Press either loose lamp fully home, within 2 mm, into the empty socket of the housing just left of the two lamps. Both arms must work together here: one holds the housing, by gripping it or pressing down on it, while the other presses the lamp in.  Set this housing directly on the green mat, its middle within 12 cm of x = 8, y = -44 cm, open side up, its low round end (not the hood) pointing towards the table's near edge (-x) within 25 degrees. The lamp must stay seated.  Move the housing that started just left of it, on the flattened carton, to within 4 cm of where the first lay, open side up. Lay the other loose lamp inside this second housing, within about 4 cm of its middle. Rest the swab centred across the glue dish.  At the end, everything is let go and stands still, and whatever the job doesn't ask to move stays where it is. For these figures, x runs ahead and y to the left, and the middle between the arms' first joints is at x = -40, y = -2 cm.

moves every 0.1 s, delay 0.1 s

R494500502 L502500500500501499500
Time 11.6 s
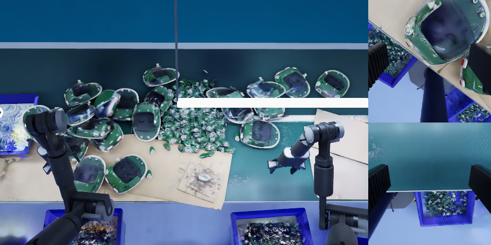C564 R604812345499600495600501498075e628779294 L396799345501600494576503565075e418774303

R489499505502500500500 L504501500500503499500
R473499509504498500500 L508502501500506498500
R461499512505498500500 L513502502500509497500
R448498515506497501500e474499511 L519503503500513495500
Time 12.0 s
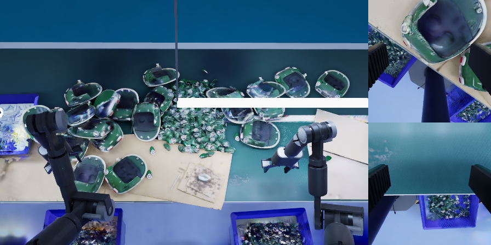C564 R593813348498600499600502499075e622780295 L399799346504600494580501561075e419774303

R442498517506496502500e472498512 L523503503500516494500
R441498517506496501500 L527503504500518493500
R439498517506497501500 L531504505500520492500e499501500
R438498517507496502500 L533505505500521491500e497501500
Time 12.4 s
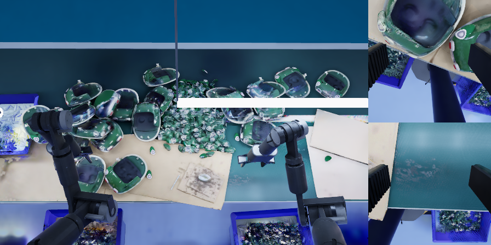C564 R568813355496600508600504504075e608780299 L412800348513599492592491537075e421774303

R439498517507496502500 L531505504500521492500
R439498516506496501500 L532506504500521492500
R439498516506496501500e467491508 L533506505500522491500
R438498516507497501500e469490507 L532507504500522491500e491500502
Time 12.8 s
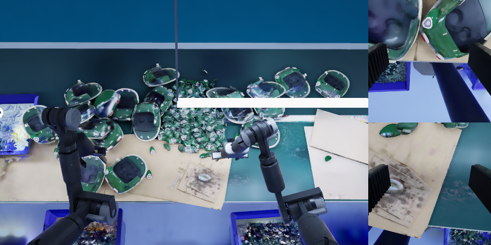C564 R543813361492598517599506509075e593779301 L425803350522597487597479507075e421773303

R440499517507497501500 L531508504500521491500e486501503
R440501517506496501500 L527510504500521492494
R440502516506496501500 L529511504500522492494
R439504515506497501493 L528512503499521492491
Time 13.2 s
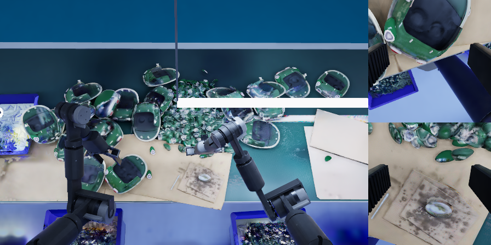C564 R521814367490596524599507513075e580775302 L437806352529594480592467480073e418773304

R440507515505497501493 L526513503499520493495e481497507
R441510515505497501488 L522513502500517493494e477497507
R441512515505497501493e472481503 L514514502500515495500
R445514514504497501489e474478505 L514512502500513496495
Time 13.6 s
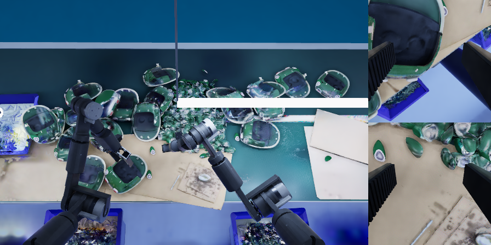C564 R492819375486594532598509518062e564769301 L449811354533590471577457454063e414771307

R451513515505498500493 L514509501500512496500
R460511512504499501492 L511507500500509496500e487493507
R467509508503498501500 L509506500499507497500e484494507
R480506507502499500495e490482506 L501506500500505499500
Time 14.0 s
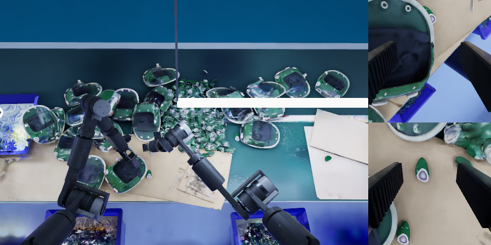C564 R473824379483591537597510521053e554762302 L455814355534588466568452444061e411768310

R488503504e496483508 L501503500500503500500
R499499507
R502498504 Le493499502
R503499503 Le493500501
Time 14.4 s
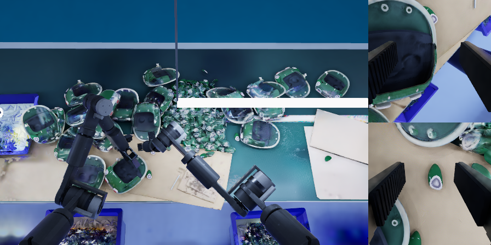C564 R470825380483591537597510521050e552758303 L456815355533588466566452442061e410767311

R503499503 L497501499
R503500503
R503499504
R502499502
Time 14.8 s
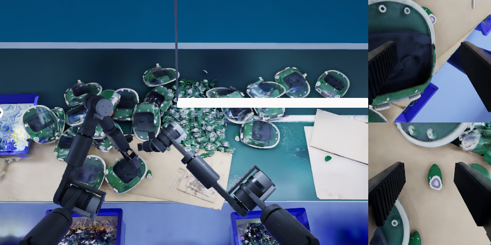C564 R470825380483591537597510521050e552758303 L456815355533588466566452442061e408767311

hold
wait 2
R500503500 L500503496500502499493
R501506500500499500500 L500506491500503499493
R502513499498498499495 L499512482499505500483
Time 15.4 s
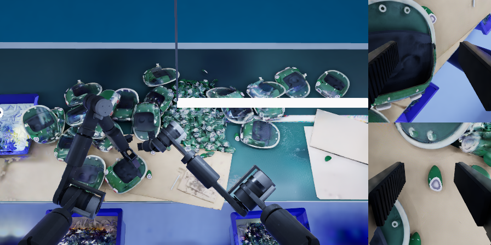C564 R470825380483591537597510521050e552758303 L455815354533588465565452441057e408768310

R502518498498497499495e504497504 L499518474499507500488e489519487
R502520498498498499494e505498504 L502522476499505499483e487519487
R504519501 L501525482500502500492
R502516500 L503521487500501500489
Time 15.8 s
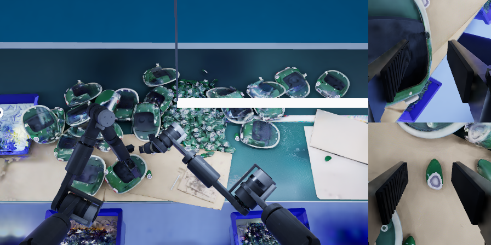C564 R470832379482592535597510524045e553758304 L456822346531587462560451436036e405774306

R501513499 L505517490499501500495
R501510499 L504512494499500500494
R500507499 L503508496e490502499
R500503500e503496504 L501504498500500500473e490500501
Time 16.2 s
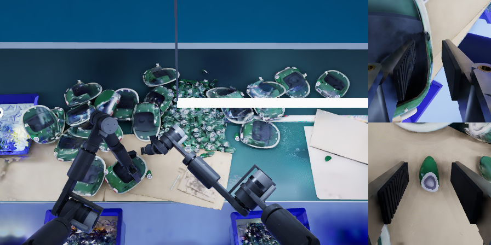C564 R471837380483592534597509524044e553758304 L459828342532587462559450436026e404777303

Re503496504 L497502499500500501474
R502499502 L499500500500500500486
hold
hold
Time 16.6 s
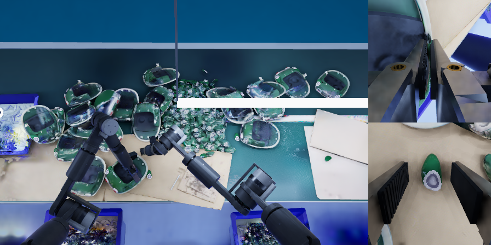C564 R471837379483592534597509524044e553758304 L458829342531587461560451437003e403777303

hold
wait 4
R500502500499499500495
R501505500499499500495
R501503500500500501494
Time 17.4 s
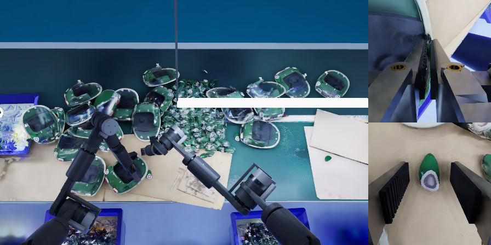C564 R471838379483593534596509525039e553758304 L458829342531587461559451436003e403777303

R500501500500500501494
R500500500500500500495
R500500500500501500494
R500500500500500500494
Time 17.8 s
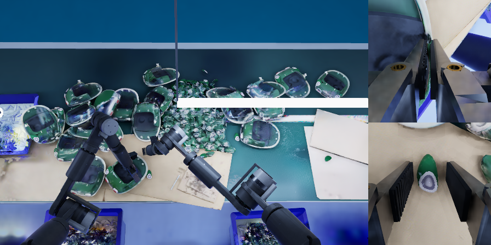C564 R472839380482592534596509525034e554758304 L458829342531587461559451436003e403777303

R500500500500500500495
R500500500500500500494
R500500500500500500494
R500500500500500500494
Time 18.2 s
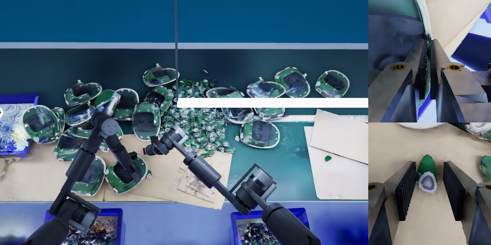C564 R472838380483592534596509525025e554758304 L458829342531587461559451436003e403777303

R499500500500500500494
R500500500500500500494
R500500500500500500494
R500500500500500500494
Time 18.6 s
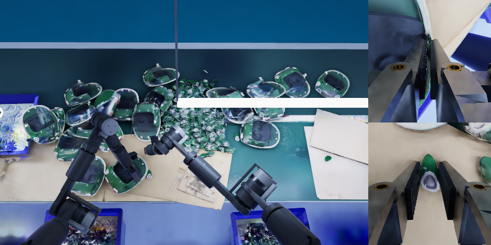C564 R472838380483592534596509525020e554758304 L458829342531587461559451436003e403777303

R500500499500500500495
R500500500500500500495
R500500500500500500507
hold
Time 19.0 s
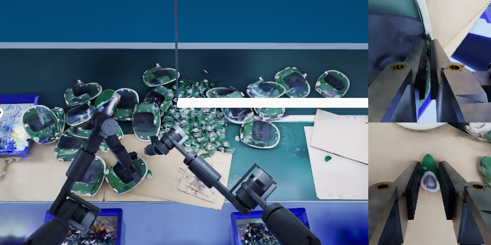C564 R472838380482592534596509525019e554758304 L458829342531587461559451436003e403777303

hold
hold
R500500500500500500514
R500500500500500500510
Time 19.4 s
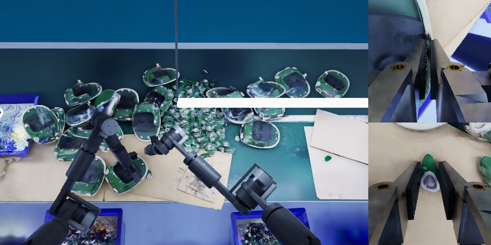C564 R472838380482592534596509525021e554758304 L458829342531587461559451436003e403777303

R500500500500500500507
hold
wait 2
R499500500503498497500
R498501499507496493500
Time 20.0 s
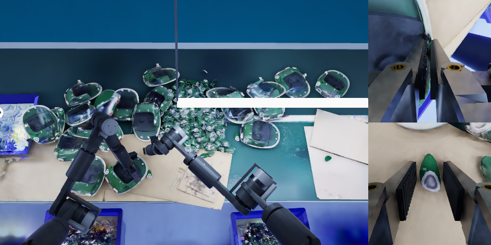C564 R472838380483592535596508526028e554758304 L458829342531587461559451436003e403777303

R498501499505498495500
R500499501502499498500
R501499501e499504497
Re498507495
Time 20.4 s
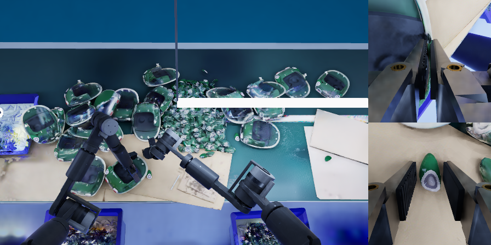C564 R471839380487591540596502528028e553756305 L458829342531587461559451436003e403777303

R499501499
hold
hold
Re499505497
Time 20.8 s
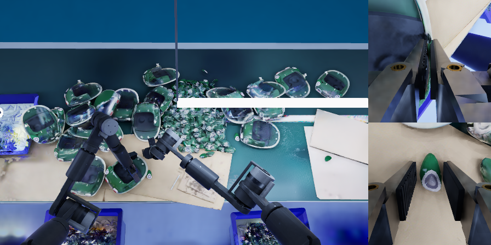C564 R471839380486591539596502528028e553756305 L458829342531587461559451436003e403777303

Re499505496
Re499505496
R499500500502499500500
R500501501503498499500
R499501501503497499500
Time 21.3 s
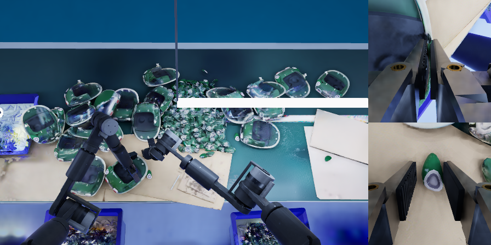C564 R470839379486590541596502530028e554757305 L458829342531587461559451436003e403777303

R500501501503498499500
R501502500502499500495
R500501500501499500495
R501501501500500500495
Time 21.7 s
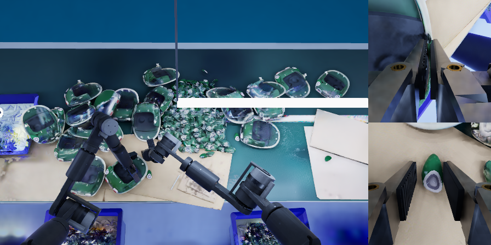C564 R470839380486589543595500532026e554758305 L458829342531587461559451436003e403777303

R500500500500500500494
R500500500500500500495
R500500500501500500494
R500500500501500500494
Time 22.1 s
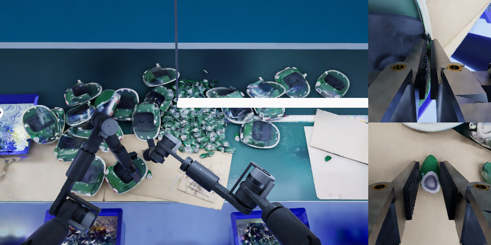C564 R471839380486589543595500532021e554758305 L458829342531587461559451436003e403777303

R501501500500500500495
R500500500500500500495
R500500500500500500507
hold
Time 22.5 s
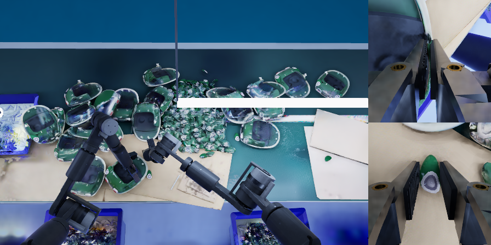C564 R471839380486589543595500532021e555758305 L458829342531587461559451436003e403777303

hold
hold
R500495500 L502497503500497500497
R500491500500501501500 L504494506500494500497
R500480499499504503500 L506491512500488500497
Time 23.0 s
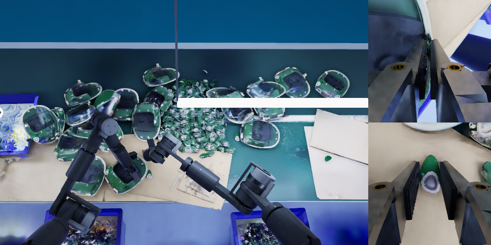C564 R471838380486589543595500531021e555758305 L458829342532587462561451438003e403778303

R501470498499506504500 L508490516500484500497
R506467485499512510500 L508494517501483500497e494502498
R512469470499518514500 L507498516501483500497e491504496
R516478461500520516500 L503499516501483500497
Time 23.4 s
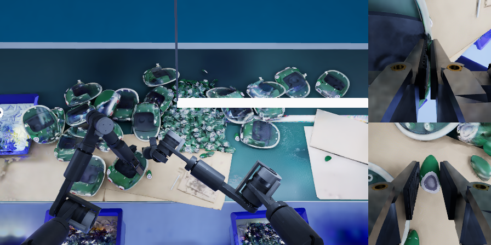C564 R472826375482588543598512516021e561761306 L461825349540587471574451455003e403778302

R514482456500521518500 L505499516500483500497
R507490452502521518500e523536478 L506499516500483499497
R498495452504522518500e510534471 L507499516500483499497
R492500455505518515500 L506500515500483500497e497506494
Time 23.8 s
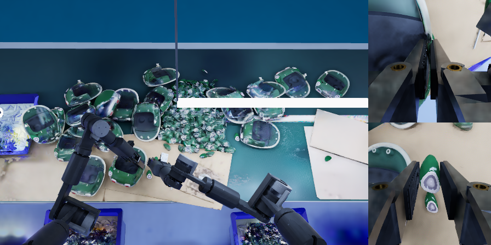C564 R477818355476580554589541479021e572777298 L463825357546587484585452478003e402781300

R488502460504515512500 L506499514500484500497e495506494
R486504471503510509500 L503500510501489500497
R485505480502506506500 L502500506501493500497
R489505490500503503500e493499498 L501500502500496500497
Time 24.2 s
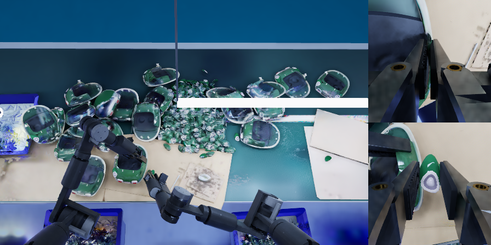C564 R473819344475574563577554467021e570784288 L465825362548588493587452494003e401783298

R491504496e495494505 Le491498502
R496501503 Le490497503
L497501500
hold
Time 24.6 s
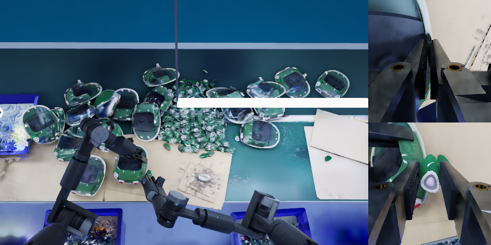C564 R471821343475574562577554466021e568784288 L465825362548587494587451495003e400783297

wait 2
R499501501501500500509
R497502503
R496503504
R495503505
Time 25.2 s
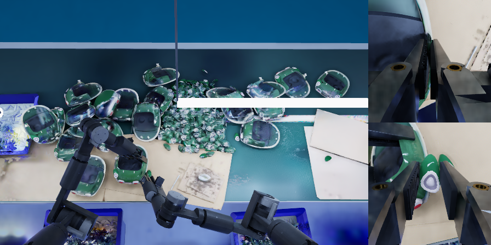C564 R469821344475574563577555467021e568784288 L465825362548587494587451495003e400783297

R495503504501500500500
R496503503
R498502501e501496506
Re502496506
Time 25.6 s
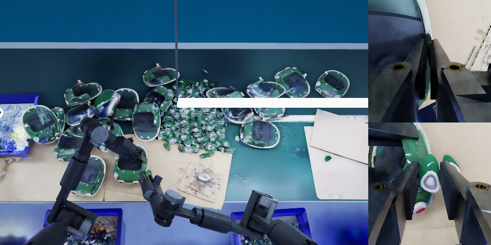C564 R468822345475573564577555467021e567784288 L465825362548587494587451495003e400783297

hold
hold
hold
R500501500499500501500
R499502500498500501500
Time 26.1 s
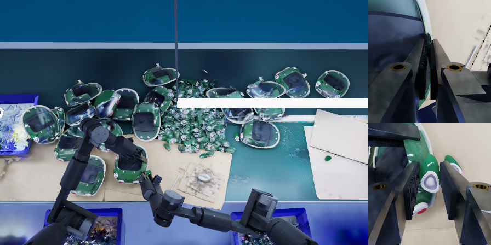C564 R467822345474573564577555468021e567783289 L465825362548587494587451495003e400783297

R498503501
R496503501
R495503501
R495503501
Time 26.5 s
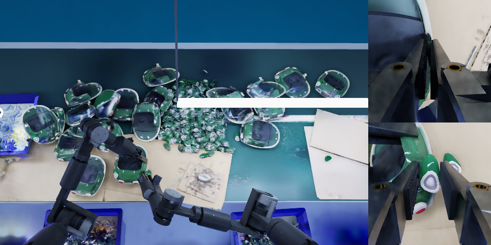C564 R467823346474573563577555467021e567782289 L465825362548587494587452495003e400783297

R496503501e499496504
R496503500e499495505
R498501501
hold
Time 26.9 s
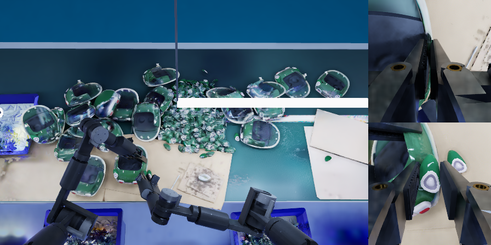C564 R465824346474573563577555467021e566781290 L465826362548587494587451495003e400783297

hold
hold
R499500501500500503500
R497501501501500506500
R498502501502500507500
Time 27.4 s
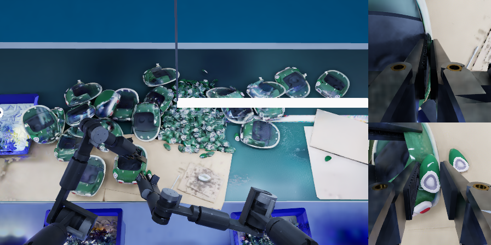C564 R464825346471572563574558467021e568782290 L464826362548588494588452495003e400783297

R499503500502500508500
R499503500501500507500
R500503500501500506500
R501502500501500503500
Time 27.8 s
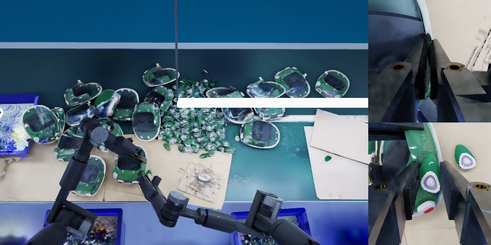C564 R463825347465568564568566468021e572785288 L464826362548588494587452495003e400783297

hold
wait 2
R500499500
R501499499
R502499499
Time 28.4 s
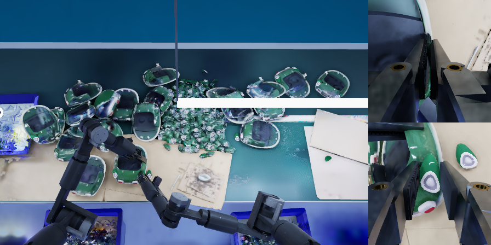C564 R463825347463567565567567469021e574786288 L465826362548587494587452496003e400783297

R502498500
R502499500
hold
hold
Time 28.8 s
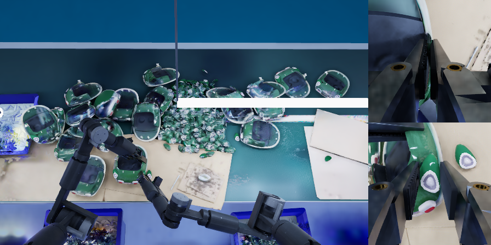C564 R464825346463566565567568469021e575786288 L465826362548587494587452496003e400783297

hold
hold
R501499500
R502498499
R502499499
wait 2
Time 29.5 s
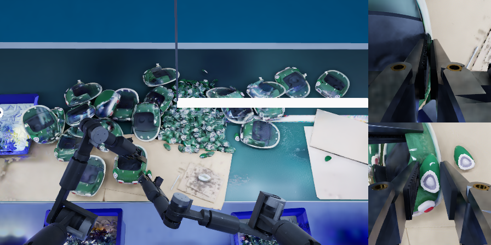C564 R464824346463566565567568469021e575787288 L465826362548587494587452496003e400783297

hold
R501499500501500501500
R503498500
R505499499502499501500
R504498499503499502500
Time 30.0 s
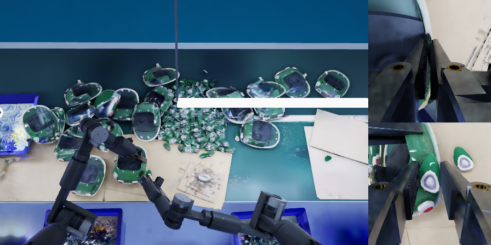C564 R465824346462565566566569470021e577787288 L465826362548587494587452496003e400783297

R505498499503499501500
R505498498503499501500
R504498498503499501500
R504499499502499501500e510498505
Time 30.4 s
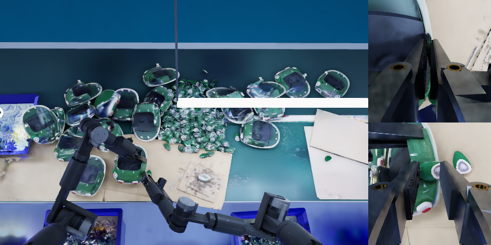C564 R467823346460562568565571474021e580788288 L465826362548587494587452496003e400783297

R503500500e506497506
R502499501
hold
hold
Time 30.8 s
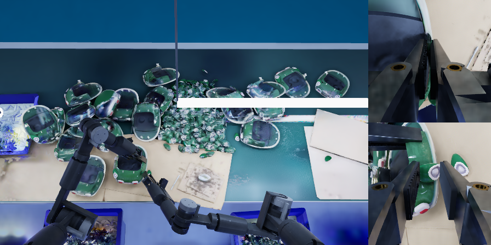C564 R468823346460561569565572475021e582788288 L465826362548587494587452496003e400783297

hold
hold
hold
hold
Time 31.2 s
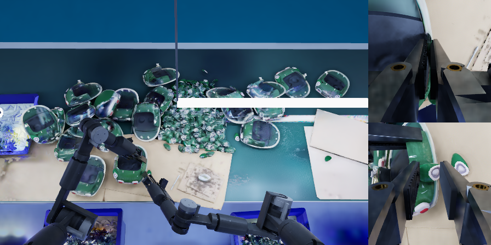C564 R468823346459561569565572475021e582788288 L465826362548587494587452496003e400783297

hold
hold
hold
hold
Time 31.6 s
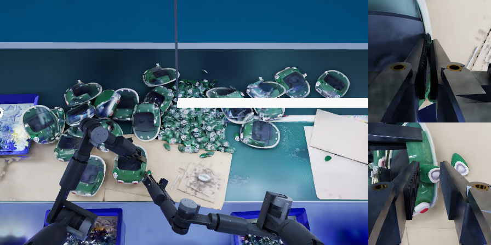C564 R468823346459561569565572475021e582788288 L465826362548587494587452496003e400783297

hold
hold
hold
hold
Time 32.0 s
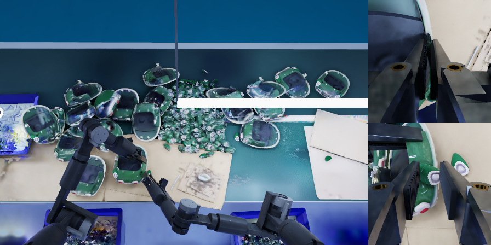C564 R468823346459561569565572475021e582788288 L465826362548587494587452496003e400783297

hold
hold
hold
hold
hold
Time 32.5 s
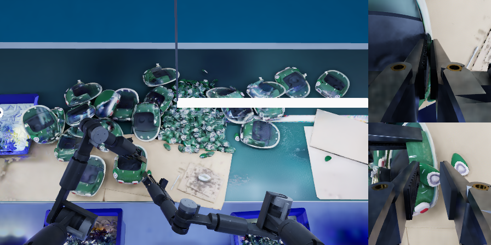C564 R468823346459561569565572475021e583788289 L465826362548587494587452496003e400783297

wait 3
R500500500503497498507
R499500500505494496500
R500502500510486490500
R499502501516480485507
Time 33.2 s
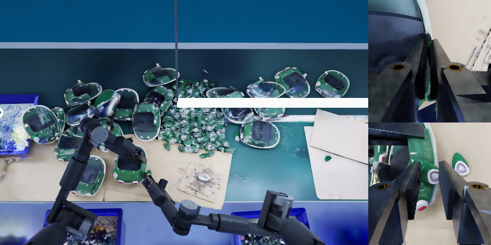C564 R467823345456558569572568489019e586785292 L465826362548587494587452496003e400783297

R501502502520476481514
R500502501521473479500
R501502502519475481507
R502501504517479484500
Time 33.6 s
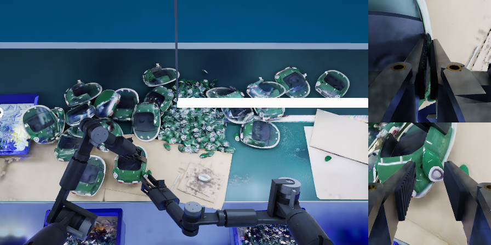C564 R466823344445551566583543536030e592777302 L465826362548587494587452496003e400783297

R501501504513484488500
R500501503510488491500
R498502504505494496500
R497503506
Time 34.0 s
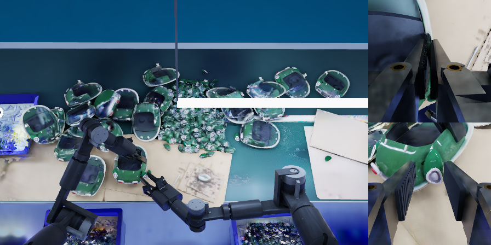C564 R465824345440549563579526556029e596769308 L465826362548587494587452496003e400783297

R499502504
hold
hold
hold
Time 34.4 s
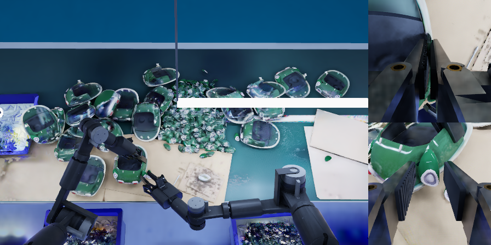C564 R466825346440550563579525556029e595769308 L465826362548587494587452496003e400783297

R498501501500500498500
R497503502
R496501501500500499495
R499500500500501499495
R499499500500500500494
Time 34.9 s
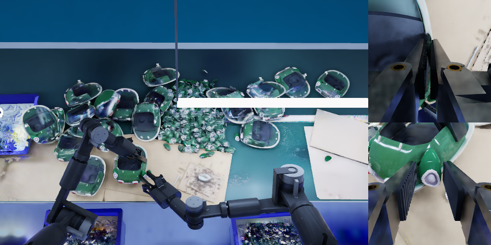C564 R465826346441551563580524555026e594768309 L465826362548587494587452496003e400783297

R499500500500500500494
R500500500500500500495
R500500500500500500494
R501500500500500500495
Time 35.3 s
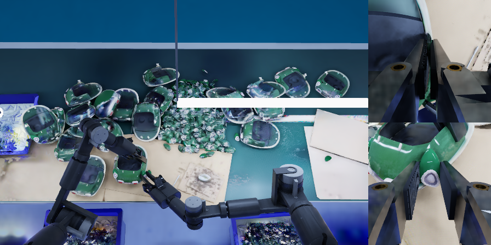C564 R465826346441551563580524555021e594768309 L465826362548588494587452495003e400783297

R500500500500500500495
R500500500500500500507
hold
hold
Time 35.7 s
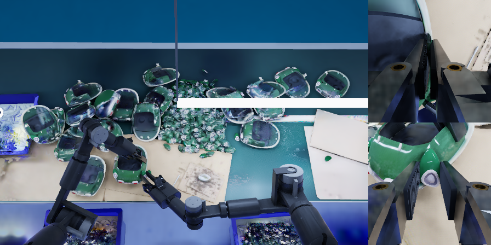C564 R465826346441551563580524555021e594768309 L465826362548588494587452495003e400783297

hold
R501499500
R502499500
R503498499
R504497499
R505497499498501501500
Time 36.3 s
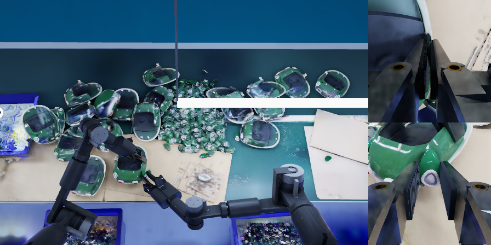C564 R466825346441551563580524555021e594768309 L465826362548588494587452495003e400783297

R506496498497502501500
R505496498489507503500
R502497498481511506500
R500495500474515509500
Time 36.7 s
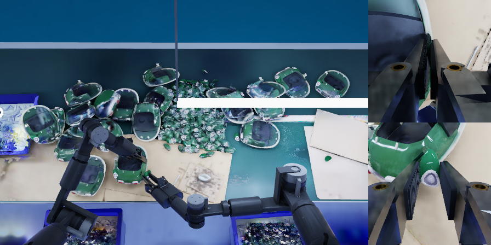C564 R468825345444557560583533546021e595768309 L465826362548588494587452495003e400783297

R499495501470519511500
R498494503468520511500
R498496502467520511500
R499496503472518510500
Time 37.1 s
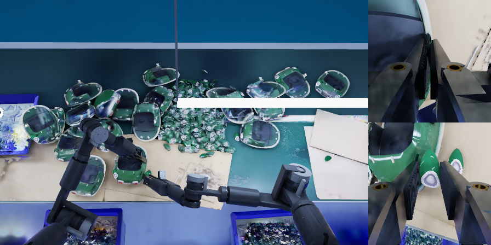C564 R468823345449575541582558495020e592768309 L465826362548587494587452495003e400783297

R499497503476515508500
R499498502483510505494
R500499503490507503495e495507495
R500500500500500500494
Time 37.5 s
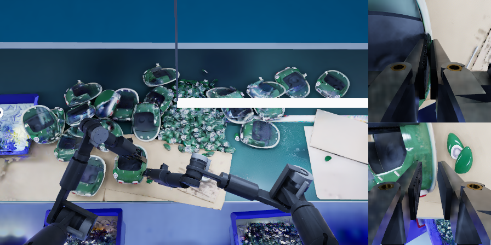C564 R467823345449581530574559467012e591769308 L465826362548587494587452495003e400783297

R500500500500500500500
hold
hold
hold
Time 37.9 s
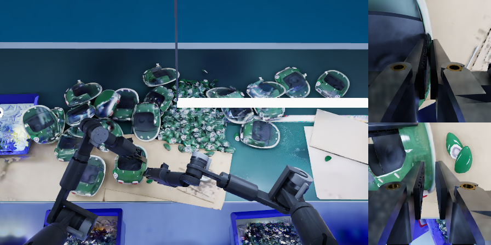C564 R467823346449580530574559468011e590770307 L465826362548587494587452495003e400783297

hold
R500500501500498498500 L495501500500500500507
R501501502500497496500 L490501500
R501501505501493491500 L484501500
R501502506502490486500 L480501499
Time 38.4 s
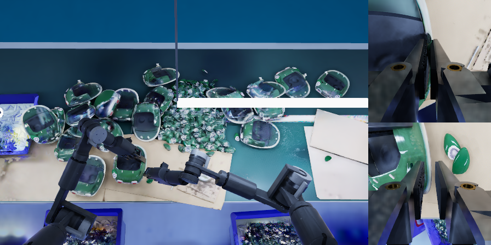C564 R468824346453584527580553472011e586766309 L462825362548587494587451495003e398783297

R499501509503487482513 L483501499
R499502510503484479513 L488502500
R498503510503485481517 L494501500
R497505508503487483510 L498500500
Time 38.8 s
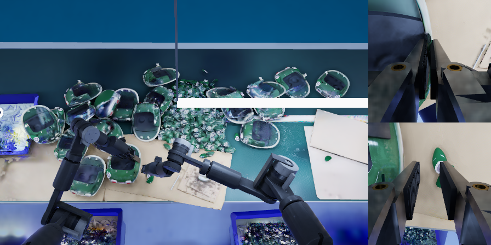C564 R469826350471593523594532490023e573756313 L457825362548587494587451495003e395784296

R497510505502490486509
R496511503501492489505
R497514502501495493500
R496514501501497496500 Le495498501
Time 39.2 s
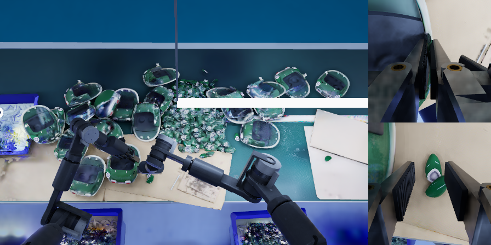C564 R469831352487597522599513505031e559749312 L457825362548587494587451495003e394784296

R498512500500498497500 Le495498501
R498508499500499498500
R499504499
R498502498
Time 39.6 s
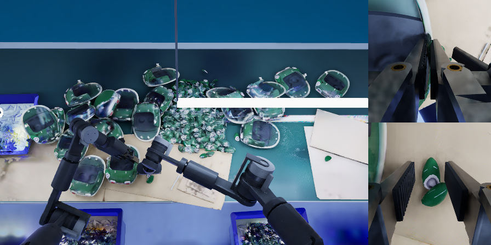C564 R469835352489597523599509507031e556750309 L457826362548587494587451495003e393783296

hold
hold
hold
hold
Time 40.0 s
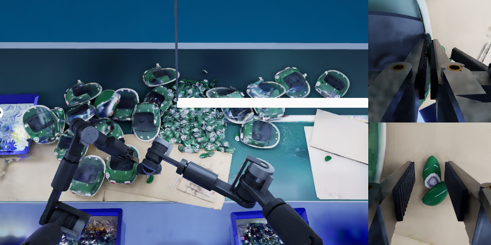C564 R468835352489597523599510507031e555752308 L456826362548587494587451495003e393783296

R500503501
R501506502
R501508500
R500508500
R500507500499500499496
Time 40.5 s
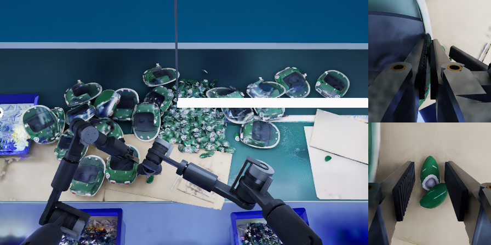C564 R469838353489597523599510507031e555753307 L456826362548587494587451495003e393783296

R500506499
R499503499500500499495
R499501499500500499494
R500501499500500499495
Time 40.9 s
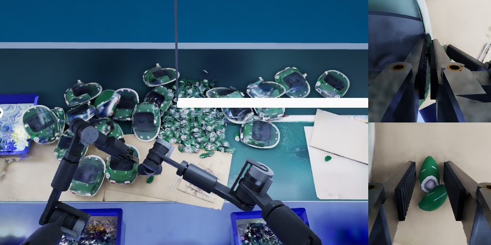C564 R469839353489597523599510508027e555755306 L456826362548587494587451495003e393783296

R500501500499500499494
R499500500499500500494
R499500500500501499495
R500500500500501499494
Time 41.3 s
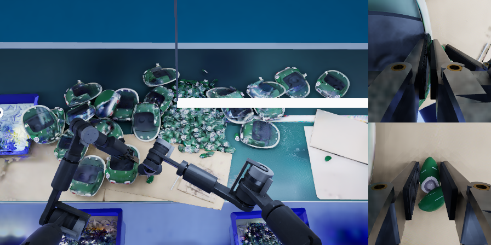C564 R469839353489597522599509508021e555755306 L456826362548587494587451495003e393783296

R500500500500501499495
R500500500500501499495
R500501500500500499507
hold
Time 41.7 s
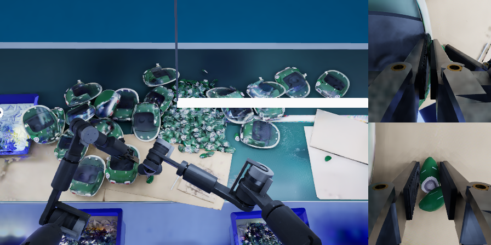C564 R469839353489597523599510508021e555755306 L456826362548587494587451495003e393783296

hold
hold
R500498504
R500496507
R501490508500502502500
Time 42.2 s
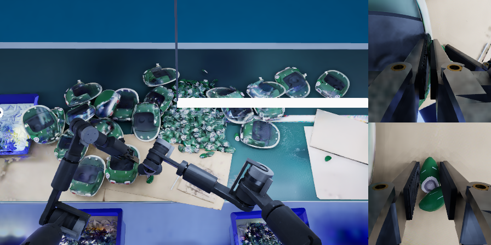C564 R469839353489597522599510508021e556755307 L456826362548587494587451495003e393783296

R501484507500504504500
R501475501501510509500
R501467493501515514500
R499475486501517517500
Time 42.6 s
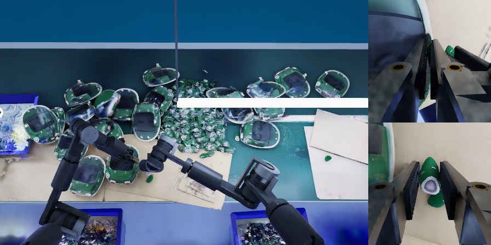C564 R468828353479594525597523494021e562758308 L456826362548587494587451495003e393783296

R495484482501519519500
R494491479501517518500
R493493480500515516500
R493497483500512512500
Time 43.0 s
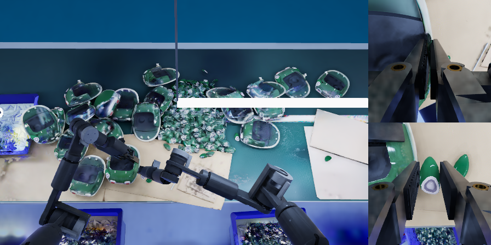C564 R465822346463587533583547469021e573768306 L456826362548587494587451495003e393783296

R493499487500510509500
R492502493500505505500
R491505498
R495503500
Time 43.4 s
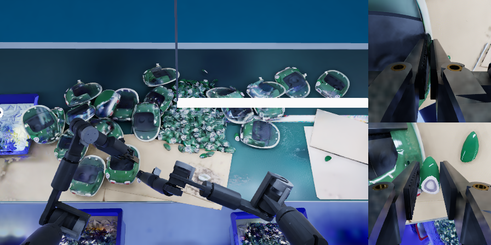C564 R462822343459583537575554462021e575773302 L456826362548587494587451495003e393783296

R498500499
hold
hold
R499500503501500500509
R498500504
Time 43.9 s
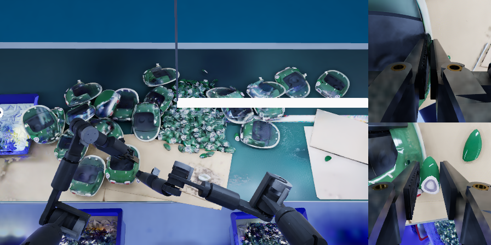C564 R461822343459583538575554462021e574773302 L456826362548587494587451495003e393783296

R497501505502499499500
R496501507503499499500
R497500506
R498500503501500499500
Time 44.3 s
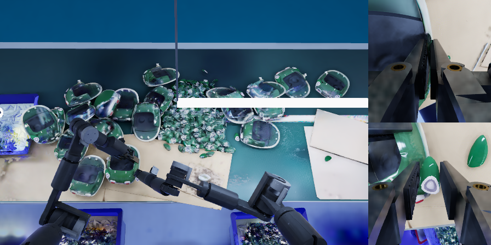C564 R460823346459583539576554464021e573773302 L456826362548587494587451495003e393783296

R499500502
Re500496503
hold
hold
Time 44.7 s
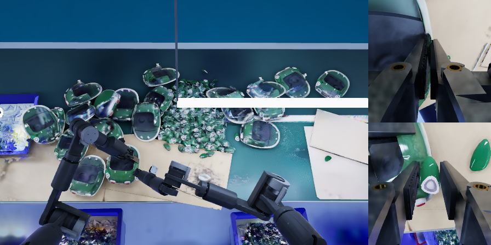C564 R460823346460582540577554465021e572772302 L456826362548587494587451495003e393783296

hold
hold
R499501500499500500500
R498501500498499501500
R497501501
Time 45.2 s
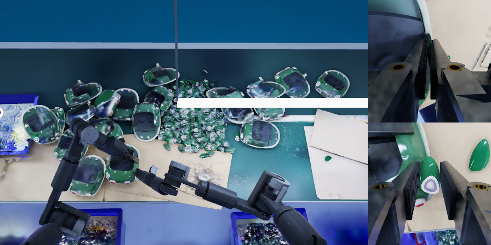C564 R460823346460583539577554465021e572772302 L456826362548587494587451495003e393783296

R497502502498500500500
R496502501
R495501501
R496502500
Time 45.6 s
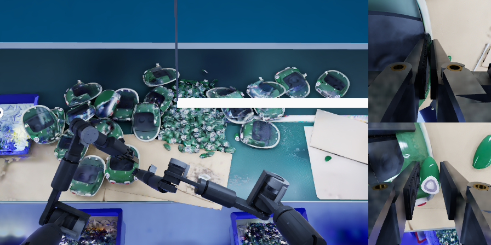C564 R458824346460583537577553464021e571771303 L456826361548587494587452495003e393784296

R497503500
R496503500e500495504
R496502501e500494504
R499500502
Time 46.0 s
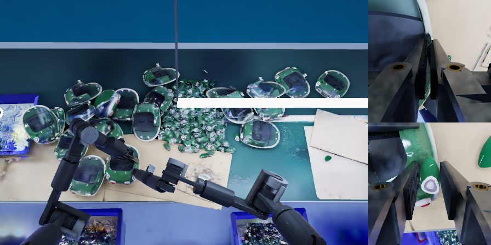C564 R456825347459583537576553464021e570770303 L456826361548587494587452495003e393784296

hold
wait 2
R499501500501500503500
R498501500501500505500
R499502500501500506500
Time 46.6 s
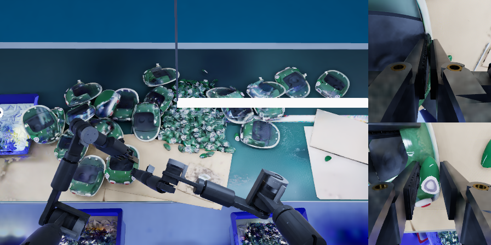C564 R456825347457582538576555465021e572771303 L456826362548588494587452495003e393784296

R499503500502500506500
R500503500502500507500
R499503500501500507500
R500503500501500505500
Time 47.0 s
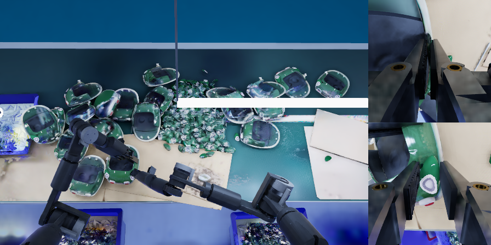C564 R455826347449576540570564467021e577775301 L456826362548588494587452495003e393784296

R501503500501500504500
R500502500
hold
hold
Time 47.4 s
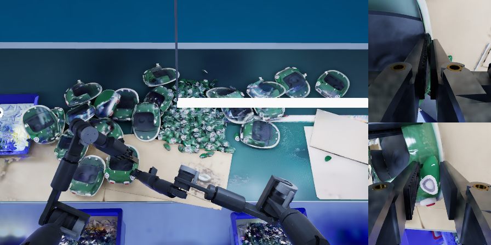C564 R454826347445573541566567467021e581778300 L456826362548588494587452495003e393784296

hold
R501500499
R502499499
R503499499
R503499500
hold
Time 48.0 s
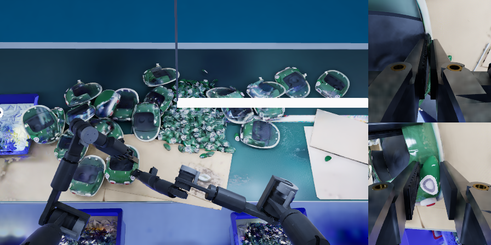C564 R455826347445573541566568467021e581778300 L456826361548587494587452496003e393784296

hold
hold
hold
R500499500500500500514
R500500500500500500510
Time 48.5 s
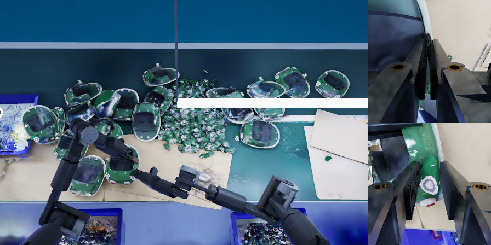C564 R455825347445573541566568467022e581778300 L456826361548587494587452496003e393784296

R500500500500500500507
hold
hold
hold
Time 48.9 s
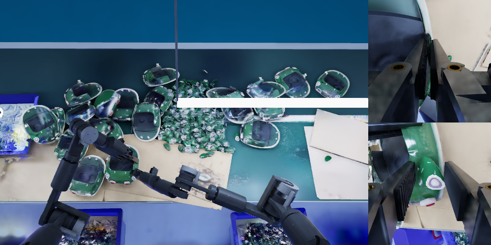C564 R455825347445573541566568467030e582778300 L456826361548587494587452496003e393784296

R503495497
R507491495
R508487493505493498508
R508485492510487495508
R504490495517479490512
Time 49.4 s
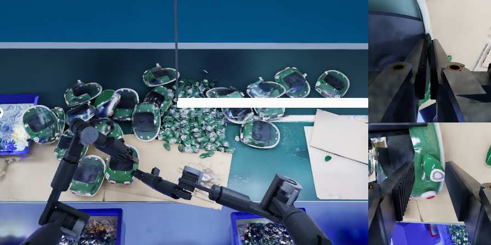C564 R458820344444572541570568478036e585775303 L456826361548587494587452496003e393784296

R498495497522472487508
R495498499522471487511
R495499500522471487508
R495500501523471487511e504478515
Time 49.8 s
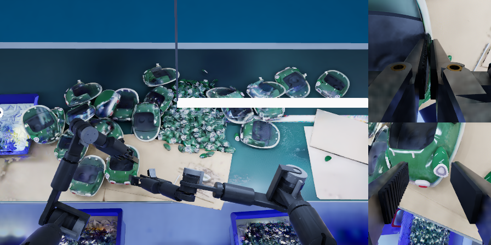C564 R456819342440570539580554526045e589767309 L456826361548587494587452496003e393784296

R495500502523471487508e501479513
R494501500522472487511
R494500501523472487508
R493500500523471487512
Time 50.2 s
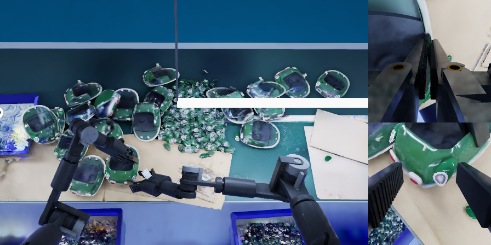C564 R454820342436569535561517577057e589755316 L456826361548587494587452496003e393784296

R493500501523471487509
R494500501521473488511
R494499501520475488507e491479507
R495499502516480490508e493487504
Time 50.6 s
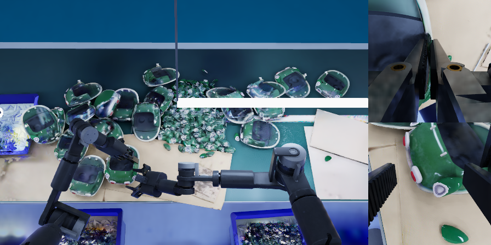C564 R451820341435570531523479595068e586744321 L456826361548587494587452496003e393784296

R495500500511485494505
R497500501509489496505
R499500501506493497500
R499499500503497498500
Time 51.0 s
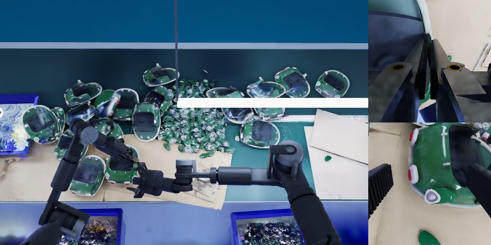C564 R450820341435570529506467594071e584740322 L456826361548587494587452496003e393784296

hold
Re501504499
Re502504499
hold
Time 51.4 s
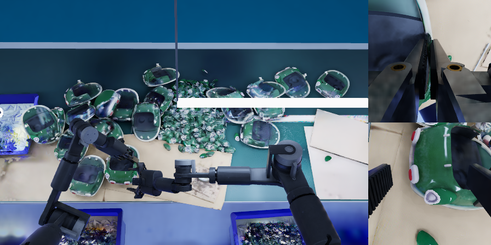C564 R449820341435571529504465594072e583739322 L456826361548587494587452496003e393784296

hold
hold
R497504502
R493508503
R488514505
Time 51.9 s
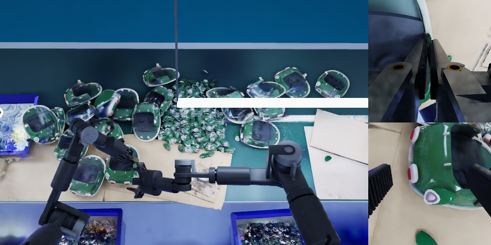C564 R449822342436571529505465594072e582741321 L456826361548587494587452496003e393784296

R483518506501500500500
R484516505e485522490
R487514503e488522490
R490511502
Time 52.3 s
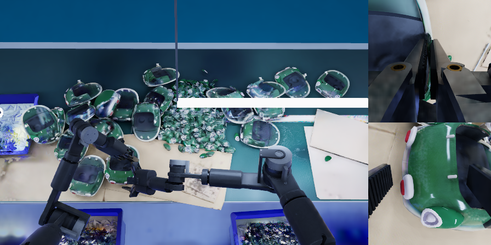C564 R443828345436570530504464593072e577746319 L456826361548587494587452496003e393784296

R493509501
R496504501499500500495
R498501500500500500495
R500500500500500500495e500505498
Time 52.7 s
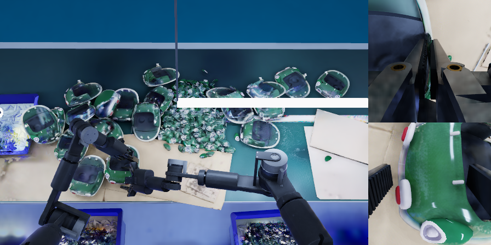C564 R441830345436570530504464593069e575749317 L456826361548587494587452496003e393784296

R500500499500500500490
R500501500500500500490
R500501500500500499490
R500500500500500500490
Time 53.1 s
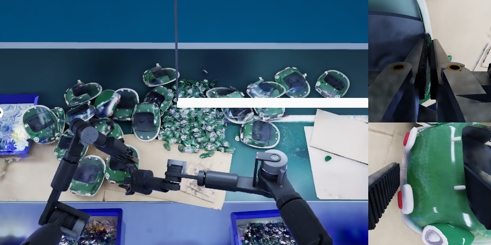C564 R440830345435570530504464593058e575750317 L456826362548587494587452496003e393784296

R500499500500500500495
R501501500500500500495
R499500500500500500495
R500500500500500499505
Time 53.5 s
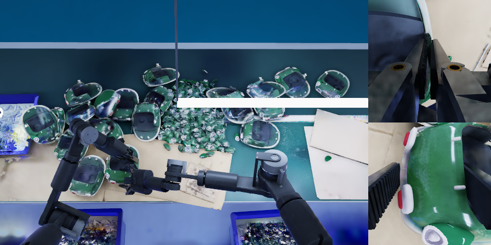C564 R440830345435570530504464593058e574750317 L456826362548587494587452496003e393784296

hold
hold
hold
L500500500500500500523
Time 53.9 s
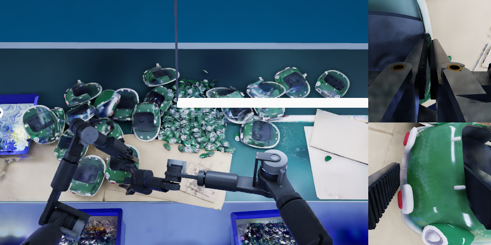C564 R440830345436570530504464593058e574750317 L456826362548587494587451496003e393784296

L500500500500500500523
L500500500500500500517
hold
hold
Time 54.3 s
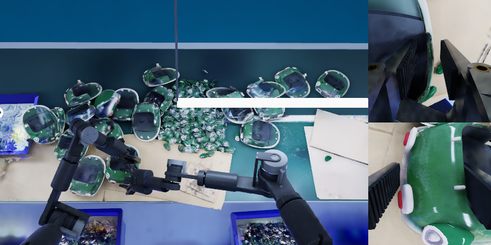C564 R440830345436571530504464593058e574750317 L456826362548587494587451496024e393783296

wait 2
L496494500
L493489501
R505496500 L486475503
R510492500e513504501 L479463504
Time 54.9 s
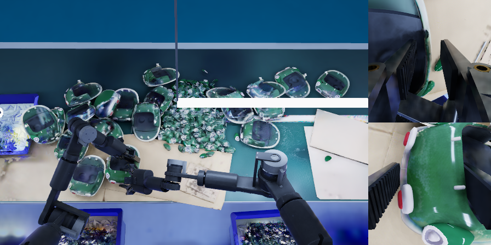C564 R441830345436571530503464593058e576750317 L454821361548587493587451495024e391781298

R524486502500505501500e524505502 L471458505501502501510
R536482503499511501500 L465459505501505502510
R550487506500520500500 L462478502501504502514
R558492508500528500500 L461497499501503501509e484497499
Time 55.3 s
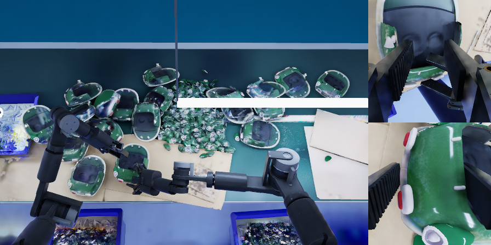C564 R452825346440571537516465592058e583752318 L443807362547588492587452490033e386776303

R560496505500530500500e516530487 L463509495500503501511e485503493
R559496504500531500500e509531484 L467512495499502501508
R558498502499531501500 L466513494499502502511
R557498503500531501500 L466512494500503502508
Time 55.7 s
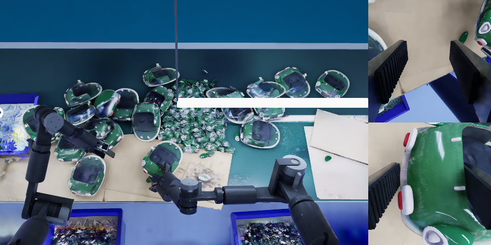C564 R482822351468571562560465572058e589761313 L427810360545589490588454485046e379775301

R558499504500532500500 L467512494500503502510
R559500504499532500500 L469512494500502502507
R557500505499532501500 L477508496500501501506
R558501506500532501500 L485505498
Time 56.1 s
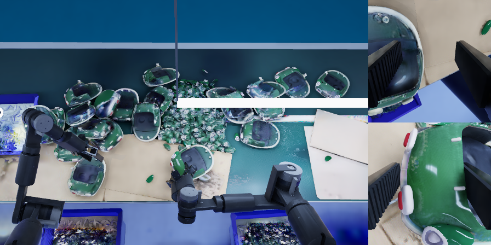C564 R508822354501571570587465534058e587767309 L416814358543590489588456482054e372775298

R559502506500533500500 L493503499e501501499
R560502506499534500500 L497501499e504501500
R559502507499534500500
R560503507500534500500
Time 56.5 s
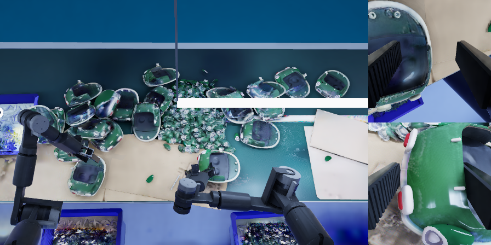C564 R534822357535571561593465487058e585770307 L413814358543590489588456482055e371776297

R560503507500535500500
R561504507499535500500
R561504507499535500500e501502499
R562503507500535500500e502500501
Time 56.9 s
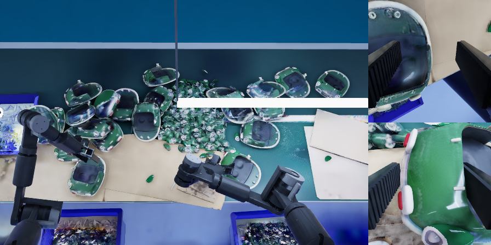C564 R559823361560571536575466443058e584770307 L413814358543590489588456482055e372776297

R560505505500536501500
R561504506499536500500
R559502507499534500500
R557501507500533500500
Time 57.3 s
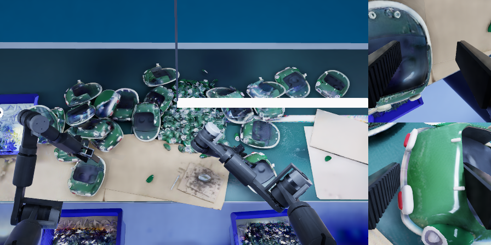C564 R584825363570572500536465414058e585766310 L413814358543590489588456482055e372776297

R544508505500526500500
R531514503499518500500
R516517500499509500500
R504517499
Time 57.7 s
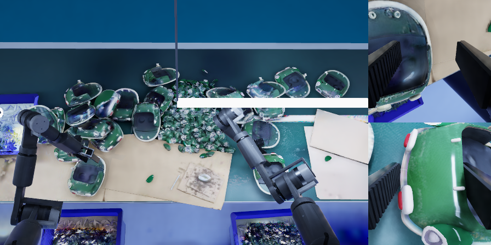C564 R599831365568571481510465407058e584760314 L413814358543590489588456482055e372776297

R499513499
R499508499
R499504499500500500517
R500501499500500500517
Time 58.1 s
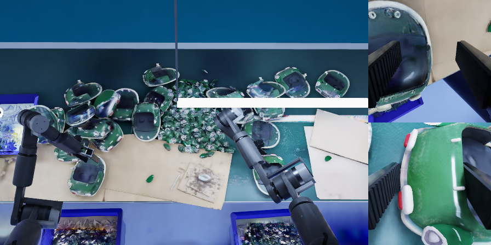C564 R599834365568571481511465407059e583760314 L413814358543590489588456482055e372776297

R500500500500500500514
R500500500500500500505
hold
hold
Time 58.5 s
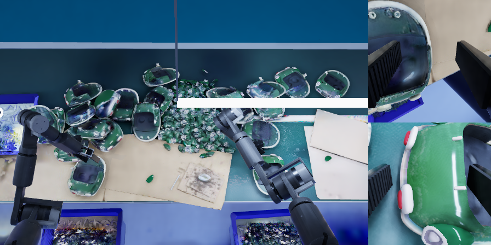C564 R598834365568571481511465407072e582759314 L413814358543590489588456482055e372776297

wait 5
R496496501 L501501499
R492491502 L501502498
R481480506 L501505494500501500496
R471472508 L502507492
R456472502501495506500 L503509489500500500495
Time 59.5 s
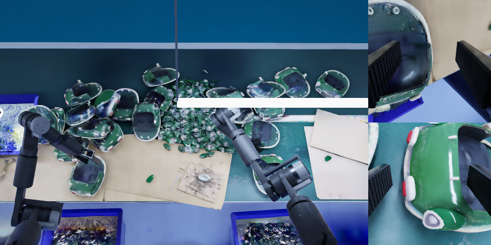C564 R593829366568571481511465407072e579757315 L414816356543590488588456482054e372777296

R445476495501490511500 L503511486500500500494
R445484491501486513500 L504514485500501500494
R444487488501485513500 L504515485500501500494
R443490486501486514500 L505515489500500500494
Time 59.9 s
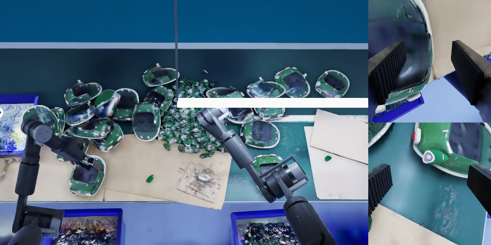C564 R568818363556582492532470410072e576759313 L415821350542590488588456481045e372782290

R441491485501486515500 L506514492500500500494
R441495485500485515496 L506513495500500500494
R441499485499485514500 L506512497500500500494e510507495
R440505484498485514495 L505510498499500500494e510506497
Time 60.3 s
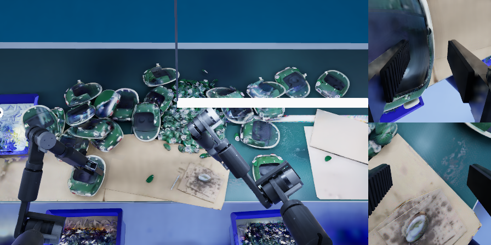C564 R544816357538592502556478420070e573763309 L417827348542590488588457481037e373786287

R439509483498485514492 L506508498499500499494
R441514483497486514490 L504507499500500500494
R442517483496486514490e489506491 L503507499500500500494
R446518484496487513490e492504493 L503505499500500500494
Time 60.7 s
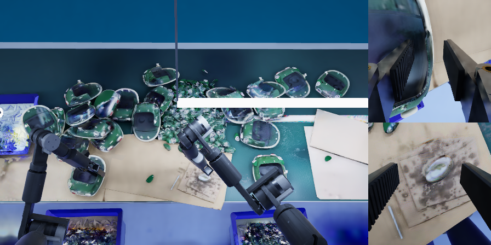C564 R519821350517599504575490435058e567767305 L419829348542590488588456481028e375787286

R452518486496488511490 L502503499
R461515488497490509490 L501501499500500500494
R468512489498492507492 L500501500500500500494
R479508493498495505493 L500501500500500500494
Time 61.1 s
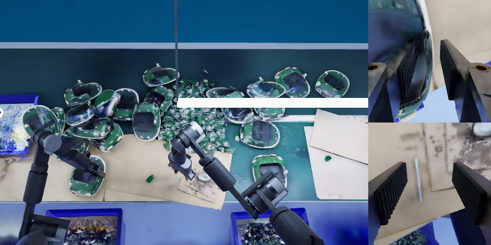C564 R502827346502600502585499448044e564768303 L419830347542590488588456481020e376788285

R487505495498497503500e502496503 L500500500500500500494
R495502498e504496505 L500499500500500500494
L500500500500500500494
L500500500500500500495
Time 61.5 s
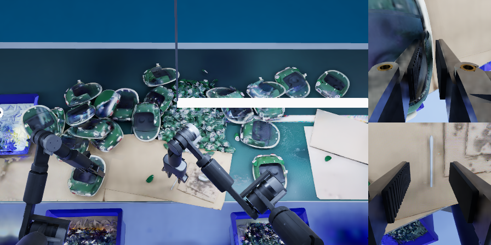C564 R497828343499600499587500451041e563768303 L419830347542590488588456481013e376788285

L500500500500500500495
L500500500500500500495
L500500500500500500495
L500500500500500500495
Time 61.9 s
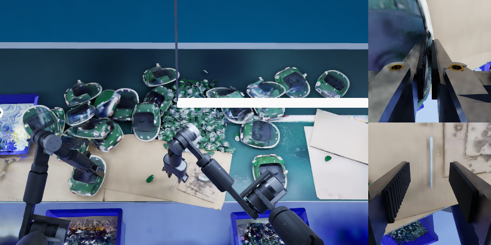C564 R497828343499600499587500451041e563768303 L419830347542590488588456481004e376788285

hold
hold
R500501500 L505499499
R500503500 L509498497500500500507
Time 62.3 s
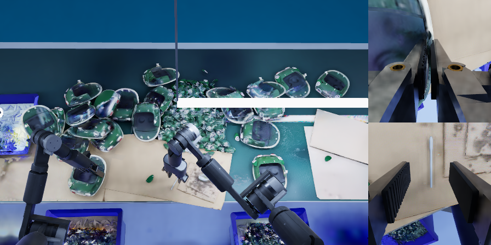C564 R498828344499600499587500451041e563768303 L420830347542590488588456481004e376788285

R500507500501500500495 L514497495
R501509499501499500495 L516497494
R502512498500499500490e508500503 L524496496
R501513499500500500492e508498504 L531494498
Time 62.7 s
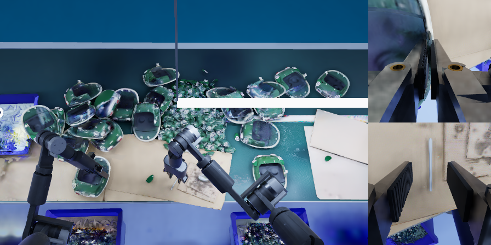C564 R498831343499600500587501451035e564769302 L425829346542590488588456481004e380789285

R503511502500500499492 L543493504
R501509500 L553493510e541498515
R500508499 L554492512e542495516
R500507500 L552492510
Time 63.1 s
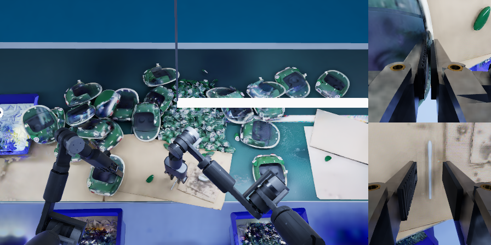C564 R498836344499600500587501451027e566769303 L445827348542590488588456481004e392789289

R501507500 L538501507
R500506499e505497504 L528509503
R500505499e505496505 L515511500
R502503502 L507509499
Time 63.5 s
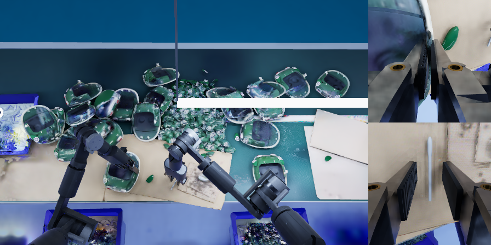C564 R498838343499600500587501452027e567769303 L457828351542590488588456481004e400788292

L501505500e494500500
Le493499501
hold
hold
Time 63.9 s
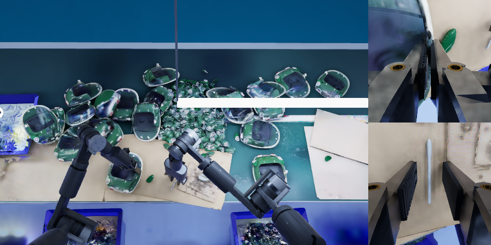C564 R498839343499600500587501452027e567769304 L458830351543590488588456481004e399788292

hold
hold
R500502500500499500495 L500500500500500500522
R499504499500499500495 L500500500500500500522
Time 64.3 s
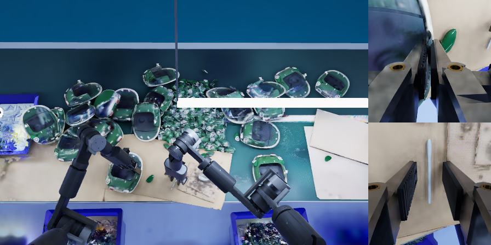C564 R498839344499600500587501452025e567769304 L458830351543590488588456481008e399788292

R499502499500500500490 L500500500500500500517
R500500500500500500490
R500501500500500500490
R501501500500500500492
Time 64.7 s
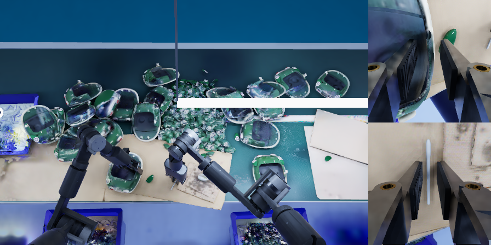C564 R498839344500600500587500452014e567769304 L458830351543590488588456481024e399788292

R500499499500500500493
R500500500500500500495
R500500500500500500496
hold
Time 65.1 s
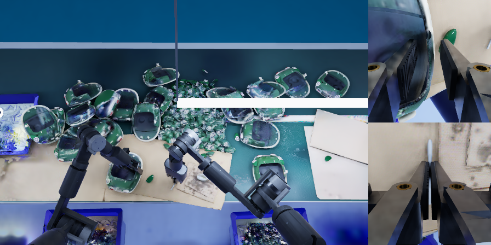C564 R498839344499600500587501451002e567769304 L458830351543590488588456481024e399788292

hold
R500500500500500500505
hold
hold
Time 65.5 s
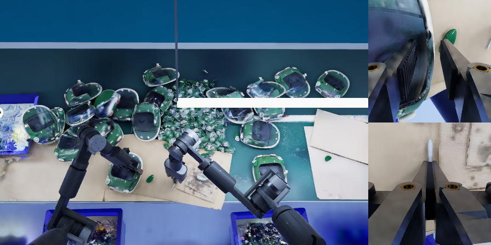C564 R498839343499600500587501452000e567769303 L458830351543590488588456481024e399788292

hold
R499496500
R499492499
R494494490500500500514
R489497481500500500509
R488500479500499500512
R489501482500499500505e498501498
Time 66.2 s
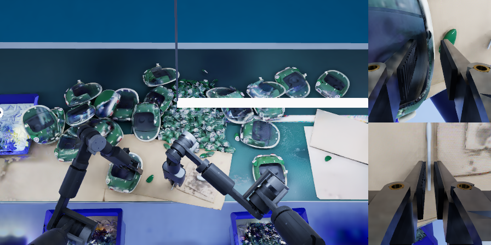C564 R496837339500600500587500451009e566769303 L458830351543590488588456481024e399788292

R494503490499500500505e501498502
R499505498
R500503500
hold
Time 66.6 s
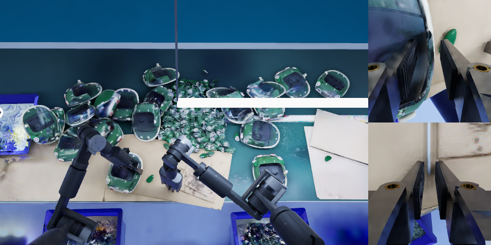C564 R494839335500600499587500452012e566769302 L458830351543590488588456481024e399788292

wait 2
R500502501501500501500
R500504502
R500504501501500500495
R500501500500500500495
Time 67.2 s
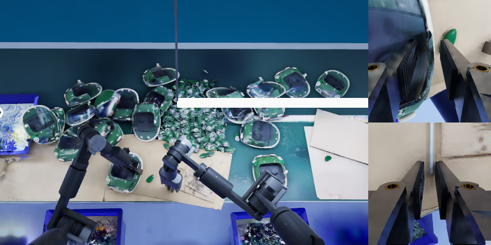C564 R493839335499600500588501452011e566770302 L458830351543590488588456481024e399788292

R500500500500499500494
R500500500500500500495
hold
hold
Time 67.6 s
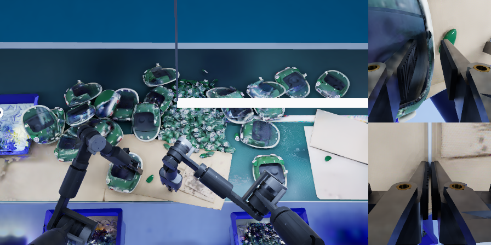C564 R493839335499600500588501452002e566770302 L458830351543590488588456481024e399788292

hold
R500500500500500500505
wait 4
R500494500500499500507 L498496500
R500488500 L496491501
R507476503500494500500 L490479504
R514467504500490500500 L485468506
R535476511501485500500 L502469501505508508509
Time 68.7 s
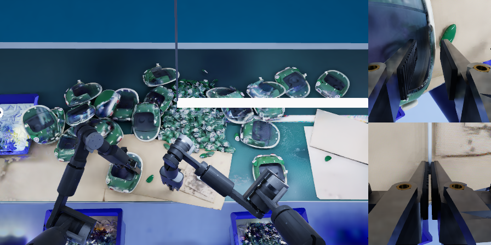C564 R496831335500600499591500459002e571768305 L455823351542590487588456481024e400785295

R552489515501480500500 L522475495510517516509
R559497517501481499500 L534494491511521519514
R555498516501483499500 L533512491511520519509e520485515
R545499513500487499500 L527518492509517516510e513489511
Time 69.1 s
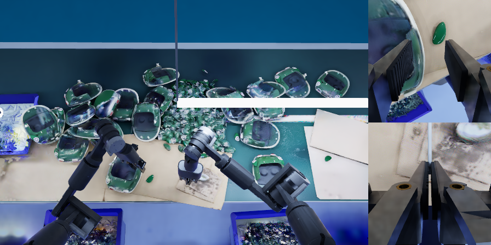C564 R516828340499600500599501489002e586767309 L465820348515599493587483453038e406778302

R536500510500489499500 L518520494507514513506
R524500507501493500500 L511514496505509508506
R515499504501496500500 L508508496503505505500
R507500502 L504504498501502503500
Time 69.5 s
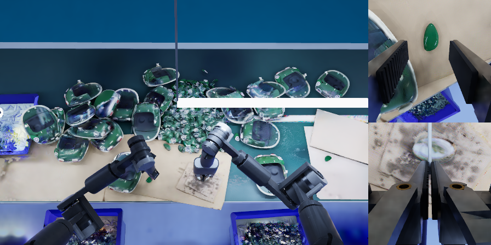C564 R527828343500600500600500500002e597766311 L470826347501600500581500441043e411776305

R502500501 L502501499
Le497498503
Le496498502
hold
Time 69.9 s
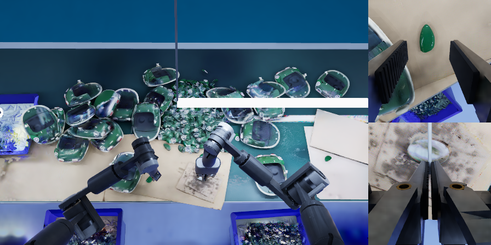C564 R528828343500600500600500501002e598766311 L471826346500600500580500440043e412776305

hold
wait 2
R500503497 L500504500
R499507494 L499508500
R499512490 L498517499500499499495
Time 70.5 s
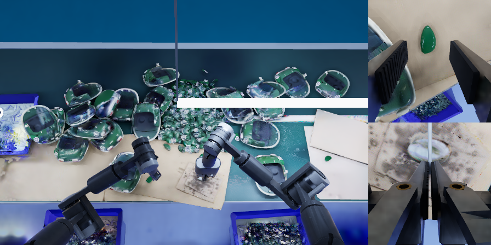C564 R528828342499600500600501502002e598767310 L471827347500600501580500441043e411776304

R499515488 L497523498500498499495
R499514492 L496523497500498500495
R500511497 L498520498500499500494
R500508499 L499514498500500500494
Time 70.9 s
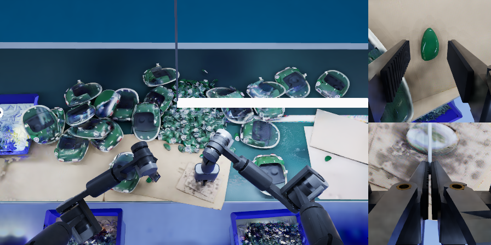C564 R527833339499600500600501502002e599770308 L470835347501600501582500443037e409779302

R500507499 L499509499499500501495
R500504499 L500505500
hold
hold
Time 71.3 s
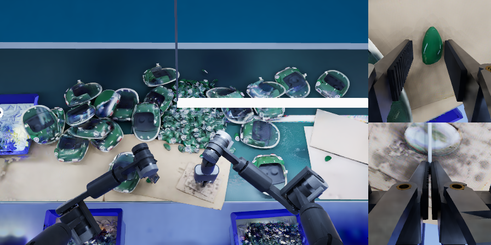C564 R527835339499600500600501501002e599771307 L469838346500600500582500443033e408780301

hold
R501500501 L501502498501500500495
R503500502 L503504497501500500495
R502500501500500500515 L502503497500500500494
R501500501500500500515 L501501499500500500494
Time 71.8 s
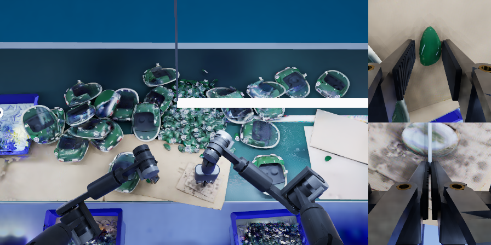C564 R528835339499600500600501501005e599771307 L470839346500600501582501443028e408781301

R500500500500500500511 L500500500500500500495
L500500500500500499494
L500500500500500500494
L500500500500500500495
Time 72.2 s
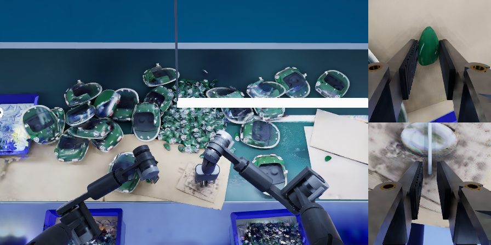C564 R528835339499600500600501501015e599771307 L470839346500600501582501442021e408781301

L500500500500500500494
L500500500500500500495
L500500500500500500495
L500500500500500500507
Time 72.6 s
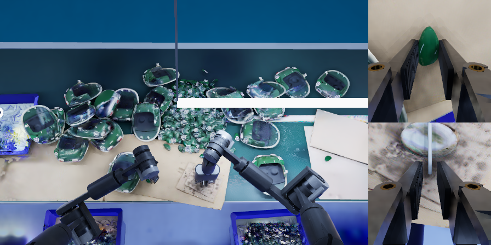C564 R528835339499600500600501501015e599771307 L470839346500600501582501442021e408781301

hold
hold
hold
R500496500 L500494500500499500500
R500492500 L500488500500498500500
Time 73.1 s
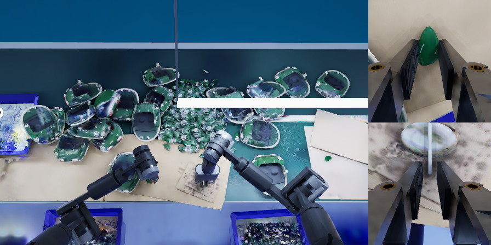C564 R528835339500600500600500501015e599770308 L470839346500600501582501443021e409781301

R500483501 L500473501500496500500
R500475501 L500460501500494500500
R502475502500500500516 L484461507500489499500
R504477502500500500516 L467467512500484499500
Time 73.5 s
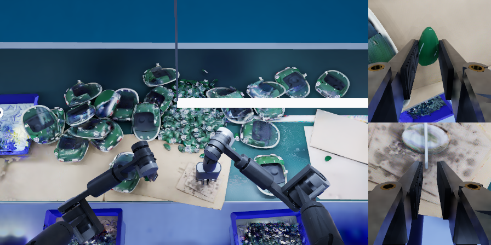C564 R529827340500600500600500502019e599767310 L468826345500600500587500452021e409778303

R505479501500500500524 L455483515500483500500
R505480501501500500516 L452496515500485500500
R505481502501500500522 L458501512500488500500
R504481502500500500515 L466501510500490500500
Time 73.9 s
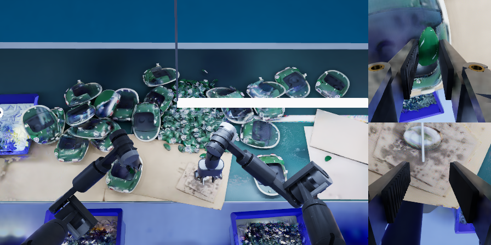C564 R531819339500600500600500502045e600764312 L450821352500600500596500472021e402778304

R503486501500500500514 L477501506500493500500
R502491501500500501507 L485501504500496500500
R501495501500500501505 L494501501
R501498501 L498500500
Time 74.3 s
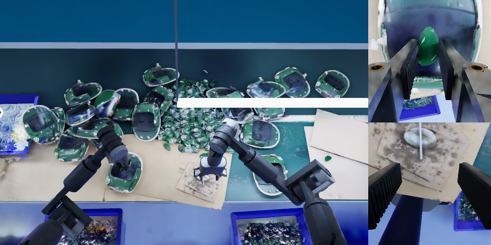C564 R532815340500600500600500502057e600762313 L443821354500600500598500479021e397778303

hold
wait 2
L501507501
L501514501
L501519500
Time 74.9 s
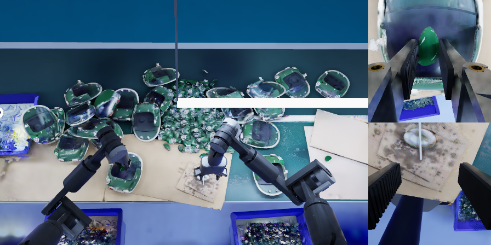C564 R532815340500600500600500502058e600762313 L443823354501600500598499479021e397779302

L501521500
L500517499
L499512499
L500506499500500500514
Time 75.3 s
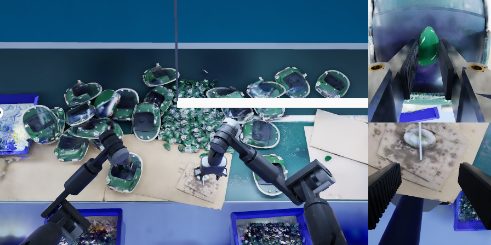C564 R532815340500600500600500502058e600762313 L444830354501600500598499479021e396781300

L500502499500500500513
L500500500500500500511
hold
hold
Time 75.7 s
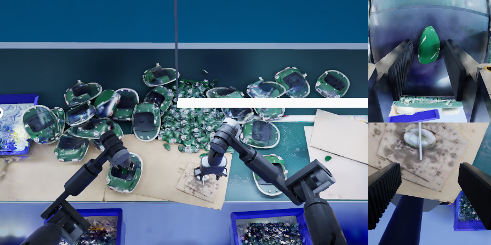C564 R532815340500600500600500502058e600762313 L444831354501600500598499479032e396781300

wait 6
L500493500
L500486500
L501473500500500500508
L501462501500500500508
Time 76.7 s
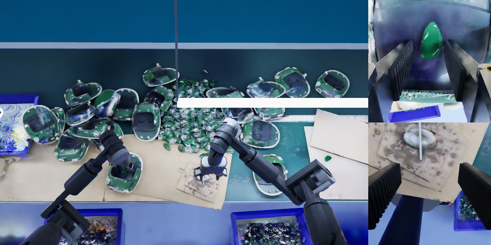C564 R532815340500600500600501502058e600762313 L443826352499600499598500479034e396780301

L502460503501500500520
L502464502501500500517
L502475502500500500517
L502484502500500499508
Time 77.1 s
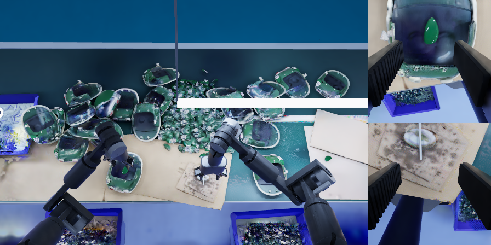C564 R532815340500600500600501502058e600762313 L443812353499600499598500479054e399775306

L501492501500500499505
L501498500
hold
hold
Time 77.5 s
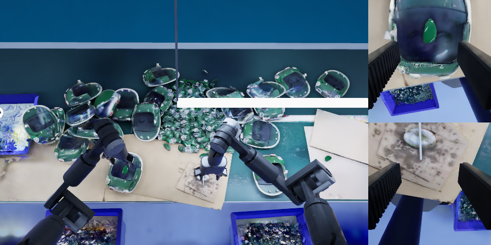C564 R532815340500600500600501502058e600762313 L443811353500600499598500479057e400774307

hold
hold
hold
hold
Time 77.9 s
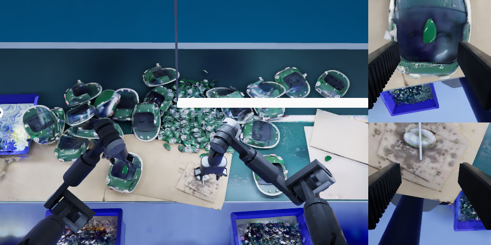C564 R532815340499600500600501502058e600762313 L443811353500600499598500479057e400774307

hold
hold
hold
hold
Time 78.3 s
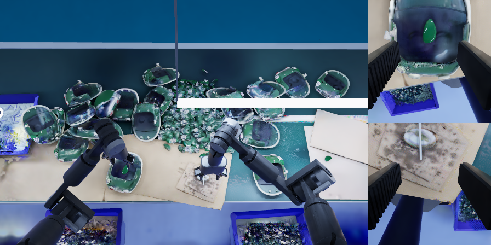C564 R532815340499600500600501502058e600762313 L443811353500600499598500479057e400774307

hold
hold
hold
hold
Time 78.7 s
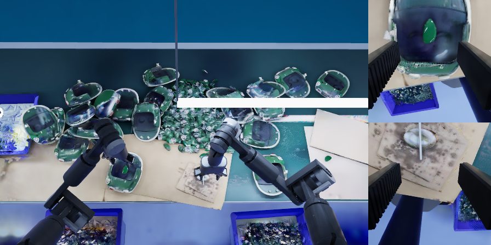C564 R532815340499600500600501502058e600762313 L443811353500600499598500479057e400774307

done
